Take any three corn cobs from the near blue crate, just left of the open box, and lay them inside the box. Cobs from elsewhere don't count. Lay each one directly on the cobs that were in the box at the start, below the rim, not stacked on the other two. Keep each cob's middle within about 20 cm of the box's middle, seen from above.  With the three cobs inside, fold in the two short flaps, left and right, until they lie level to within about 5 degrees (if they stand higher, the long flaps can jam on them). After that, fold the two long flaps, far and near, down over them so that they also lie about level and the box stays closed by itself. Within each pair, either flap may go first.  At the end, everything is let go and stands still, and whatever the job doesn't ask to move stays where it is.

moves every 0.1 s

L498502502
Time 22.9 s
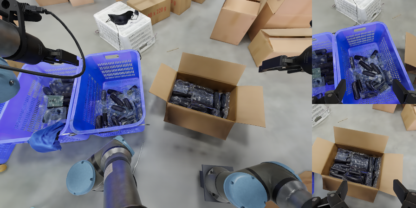C565 R597588320504587549600499492088 L416585331502587550600503491088

L494508508499497498500
L488519516497494497500
L483530525495491495500
L480542532493489494500
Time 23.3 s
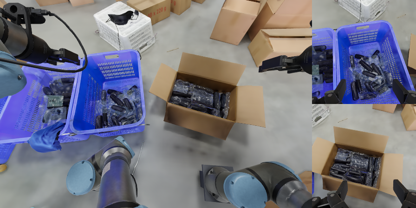C565 R597588320504587549600499492088 L411593337502589546600499498088

L479552538492486493500
L480564542491483493500
L483574543490482494500
L487584542489480495500
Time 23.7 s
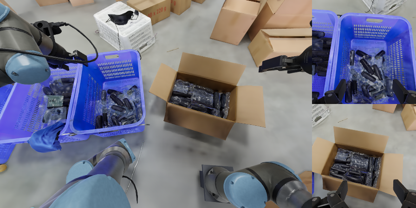C565 R597588320504587549600499492088 L405616352501593536598492520088

L493591539489479496500
L499596534490478497500
L505599528490479498500
L510601521491479499500
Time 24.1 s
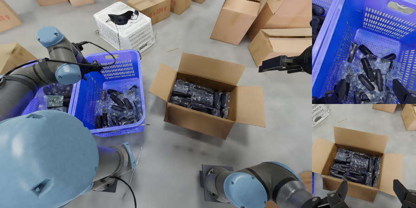C565 R597588320504587549600499492088 L404646363497597525590492543088

L514598514491480500500
L517594506492480501500
L518586499493482502500
L518577494494484503500
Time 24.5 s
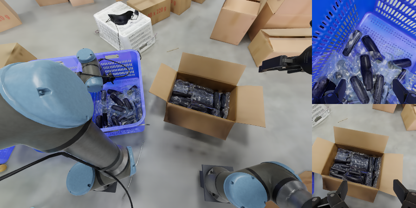C565 R597588320504587549600499492088 L410684366490599512575499566088

L516566491496486503500
L514554490497489503500
L510540491498492503500
L507524494498495502500
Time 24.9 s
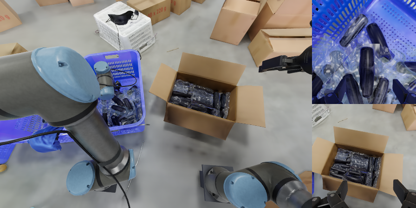C565 R597588320504587549600499492088 L415702363485599507565505576088

L503510497
L501503499
hold
hold
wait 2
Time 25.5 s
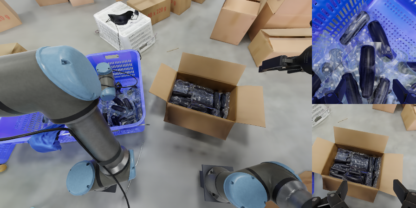C565 R597588320504587549600499492088 L416704363485599506564505577088

L499506501500501500481
L498512501500501500481
L497516501500501500481
L497516501500501500495
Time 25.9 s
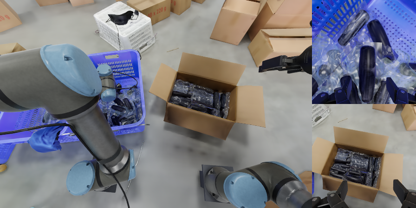C565 R597588320504587549600499492088 L415708363485599506565505576068

L497516501
L497517501
L498511501
L498511501
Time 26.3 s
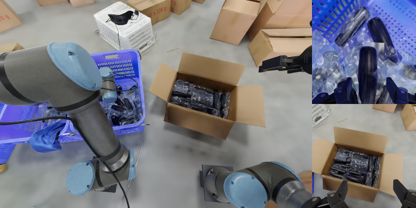C565 R597588320504587549600499492088 L414713363485599506565505576068

L498512501
L497516502
L497516502
L497516502
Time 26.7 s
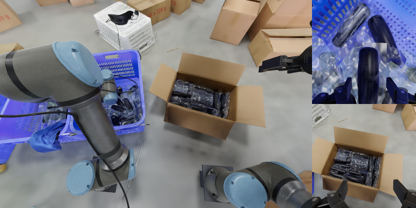C565 R597588320504587549600499492088 L413718364485599506565505576068

L498516502
L498516502
L498514502
L498508501
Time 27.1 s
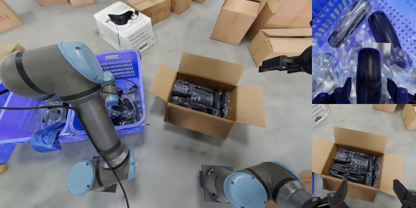C565 R597588320504587549600499492088 L412723364485599506565505576068

L499503501
L500500501500501500460
L500499501500501500460
L500499501500500500460
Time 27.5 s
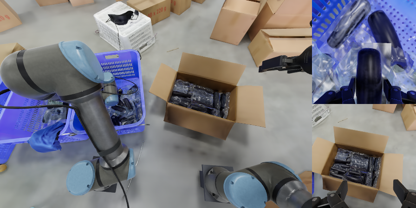C565 R597588320504587549600499492088 L412724364485599506566506575051

L500499501500500500460
L500498501500500500460
L500498501500500500460
L501492500500500500460
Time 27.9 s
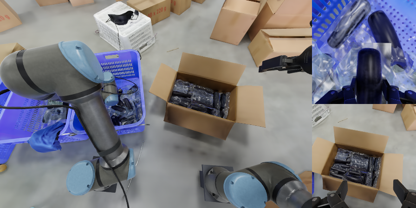C565 R597588320504587549600499492088 L412724364485599506566506575048

L502487500
L503483499
L503484498
L503484497
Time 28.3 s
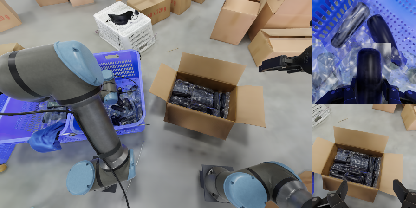C565 R597588320504587549600499492088 L413718364485599506566506575048

L503483498
L503484498
L503483498
L502489498
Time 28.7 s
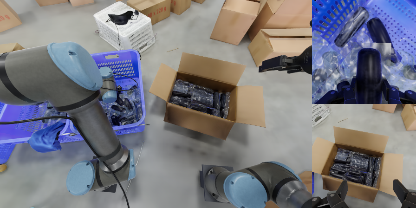C565 R597588320504587549600499492088 L414712364485599506566505575048

L501494498
hold
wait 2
L504493503501500499490
L515472512503500498490
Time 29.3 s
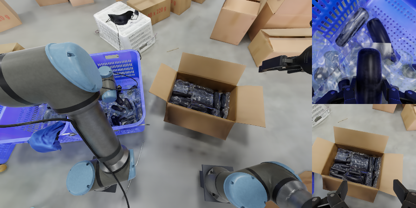C565 R597588320504587549600499492088 L414711364485599506566505575048

L531442522505499497490
L546413526507498496490
L557395521509498495490
L563388510509499494490
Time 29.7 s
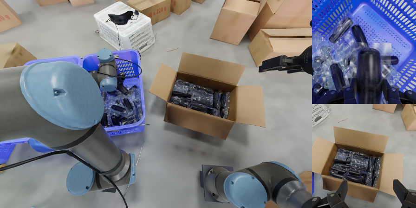C565 R597588320504587549600499492088 L429685371490599513564497576048

L561393499508499493490
L551411491506499494490
L534441490504499496490
L516473495
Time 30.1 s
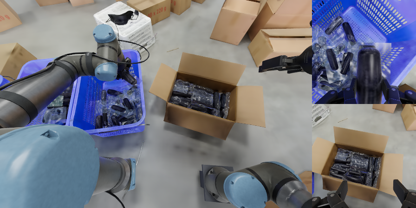C565 R597588320504587549600499492088 L448651369496598521563486576048

L504493499
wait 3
L503500504
L513500511499499499490
L529501522498497499490
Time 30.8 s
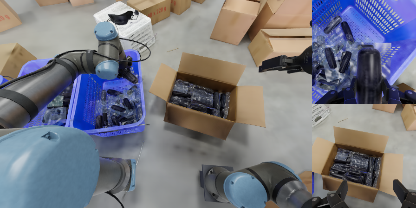C565 R597588320504587549600499492088 L451650371497598521562485577048

L547504532496495499490
L565508538496494500490
L582514541495493500490
L599521538495492500490
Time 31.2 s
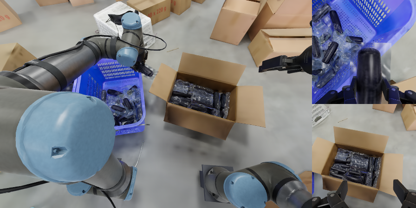C565 R597588320504587549600499492088 L476653384496599516556489582048

L613529532494492501490
L625536521495491502490
L633543509496491504490
L635551494497491505490
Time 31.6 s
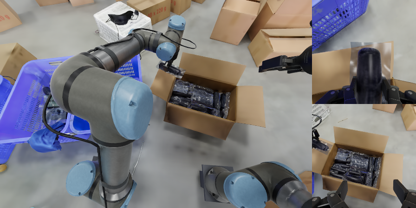C565 R597588320504587549600499492088 L521666391492599509546495588048

L632554480497492505490
L624556467498492505490
L612555458499492505490
L596553453500493505490
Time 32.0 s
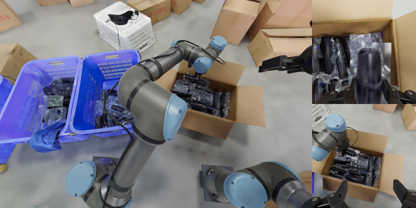C565 R597588320504587549600499492088 L565685379485599506537500593048

L577545456501495504490
L556535463501497503490
L533522476
L514511488
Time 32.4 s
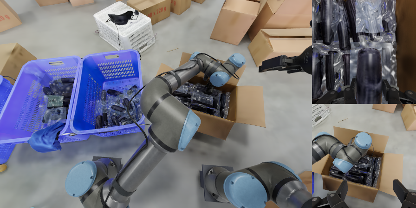C565 R597588320504587549600499492088 L584697367482598507534500594048

L503503497
hold
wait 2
L500507500
L500513500
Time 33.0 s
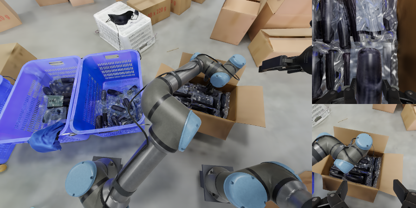C565 R597588320504587549600499492088 L584698367482598507534500594048

L501517500
L500518499
L500518499
L499519499
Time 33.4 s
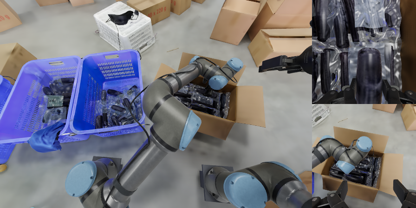C565 R597588320504587549600499492088 L584704367482598507534500594048

L499519499
L499518499
L499512499
L500506499
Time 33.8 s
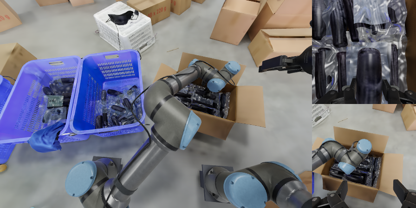C565 R597588320504587549600499492088 L584709366482598507534500594048

L500503499500499500519
L500502500500499500519
L500502500500500500519
L499502500500500500515
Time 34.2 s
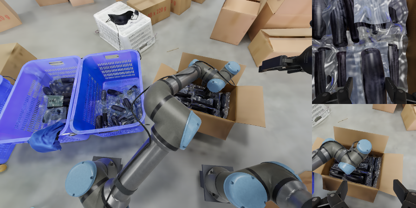C565 R597588320504587549600499492088 L584709366482598507533500594066

L500495500
L499489499
L500483500
L500481501
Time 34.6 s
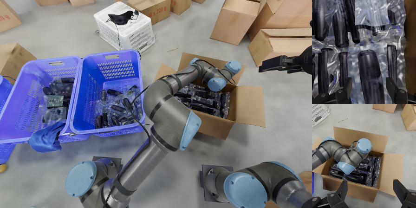C565 R597588320504587549600499492088 L584706366481598506533500594068

L500482500
L500480500
L501481501
L501481501
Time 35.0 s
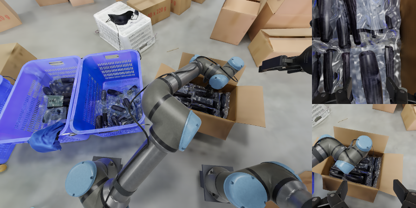C565 R597588320504587549600499492088 L584700366481598506533500594068

L501486501
L500491500
L501496501
L500497501
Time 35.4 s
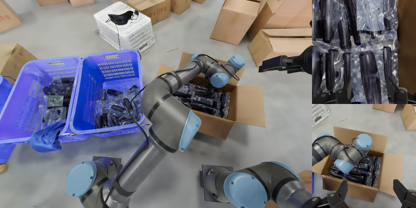C565 R597588320504587549600499492088 L584698366481598506533500594068

hold
hold
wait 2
L494496504
L477487516499498499500
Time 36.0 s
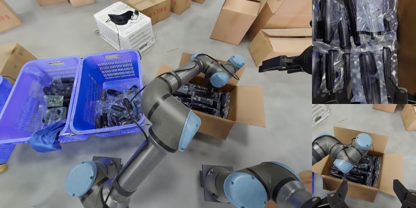C565 R597588320504587549600499492088 L584697367482598507533500594068

L450474531498496498500
L422461544497494496500
L398452548498493495500
L379447544498492493500
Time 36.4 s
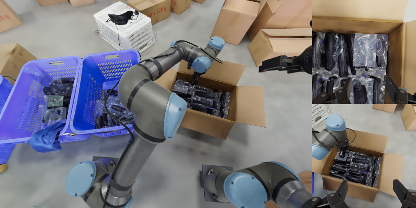C565 R597588320504587549600499492088 L554683383486599502526501597068

L365446533499491493500
L358448519499491492500
L359453503500491492500
L366460488501491492500
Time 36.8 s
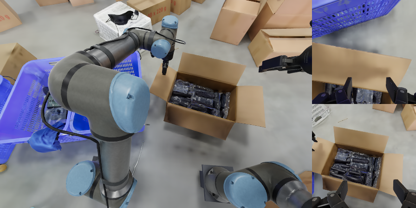C565 R597588320504587549600499492088 L503664389496600500514500599068

L379468476502491493500
L397476469503492494500
L419484468503493495500
L442489472502495496500
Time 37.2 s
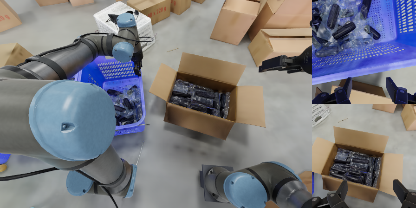C565 R597588320504587549600499492088 L467656379503600504504496600068

L465495481501497498500
L485498491
L497500498
hold
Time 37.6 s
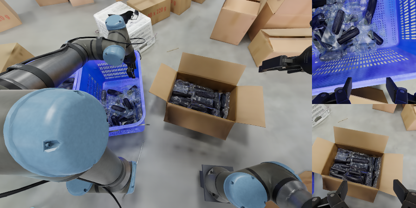C565 R597588320504587549600499492088 L461655375504600504502496600068

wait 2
L493508505500501501500
L475530515501504505500
L448560527501508509500
L425587530500512513500
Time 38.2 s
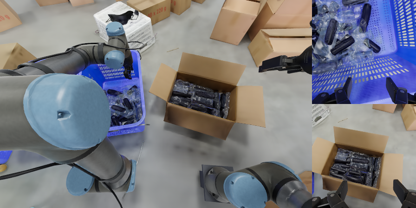C565 R597588320504587549600499492088 L450668382497600506509495599068

L410601525498514515500
L407603514497514516500
L413594502495512515500
L429577493495510513500
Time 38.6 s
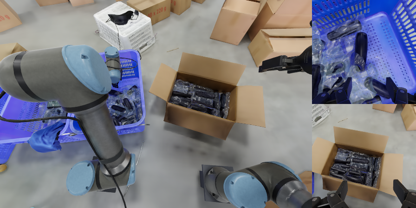C565 R597588320504587549600499492088 L421699387481598505524500597068

L454550491496507508500
L480524494498503504500
L495507498
L500502499
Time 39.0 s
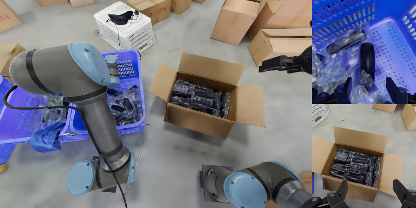C565 R597588320504587549600499492088 L410712385474596503529505595068

hold
hold
L499506500
L497512500
L496516501
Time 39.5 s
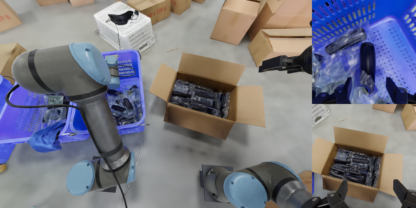C565 R597588320504587549600499492088 L409714385474596502529506595068

L495516501
L495516501500499500500
L495516501
L496513501
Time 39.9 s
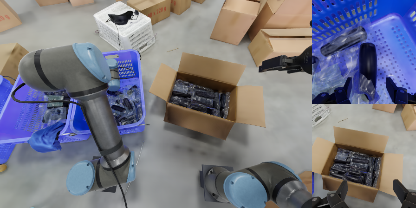C565 R597588320504587549600499492088 L408719385474596502529506596068

L496513501
L496514501
L496517501
L496516501
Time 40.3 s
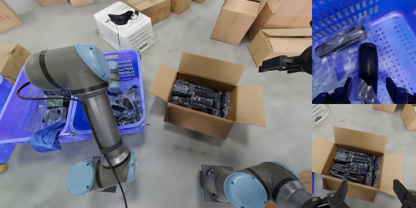C565 R597588320504587549600499492088 L406724386474596502528506596068

L495516500
L495516500
L495516500
L496514501
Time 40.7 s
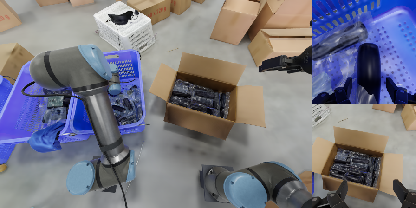C565 R597588320504587549600499492088 L404731386473596502528506596068

L498508501
L499503501
L500500500500499500460
L500500500500499500460
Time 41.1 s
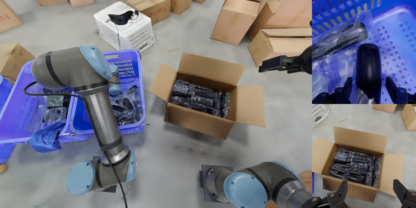C565 R597588320504587549600499492088 L404732386474596502528506596060

L501500500500499500460
L501499500500500500460
L501499500500500500460
L500498500500500500460
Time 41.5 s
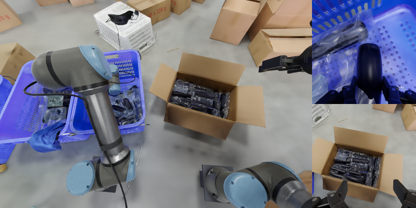C565 R597588320504587549600499492088 L404732386474596502528506596048

L502493500500500500460
L503487500
L505483500
L505482499
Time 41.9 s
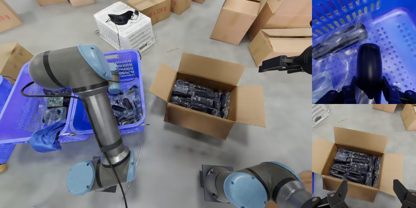C565 R597588320504587549600499492088 L405728386474596502528506596048

L505483499
L504482499
L504483500
L505483500
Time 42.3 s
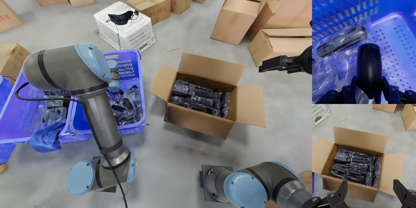C565 R597588320504587549600499492088 L406723386474596502528506596048

L504488500
L502493499
L500498499
hold
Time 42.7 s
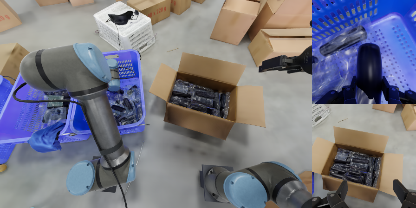C565 R597588320504587549600499492088 L407720386474596502528506596048

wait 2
L504491502
L515469507502498499490
L532438512504497499490
L548408513506495498490
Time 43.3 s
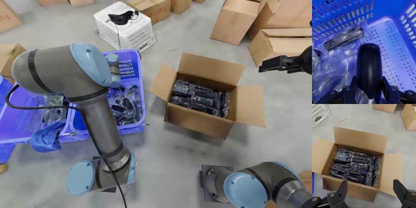C565 R597588320504587549600499492088 L414706388474597504525503597049

L560388506506494498490
L566378494506493498490
L566379481506493498490
L559391472505494497490
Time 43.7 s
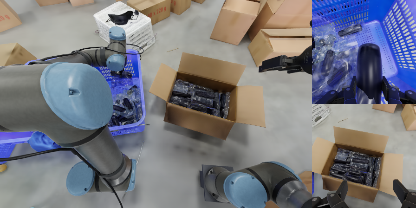C565 R597588320504587549600499492088 L435669386476597508518496598049

L546413470504495497490
L529444478502497498490
L513475489
L504493498
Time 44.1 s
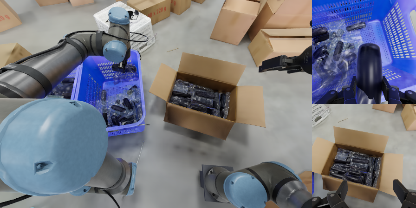C565 R597588320504587549600499492088 L447646377478597510513493599049

hold
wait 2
L508501503
L531507510500501500490
L565517518499503499490
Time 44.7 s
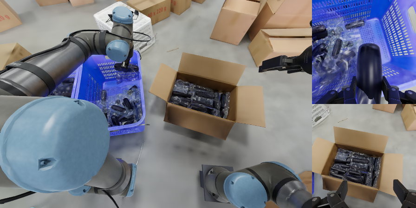C565 R597588320504587549600499492088 L454647379478597510514493599049

L601528522498505499490
L632539517497506500490
L656550503497507501490
L605536496498504501490
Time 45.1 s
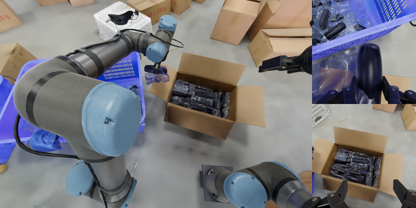C565 R597588320504587549600499492088 L500660383479597509521495598049

L611542482498505501490
L626551466497505501490
L614546468498505501490
L603547456498504502490
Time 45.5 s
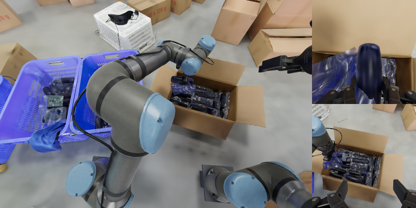C565 R597588320504587549600499492088 L539675373478597508527498596049

L602551444499505503490
L591546449499505502490
L569540451500503502490
L555534455500502502490
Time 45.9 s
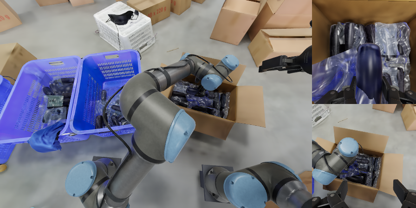C565 R597588320504587549600499492088 L565688358477597508531499595049

L558534452500503502490
L524517478
L505505495
L499502500
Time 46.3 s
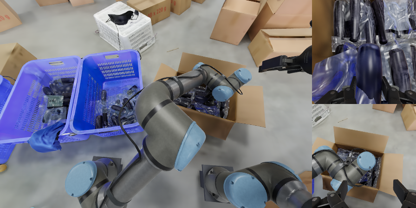C565 R597588320504587549600499492088 L580697346475597509534500594049

L499502500
L499502500
L499502500
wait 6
L500506500
L500512500
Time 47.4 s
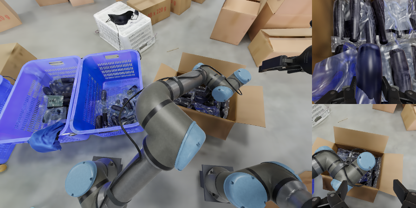C565 R597588320504587549600499492088 L579698346475596509534500594049

L500517500
L500516500
L500516500
L500516500
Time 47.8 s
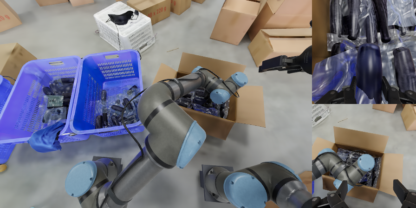C565 R597588320504587549600499492088 L579703346475596509534500594049

L500517500
L500516500
L500510500
L500504500
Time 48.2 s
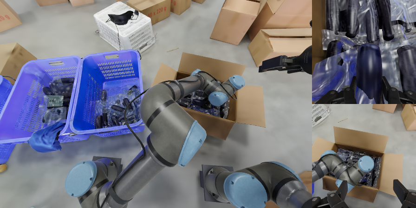C565 R597588320504587549600499492088 L579709346475596509534500594049

L500501500500500500519
L500501500500500500519
L500501500500500500519
L500501500500500500515
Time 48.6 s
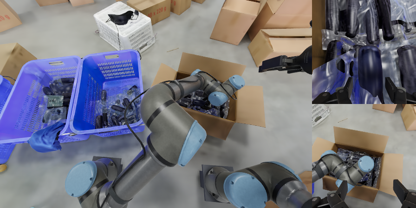C565 R597588320504587549600499492088 L579709346475596509534500594066

L500495500
L500489500
L500483500
L501479501
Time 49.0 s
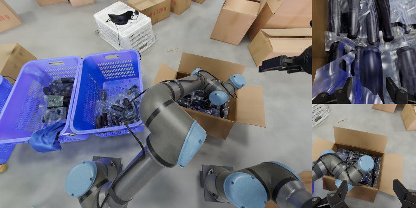C565 R597588320504587549600499492088 L579706346475596508534500594068

L501479501
L501480501
L501480501
L502480502
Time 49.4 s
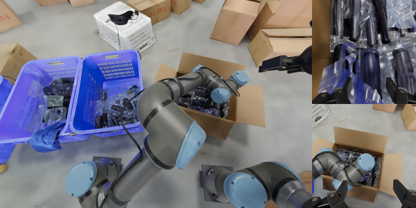C565 R597588320504587549600499492088 L579701346475596508534500594068

L502484502
L502490501
L501495501
L501496501
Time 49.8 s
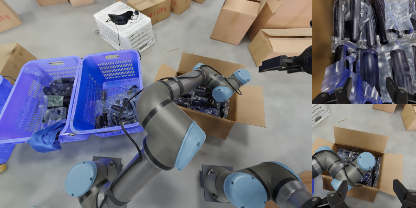C565 R597588320504587549600499492088 L579698346475596509533500594068

L501497501
L501497500
L501497500
L501498500
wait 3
L494496504
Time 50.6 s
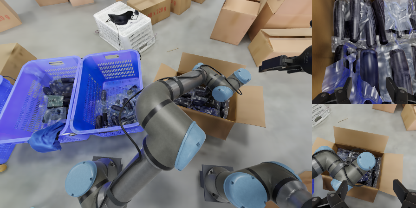C565 R597588320504587549600499492088 L579697346475596509533500594068

L477485515499500499500
L451471529498500498500
L424458540497500497500
L401450542497500497500
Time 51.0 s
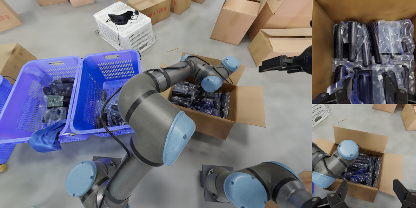C565 R597588320504587549600499492088 L565688355477597507533501594068

L382445538496500496500
L368445527497500496500
L362448513498500495500
L363456496499500495500
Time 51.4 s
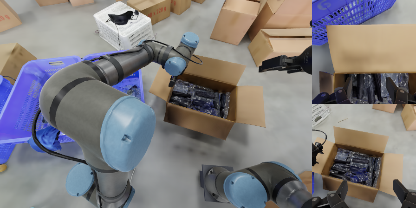C565 R597588320504587549600499492088 L513666366483598504534502594068

L372464482499500495500
L386474471499500496500
L403482465500500497500
L423490465500500497500
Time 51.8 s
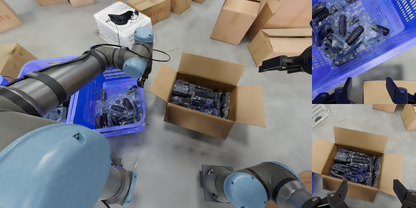C565 R597588320504587549600499492088 L477657358487599503534502594068

L444495470
L467498480500501498500
L486500490
L497501497
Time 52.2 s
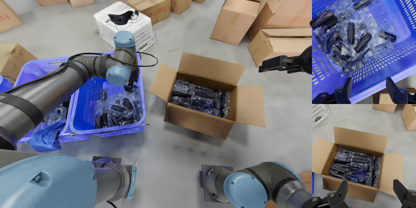C565 R597588320504587549600499492088 L462655350490599504534500594068

hold
L500502499
L500502499
hold
hold
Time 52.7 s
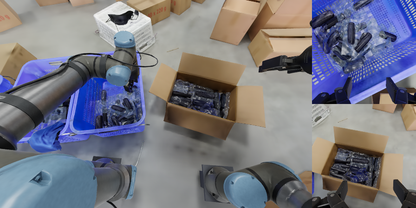C565 R597588320504587549600499492088 L462655350490599504534500594068

L490512503
L465541508498500499500
L433577509495500497500
L410601500494501496500
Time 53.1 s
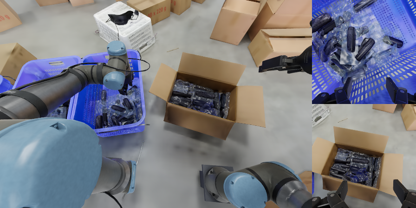C565 R597588320504587549600499492088 L446673353492600500535503594068

L407604484494501495500
L421588473496501495500
L449558475497500495500
L477526487
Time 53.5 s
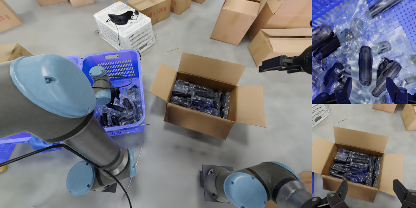C565 R597588320504587549600499492088 L422701346498600495536505593068

L495506497
hold
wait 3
L499506500
L499512500
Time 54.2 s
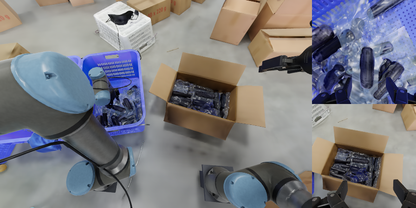C565 R597588320504587549600499492088 L420702345499600495536505593068

L499517500
L499517499
L498517498
L498517498
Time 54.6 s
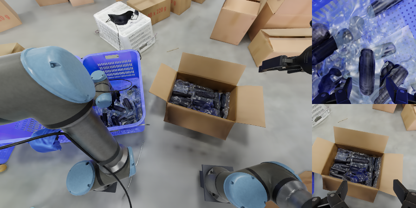C565 R597588320504587549600499492088 L420708345499600495535505593068

L499513498
L500513499
L500514498
L499518498
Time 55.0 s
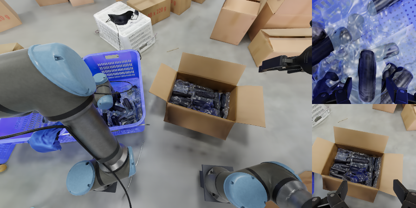C565 R597588320504587549600499492088 L420714345499600495535505593068

L499518498
L499517499
L500517498
L500517498
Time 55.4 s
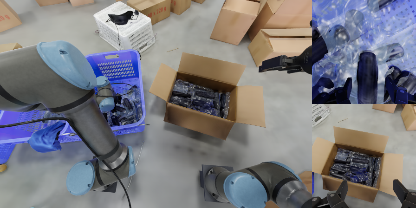C565 R597588320504587549600499492088 L420720344499600495535505593068

L500515498
L499509499
L499503499
L499500499500500500460
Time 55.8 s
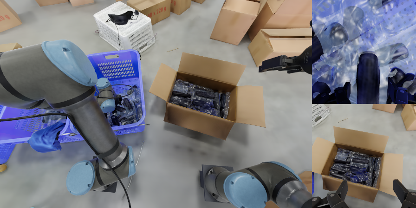C565 R597588320504587549600499492088 L420723344499600495535505593067

L500500499500500500460
L500499499500500500460
L500499500500500500460
L500499500500500500460
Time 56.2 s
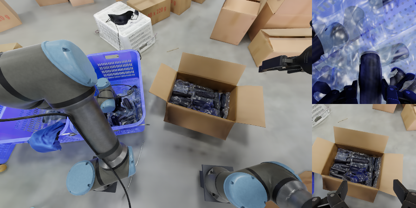C565 R597588320504587549600499492088 L420723344499600495535505593044

L500499500500500500460
L500493500500500500460
L500487501
L500483501
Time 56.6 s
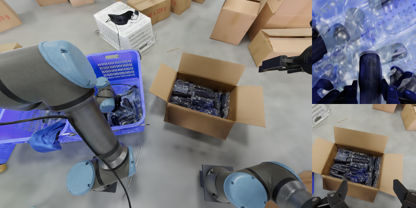C565 R597588320504587549600499492088 L420720344499600495535505593044

L500483501
L500483502
L500483502
L500483502
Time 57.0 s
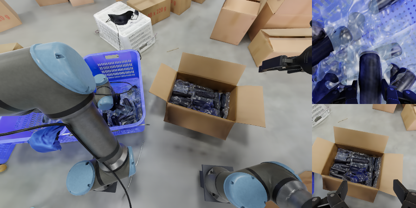C565 R597588320504587549600499492088 L420715344499600495536505593044

L501483502
L501487502
L500493502
hold
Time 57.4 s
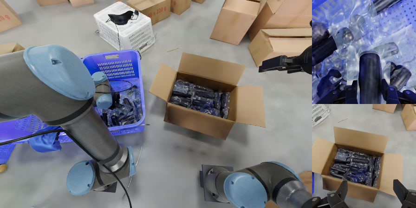C565 R597588320504587549600499492088 L420710344499600495536505593044

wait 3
L501498501500501500490
L506492503500506500490
L513483505501513500490
L520472507501521500490
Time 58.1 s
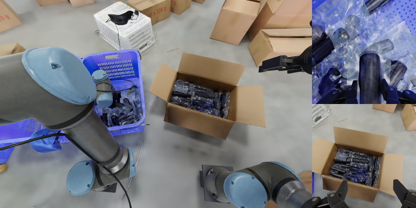C565 R597588320504587549600499492088 L423707346498600495545505589044

L526464506502527500490
L531456506502532500490
L537450503502536499490
L541444500502540499490
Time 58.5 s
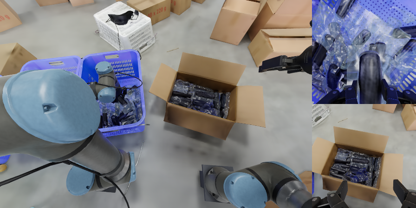C565 R597588320504587549600499492088 L434691347498600498576503564044

L544441494502542499490
L546439488502543500490
L546438483502544500490
L544439478501543500490
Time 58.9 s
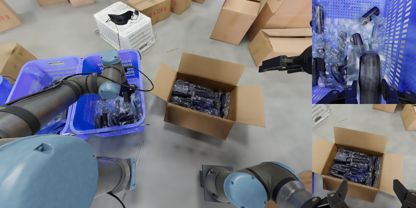C565 R597588320504587549600499492088 L450669342499600502599501515044

L541441474501542500490
L538445470501539501490
L533451469502536501490
L527458470502531501490
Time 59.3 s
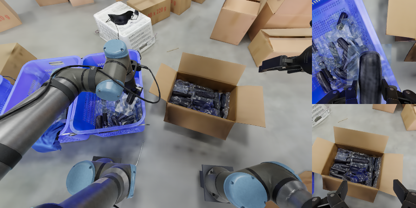C565 R597588320504587549600499492088 L464649332499600504595502468044

L521466474501525500490
L515474479501519500490
L509484487500512500490
L504493494500506500490
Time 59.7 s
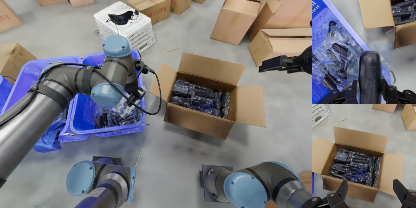C565 R597588320504587549600499492088 L469641325500600505585502448044

L501499499
hold
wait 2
L503501503500502500490
L511502511500507500490
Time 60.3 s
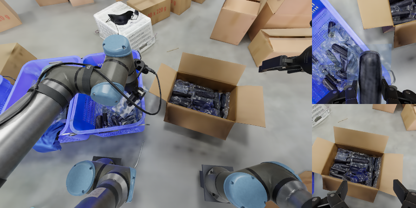C565 R597588320504587549600499492088 L469641325500600504584502445044

L523505522500515500490
L537509533500524499490
L549515541499531499490
L561523545499536499490
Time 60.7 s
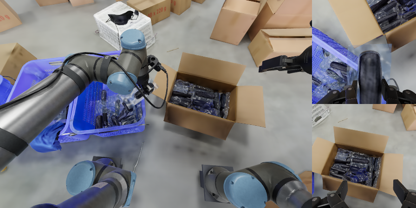C565 R597588320504587549600499492088 L483645337502600504564501423044

L571531546499539499490
L579540542499541499490
L584547537499542499490
L585554529500542499490
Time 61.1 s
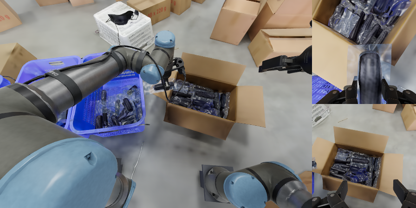C565 R597588320504587549600499492088 L511659352505600501517500401044

L582556520500539498490
L575556512500535498490
L564551505499529499490
L549541501500522500490
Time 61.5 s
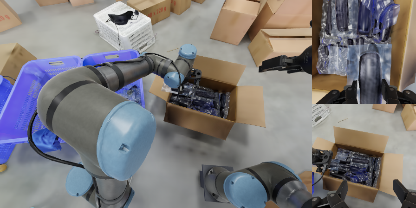C565 R597588320504587549600499492088 L537678356506600498475500403044

L531526500500514500490
L514512500500506500490
L503504500
L501501500
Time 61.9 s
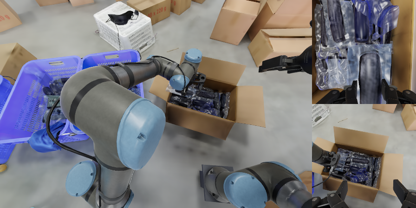C565 R597588320504587549600499492088 L543683356506600497467500406044

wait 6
L500506500
L500512500
L500517500
L499518499
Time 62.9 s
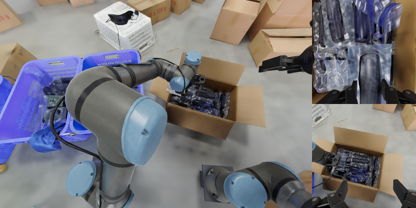C565 R597588320504587549600499492088 L543686356506600498467500406044

L499517499
L499517499
L499517499
L499518499
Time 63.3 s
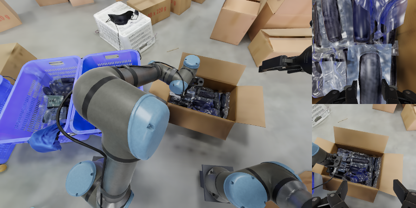C565 R597588320504587549600499492088 L543693356506600498467500406044

L499512499
L499512499
L499513500
L499517500
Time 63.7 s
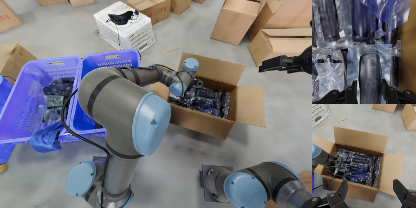C565 R597588320504587549600499492088 L543697356506600498467500406044

L500517500
L499517499
L499518499
L499518499
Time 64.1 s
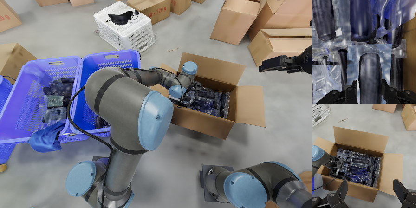C565 R597588320504587549600499492088 L543703356506600498467500406044

L499518499
L499511499
L499506499
hold
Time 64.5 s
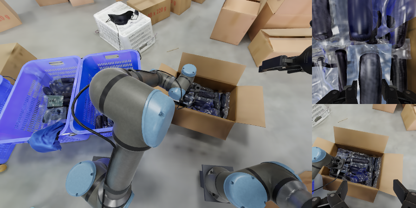C565 R597588320504587549600499492088 L543707356506600497467500406044

L499502500500500500523
L500501500500500500523
L500502500500500500523
L499502499500500500518
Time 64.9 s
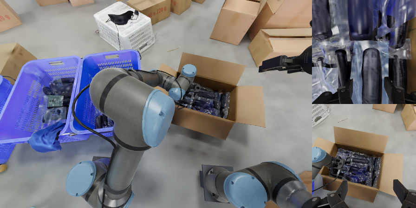C565 R597588320504587549600499492088 L543707356506600497467500406061

L499495499500500500506
L499488499
L499483500
L500482501
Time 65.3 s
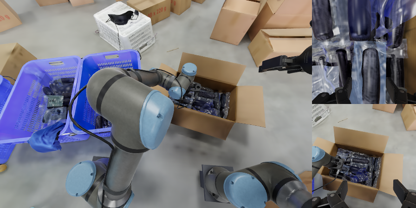C565 R597588320504587549600499492088 L543704355506600497467499406067

L500482501
L500481501
L500481501
L500481501
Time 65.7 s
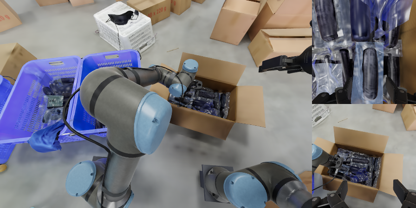C565 R597588320504587549600499492088 L543698355506600497467499406067

L500487501
L500487501
L500486501
L500481500
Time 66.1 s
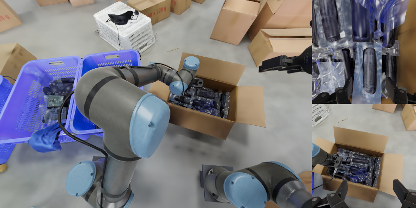C565 R597588320504587549600499492088 L543693355506600497467499406067

L500481500
L500481500
L500481501
L500481501
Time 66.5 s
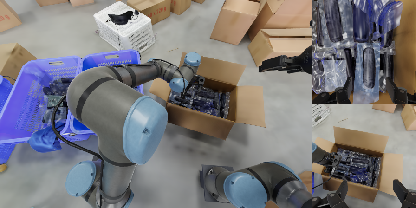C565 R597588320504587549600499492088 L543687355506600497467499406067

L500482501
L500487501
L500493501
L500497500
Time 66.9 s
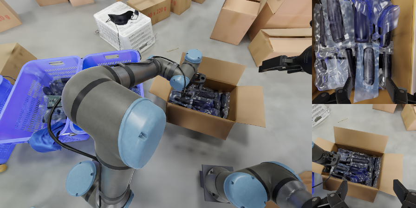C565 R597588320504587549600499492088 L543684356506600497467499406067

L500498500
L500498500
hold
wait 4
L492498510498500499500
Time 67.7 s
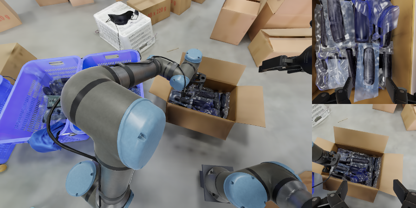C565 R597588320504587549600499492088 L543683356506600497467499406067

L470490535494500495500
L440479566489500489500
L413469586486499483500
L400463587488498480500
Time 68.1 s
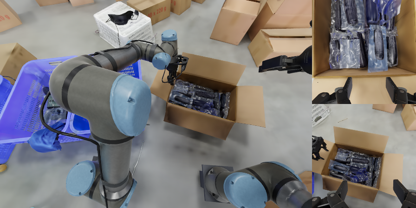C565 R597588320504587549600499492088 L525676374517597486467493406067

L405463574492496480500
L431473549496497486500
L467488522499498493500
L491498506
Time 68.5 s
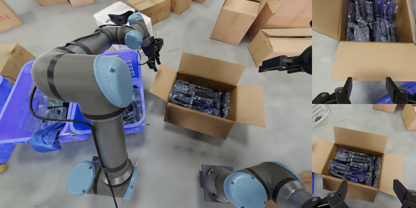C565 R597588320504587549600499492088 L499666395536591480469492405067

hold
hold
hold
L494505510501501498500
L481516526503501495500
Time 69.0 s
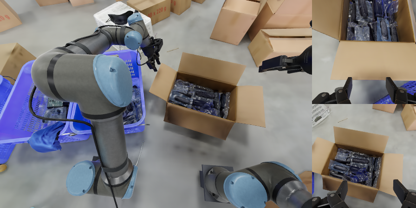C565 R597588320504587549600499492088 L497667397537591481468493405067

L475521533505502494500
L482516521503501497500
L495505507
hold
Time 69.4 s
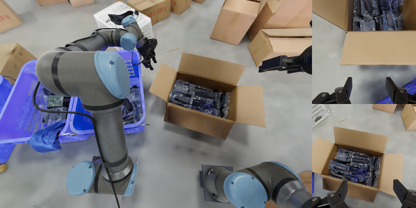C565 R597588320504587549600499492088 L492671404541590484467498406067

hold
L500502500
L500502500
hold
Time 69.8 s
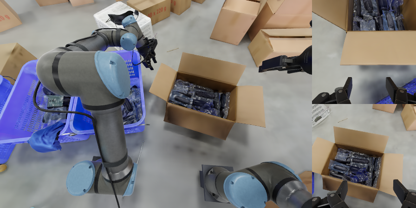C565 R597588320504587549600499492088 L492671404541590484467498406067

hold
R501503502499502501500
R505511507496507504500
R513523515491514508500
R522536522486522513500
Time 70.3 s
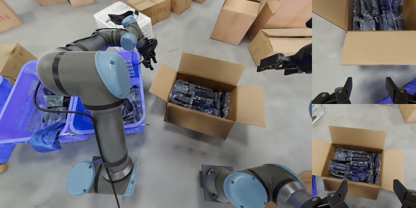C565 R600593323504591542598505481088 L492671404541590484467498406067

R532549527482530518500
R543561528480536522500
R556571527478542525500
R566579522478546527500
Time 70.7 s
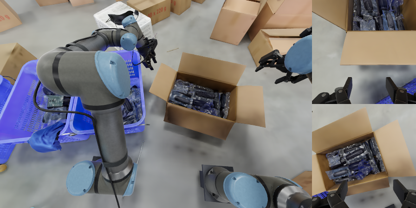C565 R613612332493597522580518443088 L492671404541590484467498406067

R575586514478549529500
R580589504479549529500
R581588494481549529500
R577584486483547528500
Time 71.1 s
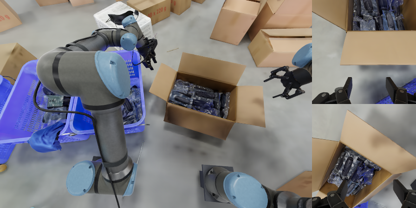C565 R645648333462592508516515402088 L492671404541590484467498406067

R569576479485542526500
R558565477488535522500
R544550479491527517500
R527532486495517511500
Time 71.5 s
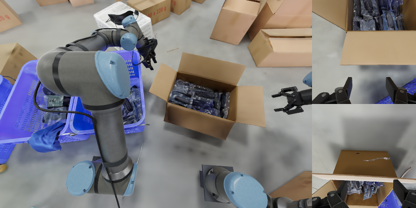C565 R663669326445582515475500403088 L492671404541590484467498406067

R512513494498507505500
R503503499
hold
hold
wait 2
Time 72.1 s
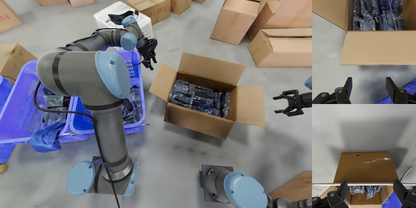C565 R666672325442580517469498405088 L492671404541590484467498406067

R496505501500500500460 L503505499500500500460
R492510502500500500460 L505510498500500500460
R489513503500500500460 L507514497500500500460
R490513503500500500460 L507515496500500499460
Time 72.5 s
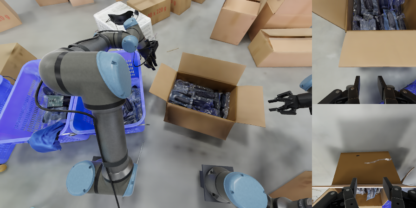C565 R664675326443580517469498405050 L494675403541590484467498406032

R490513503500500500460 L508515496500500499463
R489514502500501500460 L508515496500500500474
R489513503500501500465 L508514496500500500483
R490512502500500501481 L507513497
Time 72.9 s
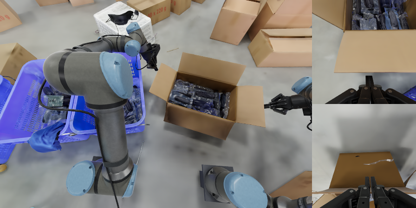C565 R660679326443580517468498405006 L496679402541590484467498406000

R491502503500500500493 L507504497
R491494502499500499500 L509494497
R491487503499500497500 L510488496
R492486503499500497500 L511484497
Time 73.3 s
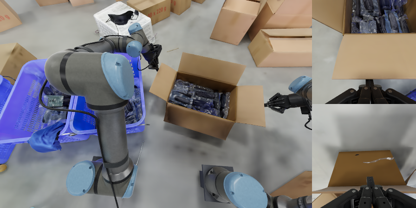C565 R657678328444581516469497405000 L499679401541590484467498406000

R491486503499500497500 L510484497
R491486503 L510484497
R491487503499500497500 L510484497
R491487503 L510485497
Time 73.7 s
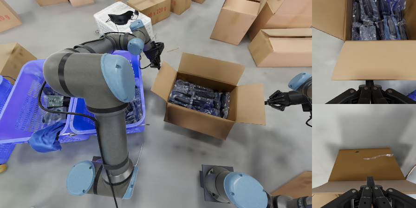C565 R654674329446583516468497405000 L502674400541590484467498406000

R490488503 L511485497
R489488503 L512486497
R488489503 L513486497
R488489504 L513487496
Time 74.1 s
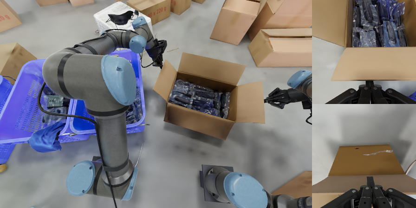C565 R650669330447584515468497405000 L507670399541590484467498406000

R488489504 L512487496
R488489504 L512486496
R488489503 L512486497
R488489503 L512486497
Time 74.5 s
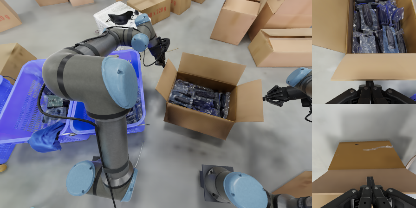C565 R646665332447584515468497405000 L511666397541590484467498406000

R487491504 L513489496
R486494505 L515491495
R484496505 L516493495
R484496504 L516493496
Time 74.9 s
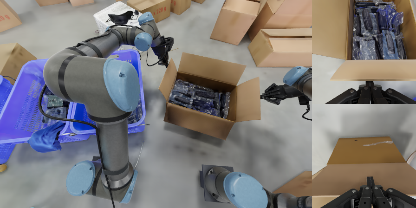C565 R641663333447584515468497405000 L516664395541590483467498406000

R484496504 L515492496
R485496505 L516492495
R485496505 L516492495
R486496505 L515493496
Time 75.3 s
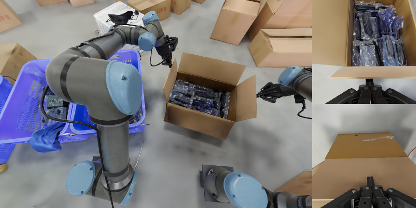C565 R636662335447584515468497405000 L521662393541590483467498406000

R486498504 L515495496
R485499505 L515498495
R484500505 L516500495
R484500505 L516502495
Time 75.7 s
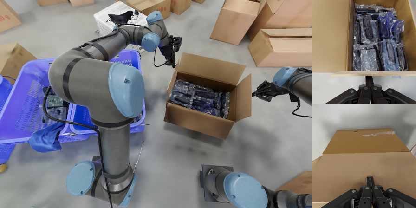C565 R631662337447584515468497405000 L527661392541590484467498406000

R484500504 L516503494
R484500504 L516502495
R484500505 L516502495
R485500505 L515502495
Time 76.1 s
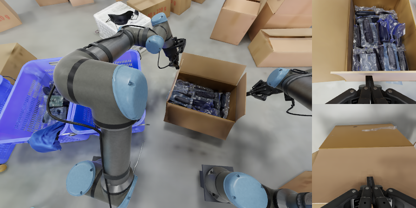C565 R625662339447584515468497405000 L532662390541590484467498406000

R485502505 L515504495
R486505504 L514506495
R486507504 L514508495
R486508504 L514508495
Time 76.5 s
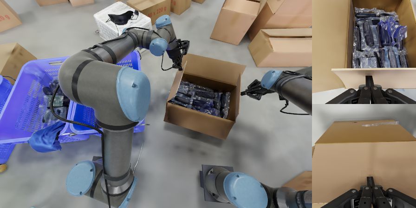C565 R620664340447584515468498405000 L537664388541590484467498406000

R486509504 L514509494
R486509504 L514509494
R486509503 L514509495
R486508503 L514509495
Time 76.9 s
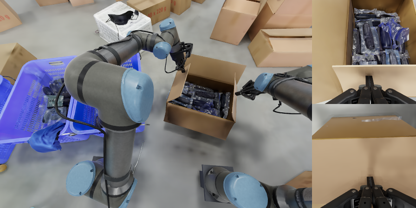C565 R615667342447584515468498405000 L542667386541590484467498406000

R487509503 L513510495
R487510503 L512509495
R487511503 L512511495
R487511503 L512512495
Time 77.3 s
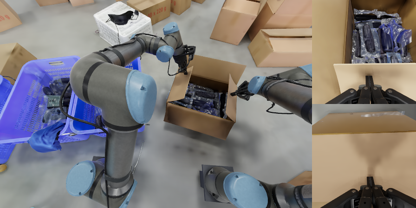C565 R611670343447584515468498405000 L546670385541590484467498406000

R488511504 L512512495
R488511503 L512511495
R488510503 L512511495
R488510503 L512511495
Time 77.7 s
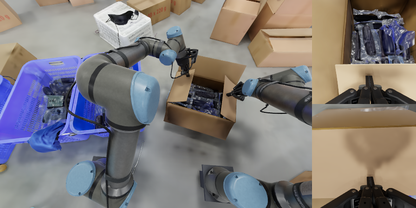C565 R606674345447584515468498405000 L551674383541590484467498406000

R489512503 L511512496
R490513502 L509514496
R491514501 L508515497
R491514502 L508515496
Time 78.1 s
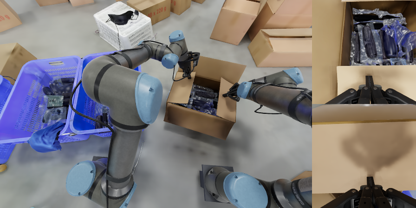C565 R603678346447584515468498405000 L554679382541590484467498406000

R492515502 L508515496
R492514502 L508515496
R492514501 L507515496
R492513501 L507515496
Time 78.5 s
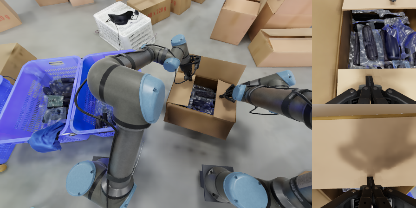C565 R601683346447584515468498405000 L557683381541590484467498406000

R494512501 L504512497
R497509500 L502510498
R499507499 L500507499
R500505499 L500506499
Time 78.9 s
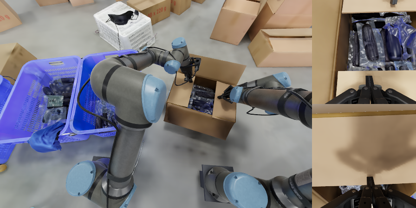C565 R599686347447584515468498405000 L558687381541590484467498406000

R500504499 L500504499
R500503500 L500503499
R500502499 L500502499
hold
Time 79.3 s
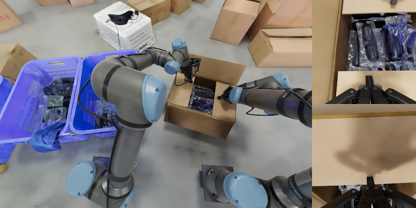C565 R599687347447584515468497405000 L558688380541590484467498406000

R500494499 L499495499
R500488500 L499489500
R500483500 L500483500
R500483501 L500481501
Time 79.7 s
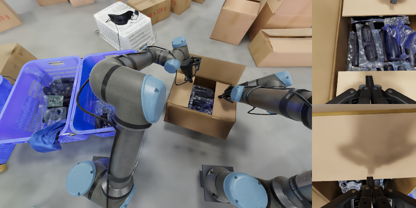C565 R599684346447584515468497405000 L558686380541590483467498406000

R500483500 L500480501
R500482500 L500480501
R500482500 L501480502
R500482501 L501480502
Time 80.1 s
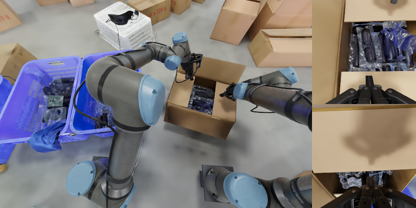C565 R599677346447584515468497405000 L558679380541590483467498406000

R500488501 L500485501
R500494500 L500491501
L500496501
L500498501
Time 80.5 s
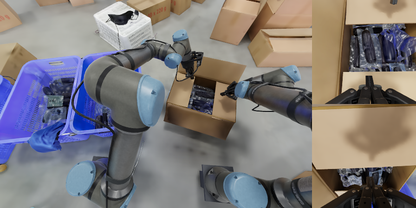C565 R599675347447584515468497405000 L558676380541590484467498406000

L500498501
L500498501
L500498500
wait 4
R502499503499501499500
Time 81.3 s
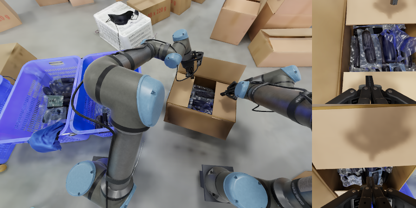C565 R599675346447584515468497405000 L558676380541590484467498406000

R505498509497504499500
R510495519494508500500
R515493528490513500500
R521490536487518500500
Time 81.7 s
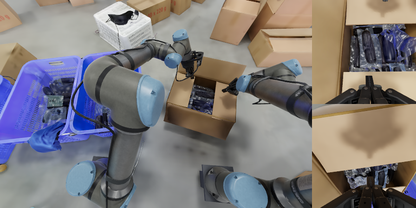C565 R603673354449585514458490410000 L558676380541590484467498406000

R525488541484521499500
R528486545483524499500
R530484546482526499500
R531482546482528499500
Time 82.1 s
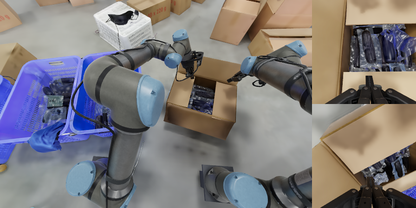C565 R613667370454588510433473431000 L558676380541590484467498406000

R532481544482529499500
R531480542482529498500
R531480537483528498500
R529481533484527498500
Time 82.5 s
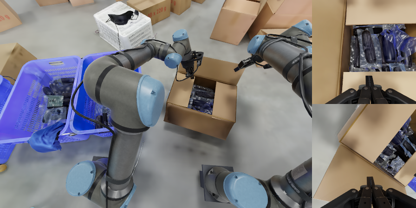C565 R624660384459591506413463466000 L558676380541590484467498406000

R526483528486525498500
R522485524488522497500
R519488518490518498500
R515491513492514498500
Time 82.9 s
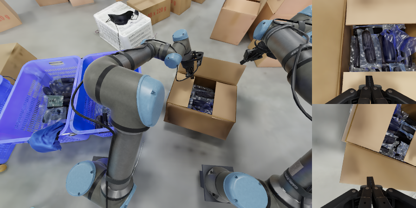C565 R632654392463593503407463496000 L558676380541590484467498406000

R509495507495509499500
R503498503498503499500
hold
hold
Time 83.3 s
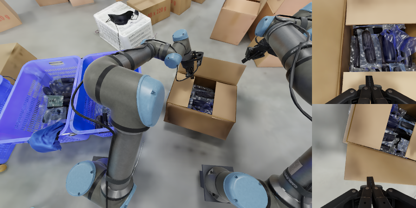C565 R634653393464593502407464502000 L558676380541590484467498406000

hold
hold
R503502504498503500500
R508504511494509499500
R515506520488516497500
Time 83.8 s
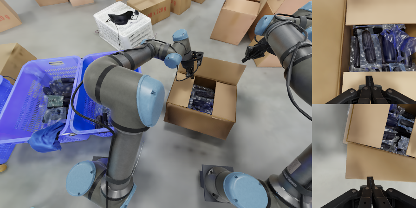C565 R635653395464593501407464506000 L558676380541590484467498406000

R520508523485520495500
R519508521486520494500
R513507514490515495500
R505503507495507498500
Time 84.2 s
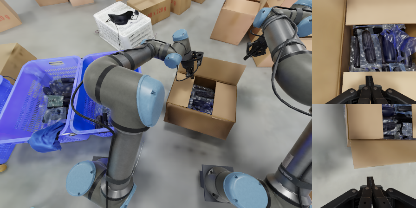C565 R641656402470595493410474534000 L558676380541590484467498406000

R501502502
hold
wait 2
L501501497500500501500
L505505488502499504500
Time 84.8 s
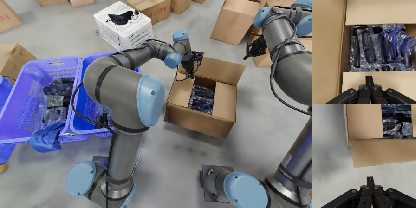C565 R641656403469595492410474535000 L558676380541590484467498406000

L510509473504497507500
L514513458507496510500
L514514446510494512500
L514514436513493513500
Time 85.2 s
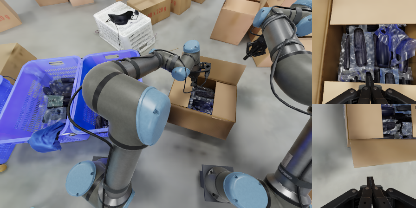C565 R641656403469595492410474535000 L562680367531595493471502404000

L511511427516491512500
L506507420519489510500
L498501416523486507500
L490493413525485503500
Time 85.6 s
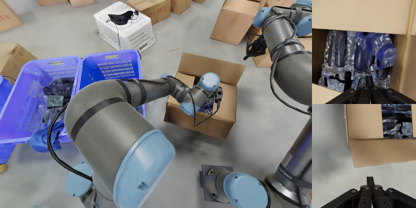C565 R641657403469595492410474535000 L564683339517597519483522404000

L480485413527484499500
L470477414527484494500
L461471419526484489500
L453465424525485485500
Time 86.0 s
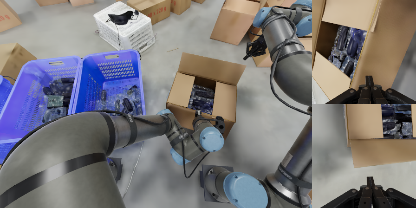C565 R641657403469595492410474535000 L552674305516581556507556417000

L446462430523486482500
L442461438521487481500
L441463448517489480500
L444466458514491481500
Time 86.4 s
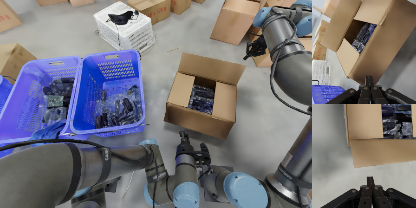C565 R641657403469595492410474535000 L531660284522559577534569437000

L450471468511493483500
L462478477509495487500
L476487487505497492500
L490495494502499496500
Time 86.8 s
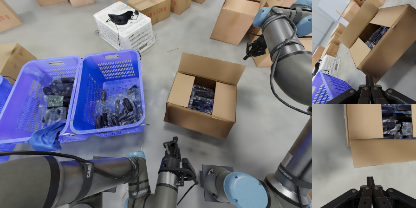C565 R641657403469595492410474535000 L519653276526548584548569446000

L497498499
L500500499
hold
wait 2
L503502501500499499500
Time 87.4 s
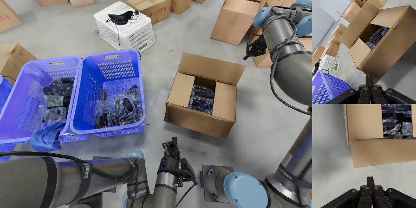C565 R641657403469595492410474535000 L518653276526547584549568446000

L512507505499497496500
L524514509498495491500
L535524514496493486500
L542535517495492482500
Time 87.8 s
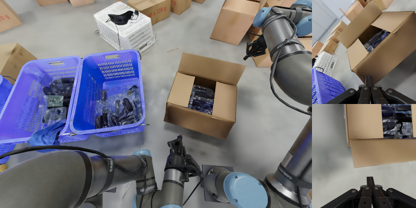C565 R641657403469595492410474535000 L527659279526547584560560448000

L546545521495490480500
L545555523495489478500
L542565524494489476500
L535572524494489475500
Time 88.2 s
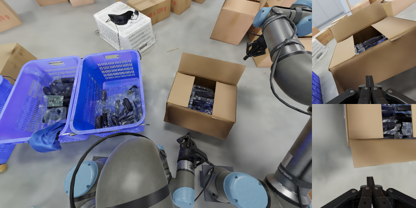C565 R641657403469595492410474535000 L541676286528545585578540453000

L527576522494489476500
L518575520495489478500
L510571516495491480500
L504561512496492483500
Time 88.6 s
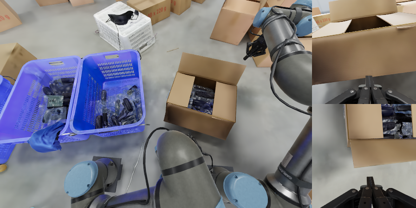C565 R641657403469595492410474535000 L549705294529543586593510463000

L500548508496494487500
L499530505498496492500
L499514502499499497500
L500503500
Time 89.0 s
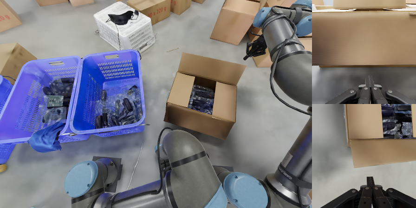C565 R641657403469595492410474535000 L549715295529542586595500467000

hold
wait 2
R499505498 L502502505
R499511497 L504504509
R499515496 L505506512
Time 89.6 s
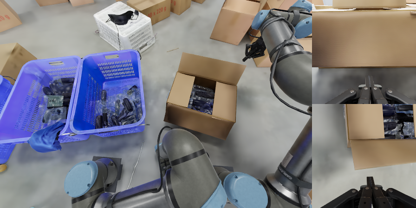C565 R641659402469595492410474535000 L549716297530542586594500467000

R499513497 L504507511
R499513497 L504507512
R498514497 L504507512
R498514497 L504506512
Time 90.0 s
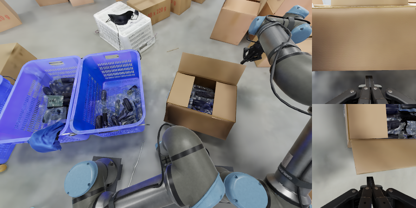C565 R641666401469595492410474535000 L551718302530542586594500467000

R499510497 L503505509
R498502496 L503506510
R498496495 L504507512
R497494494 L505508515
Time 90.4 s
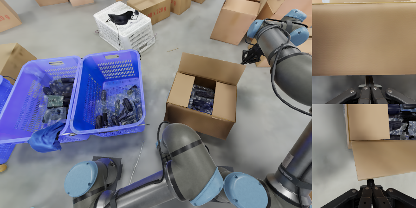C565 R640667399469595492410474535000 L552720306530542586594500467000

R497494494 L505508514
R497494494 L505508514
R497494494 L505509514
R498495496 L503506510
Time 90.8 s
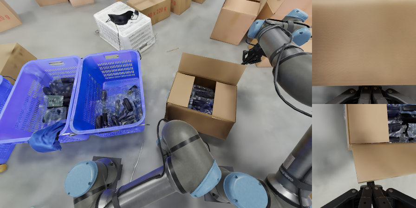C565 R640666397469595492410474535000 L554723311530542586594500467000

R498495495 L500499501
R498494495 L497492493
R497493493 L497487490
R497493493 L497487489
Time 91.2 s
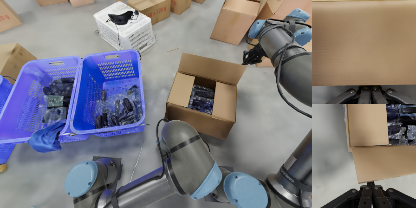C565 R639665395469595492410474535000 L553721309530543586594500467000

R497494493 L497487490
R497495495 L497489491
R497494495 L497489492
R497494494 L497488491
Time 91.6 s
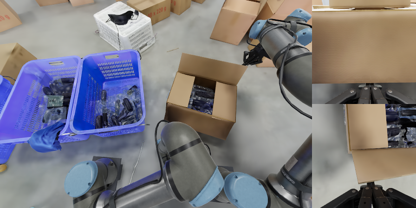C565 R638664393469595492410474535000 L552717306530543586594500467000

R497493493 L497487490
R497494493 L497486490
R497494493 L497487490
R497494494 L497488491
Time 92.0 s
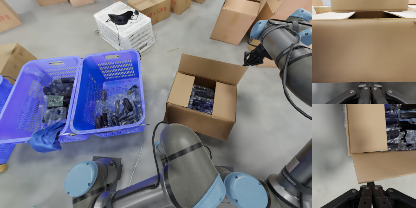C565 R637662389469595492410474535000 L551711302530543586594500467000

R497494493 L498489491
R496494491 L498487492
R495494489 L498486491
R495494490 L497485491
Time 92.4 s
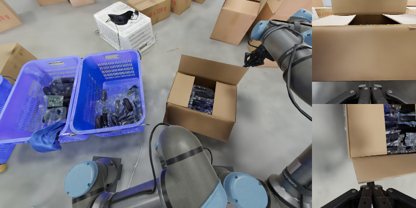C565 R636661386469595492410474535000 L550707299530543586594500467000

R496495490 L497485492
R496496490 L497485493
R496496489 L498485494
R496496489 L498484494
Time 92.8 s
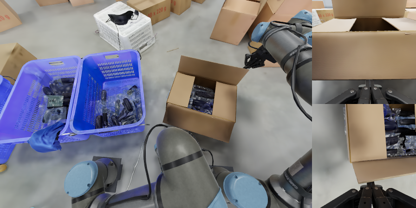C565 R635660382469595492410474535000 L549702296530543586594500467000

R496497488 L499484495496500501500
R497498488 L499484497492500502500
R497499488 L500484498489500503500
R497498489 L500484500489500503500
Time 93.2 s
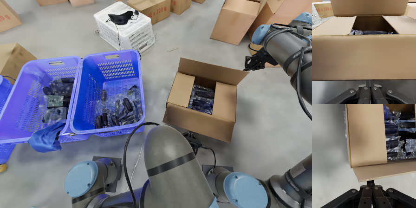C565 R634660378469595492410474535000 L549697295528550582594500467000

R497500490 L500483500490500503500
R497501491 L500483500491500503500
R497503492 L500483499491500503500
R497502492 L500484500491500503500
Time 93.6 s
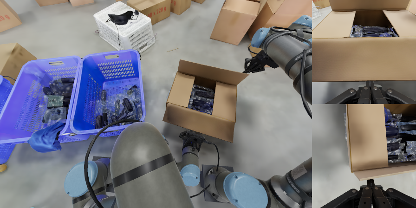C565 R633661374469595492410474535000 L548691295526562574594501467000

R498502493 L500485500491499502500
R497502492 L500485501491499502500
R497503492 L500485502491500503500
R496504491 L500484503490500503500
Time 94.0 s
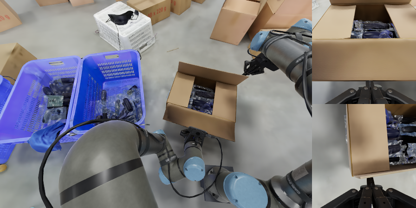C565 R632663372469595492410474535000 L548686295523570567595500467000

R496504491 L500483503490500503500
R497502493 L500487503492500502500
R497501493 L501487504493500502500
R497502493 L502488505492500503500
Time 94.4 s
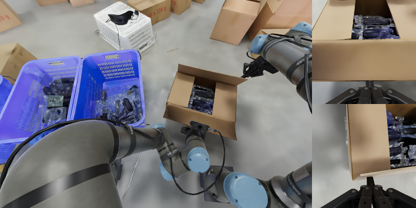C565 R631664368469595492410474535000 L548681296520579558594500467000

R496503491 L502483506491500503500
R496503492 L502484506490500503500
R497502493 L501487505493500502500
R498501495 L502488507496500501500
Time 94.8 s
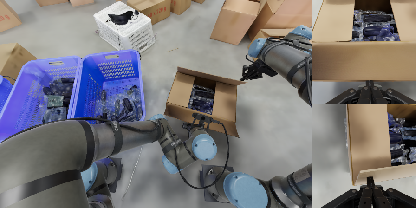C565 R630666365469595492410474535000 L548676298517585549594500467000

R498501495 L502488509
R498501495 L504486511499500500500
R498501495 L503486511
R498501496 L504486511
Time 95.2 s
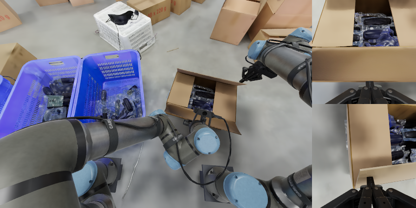C565 R629667364469595492410474535000 L549672301517586548594500467000

R498501495 L503486511499500500500
R497502495 L504486511
R498501496 L502488510
R498501497 L503490511
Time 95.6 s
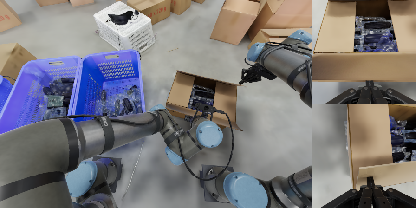C565 R628668362469595492410474535000 L550668305516587547594500467000

R498501496 L503491512
R498502495 L505490514
R498501496 L504490514
R498501496 L504490515
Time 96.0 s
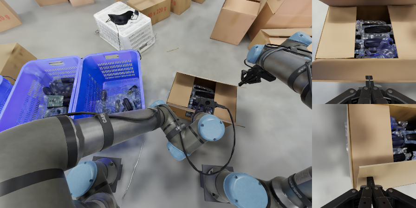C565 R628669360469595492410474535000 L551664310516587547594500467000

R498501496 L504490514
R498502495 L504490514
R498502496 L504490514
R498501497 L503493510
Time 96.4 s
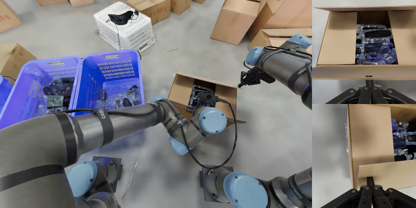C565 R627670358469595492410474535000 L552661314516586547594500467000

R498501498 L504497511
R498501497 L505501513
R498502496 L506501517
R498501496 L506501517
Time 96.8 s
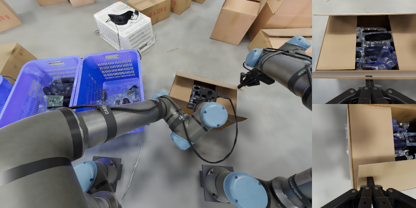C565 R627672357469595492410474535000 L554661319517586547594500467000

R498501496 L505501516
R498501496 L505501516
R498502496 L505501516
R498502496 L506501517
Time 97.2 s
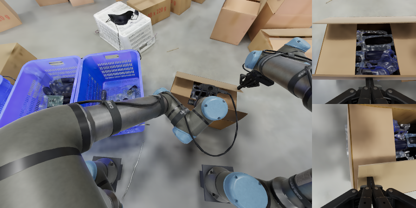C565 R626673356469595492410474535000 L555661325517586548594500467000

R498501497 L504501512
R498501497 L504503511
R498502498 L503505511
R498503497 L505506516
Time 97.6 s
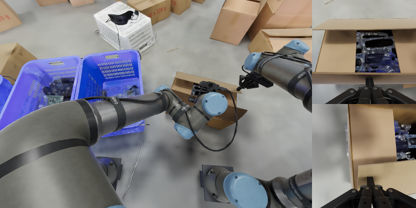C565 R626674354469595492410474535000 L556662329516586547594500467000

R498502497 L505506516
R498502496 L505506516
R498502496 L505507515
R498503496 L505506516
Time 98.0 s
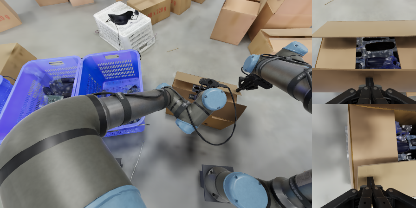C565 R625675353469595492410474535000 L558664334516586547594500467000

R498503497 L505506516
R499501498 L503504510
R499501498 L503506509
R498502498 L503508510
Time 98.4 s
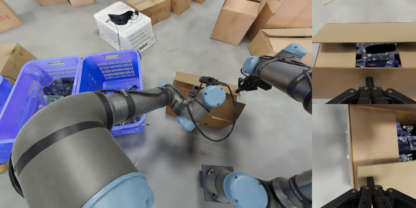C565 R625676352469595492410474535000 L559665337517586547594500467000

R498503497 L504510514
R498503497 L504510514
R499503497 L505510514
R498503497 L504511514
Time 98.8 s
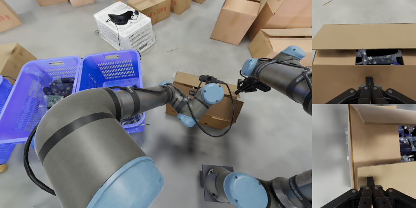C565 R625678350469595492410474535000 L560670343516586547594500467000

R498503497 L504510514
R498503496 L504510513
R499501498 L504507509
R499501498 L503508508
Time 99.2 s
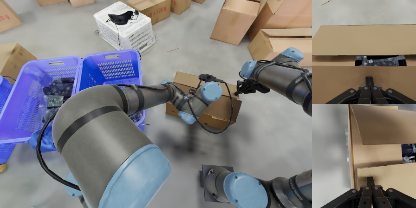C565 R624679349469595492410474535000 L562673347516586547594500467000

R499502498 L503510509
R499504497 L503513511
R499504498 L503514511
R499504498 L503513511
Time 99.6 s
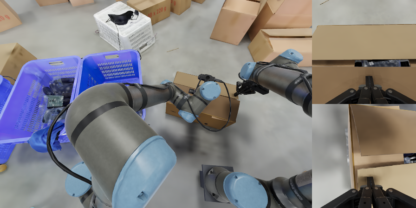C565 R624681348469595492410474535000 L562677350516586547594500467000

R498504497 L504514511
R498505497 L504513511
R498505497 L503514511
R499503499 L502509508
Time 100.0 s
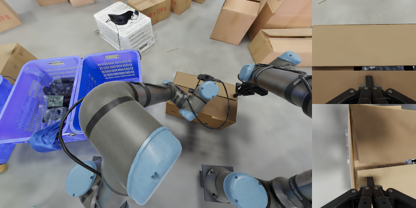C565 R623683347469595492410474535000 L563681354516586547594500467000

R499504499 L501507504
R499505500 L501506501
R499505499 L501507501
R499504499 L501507501
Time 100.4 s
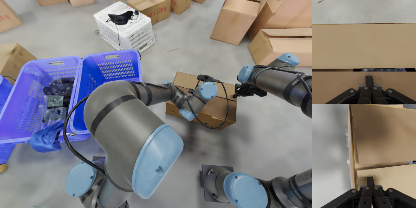C565 R623684347469595492410474535000 L564683354517586548594500467000

R499503499 L501504501
R499503499 L501503501
R499502500 L500502501
hold
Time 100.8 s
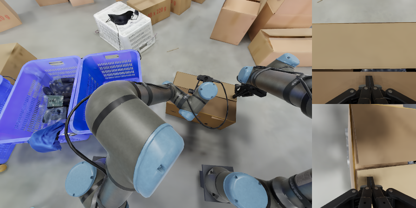C565 R623685347469595493410474535000 L564684355517586548594500467000

R499495500500500500540 L500496500499500500540
R499489500500500500540 L500490500499500500540
R500483500500500500540 L500484500500500500540
R501481501500500499540 L501481501501500500540
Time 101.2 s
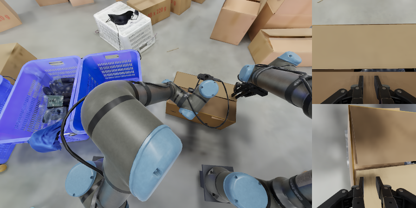C565 R623682347469595492410474535027 L564682354516587547594500467024

R501481501500500499540 L501481501501500500540
R500481501500500499540 L501481501500500500540
R500482501501500500534 L501481501500500500539
R500481501501500500521 L501481501500500500528
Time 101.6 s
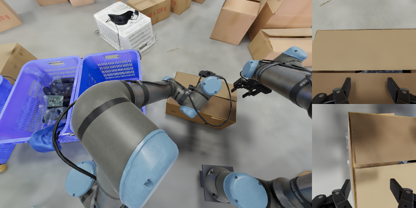C565 R623676346470595492410474535082 L564675355516587547594500467077

R500487501501500500509 L501486500500500500516
R500486501 L501486500
R500486501 L501485500
R500481501 L501481501
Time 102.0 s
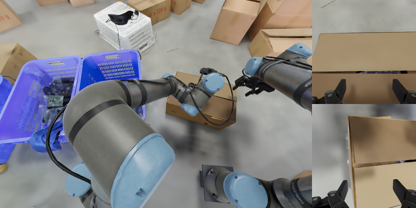C565 R623671346470595492410474535087 L564670354516587547594500467087

R500481501 L501481501
R500481501 L501481501
R500481501 L500481500
R500481501 L500482500
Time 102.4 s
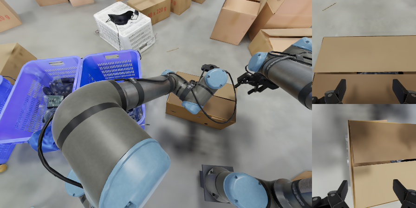C565 R623665346470595492410474535087 L564664354516587547594500467087

R500481501 L500482500
R500487501 L501487501
R500493501 L501492501
R500497501 L501497501
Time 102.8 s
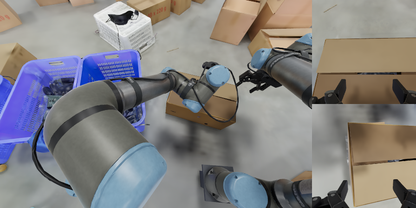C565 R623661347470595492410474535087 L564661355516587547594500467087

R500497501 L501498501
R500498500 L501498500
hold
hold
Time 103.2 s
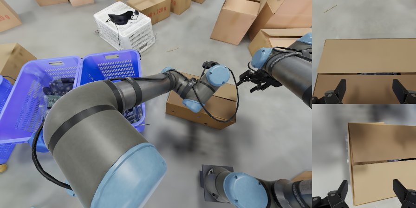C565 R623661347470595493410474535087 L564660355516587547594500467087

hold
hold
hold
hold
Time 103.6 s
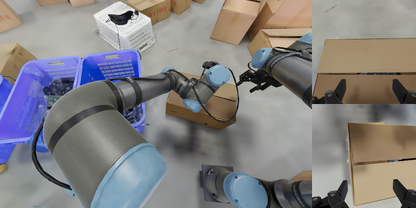C565 R623661347470595493410474535087 L564660355516587547594500467087

hold
hold
hold
hold
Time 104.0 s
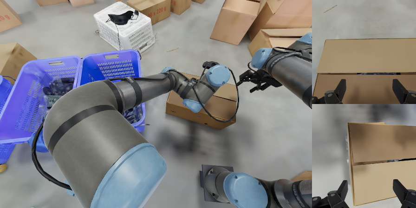C565 R623661347470595493410474535087 L564660355516587547594500467087

hold
hold
hold
hold
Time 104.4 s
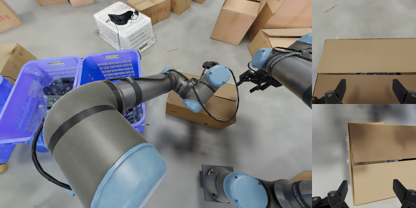C565 R623661347470595493410474535087 L564660355516587547594500467087

done
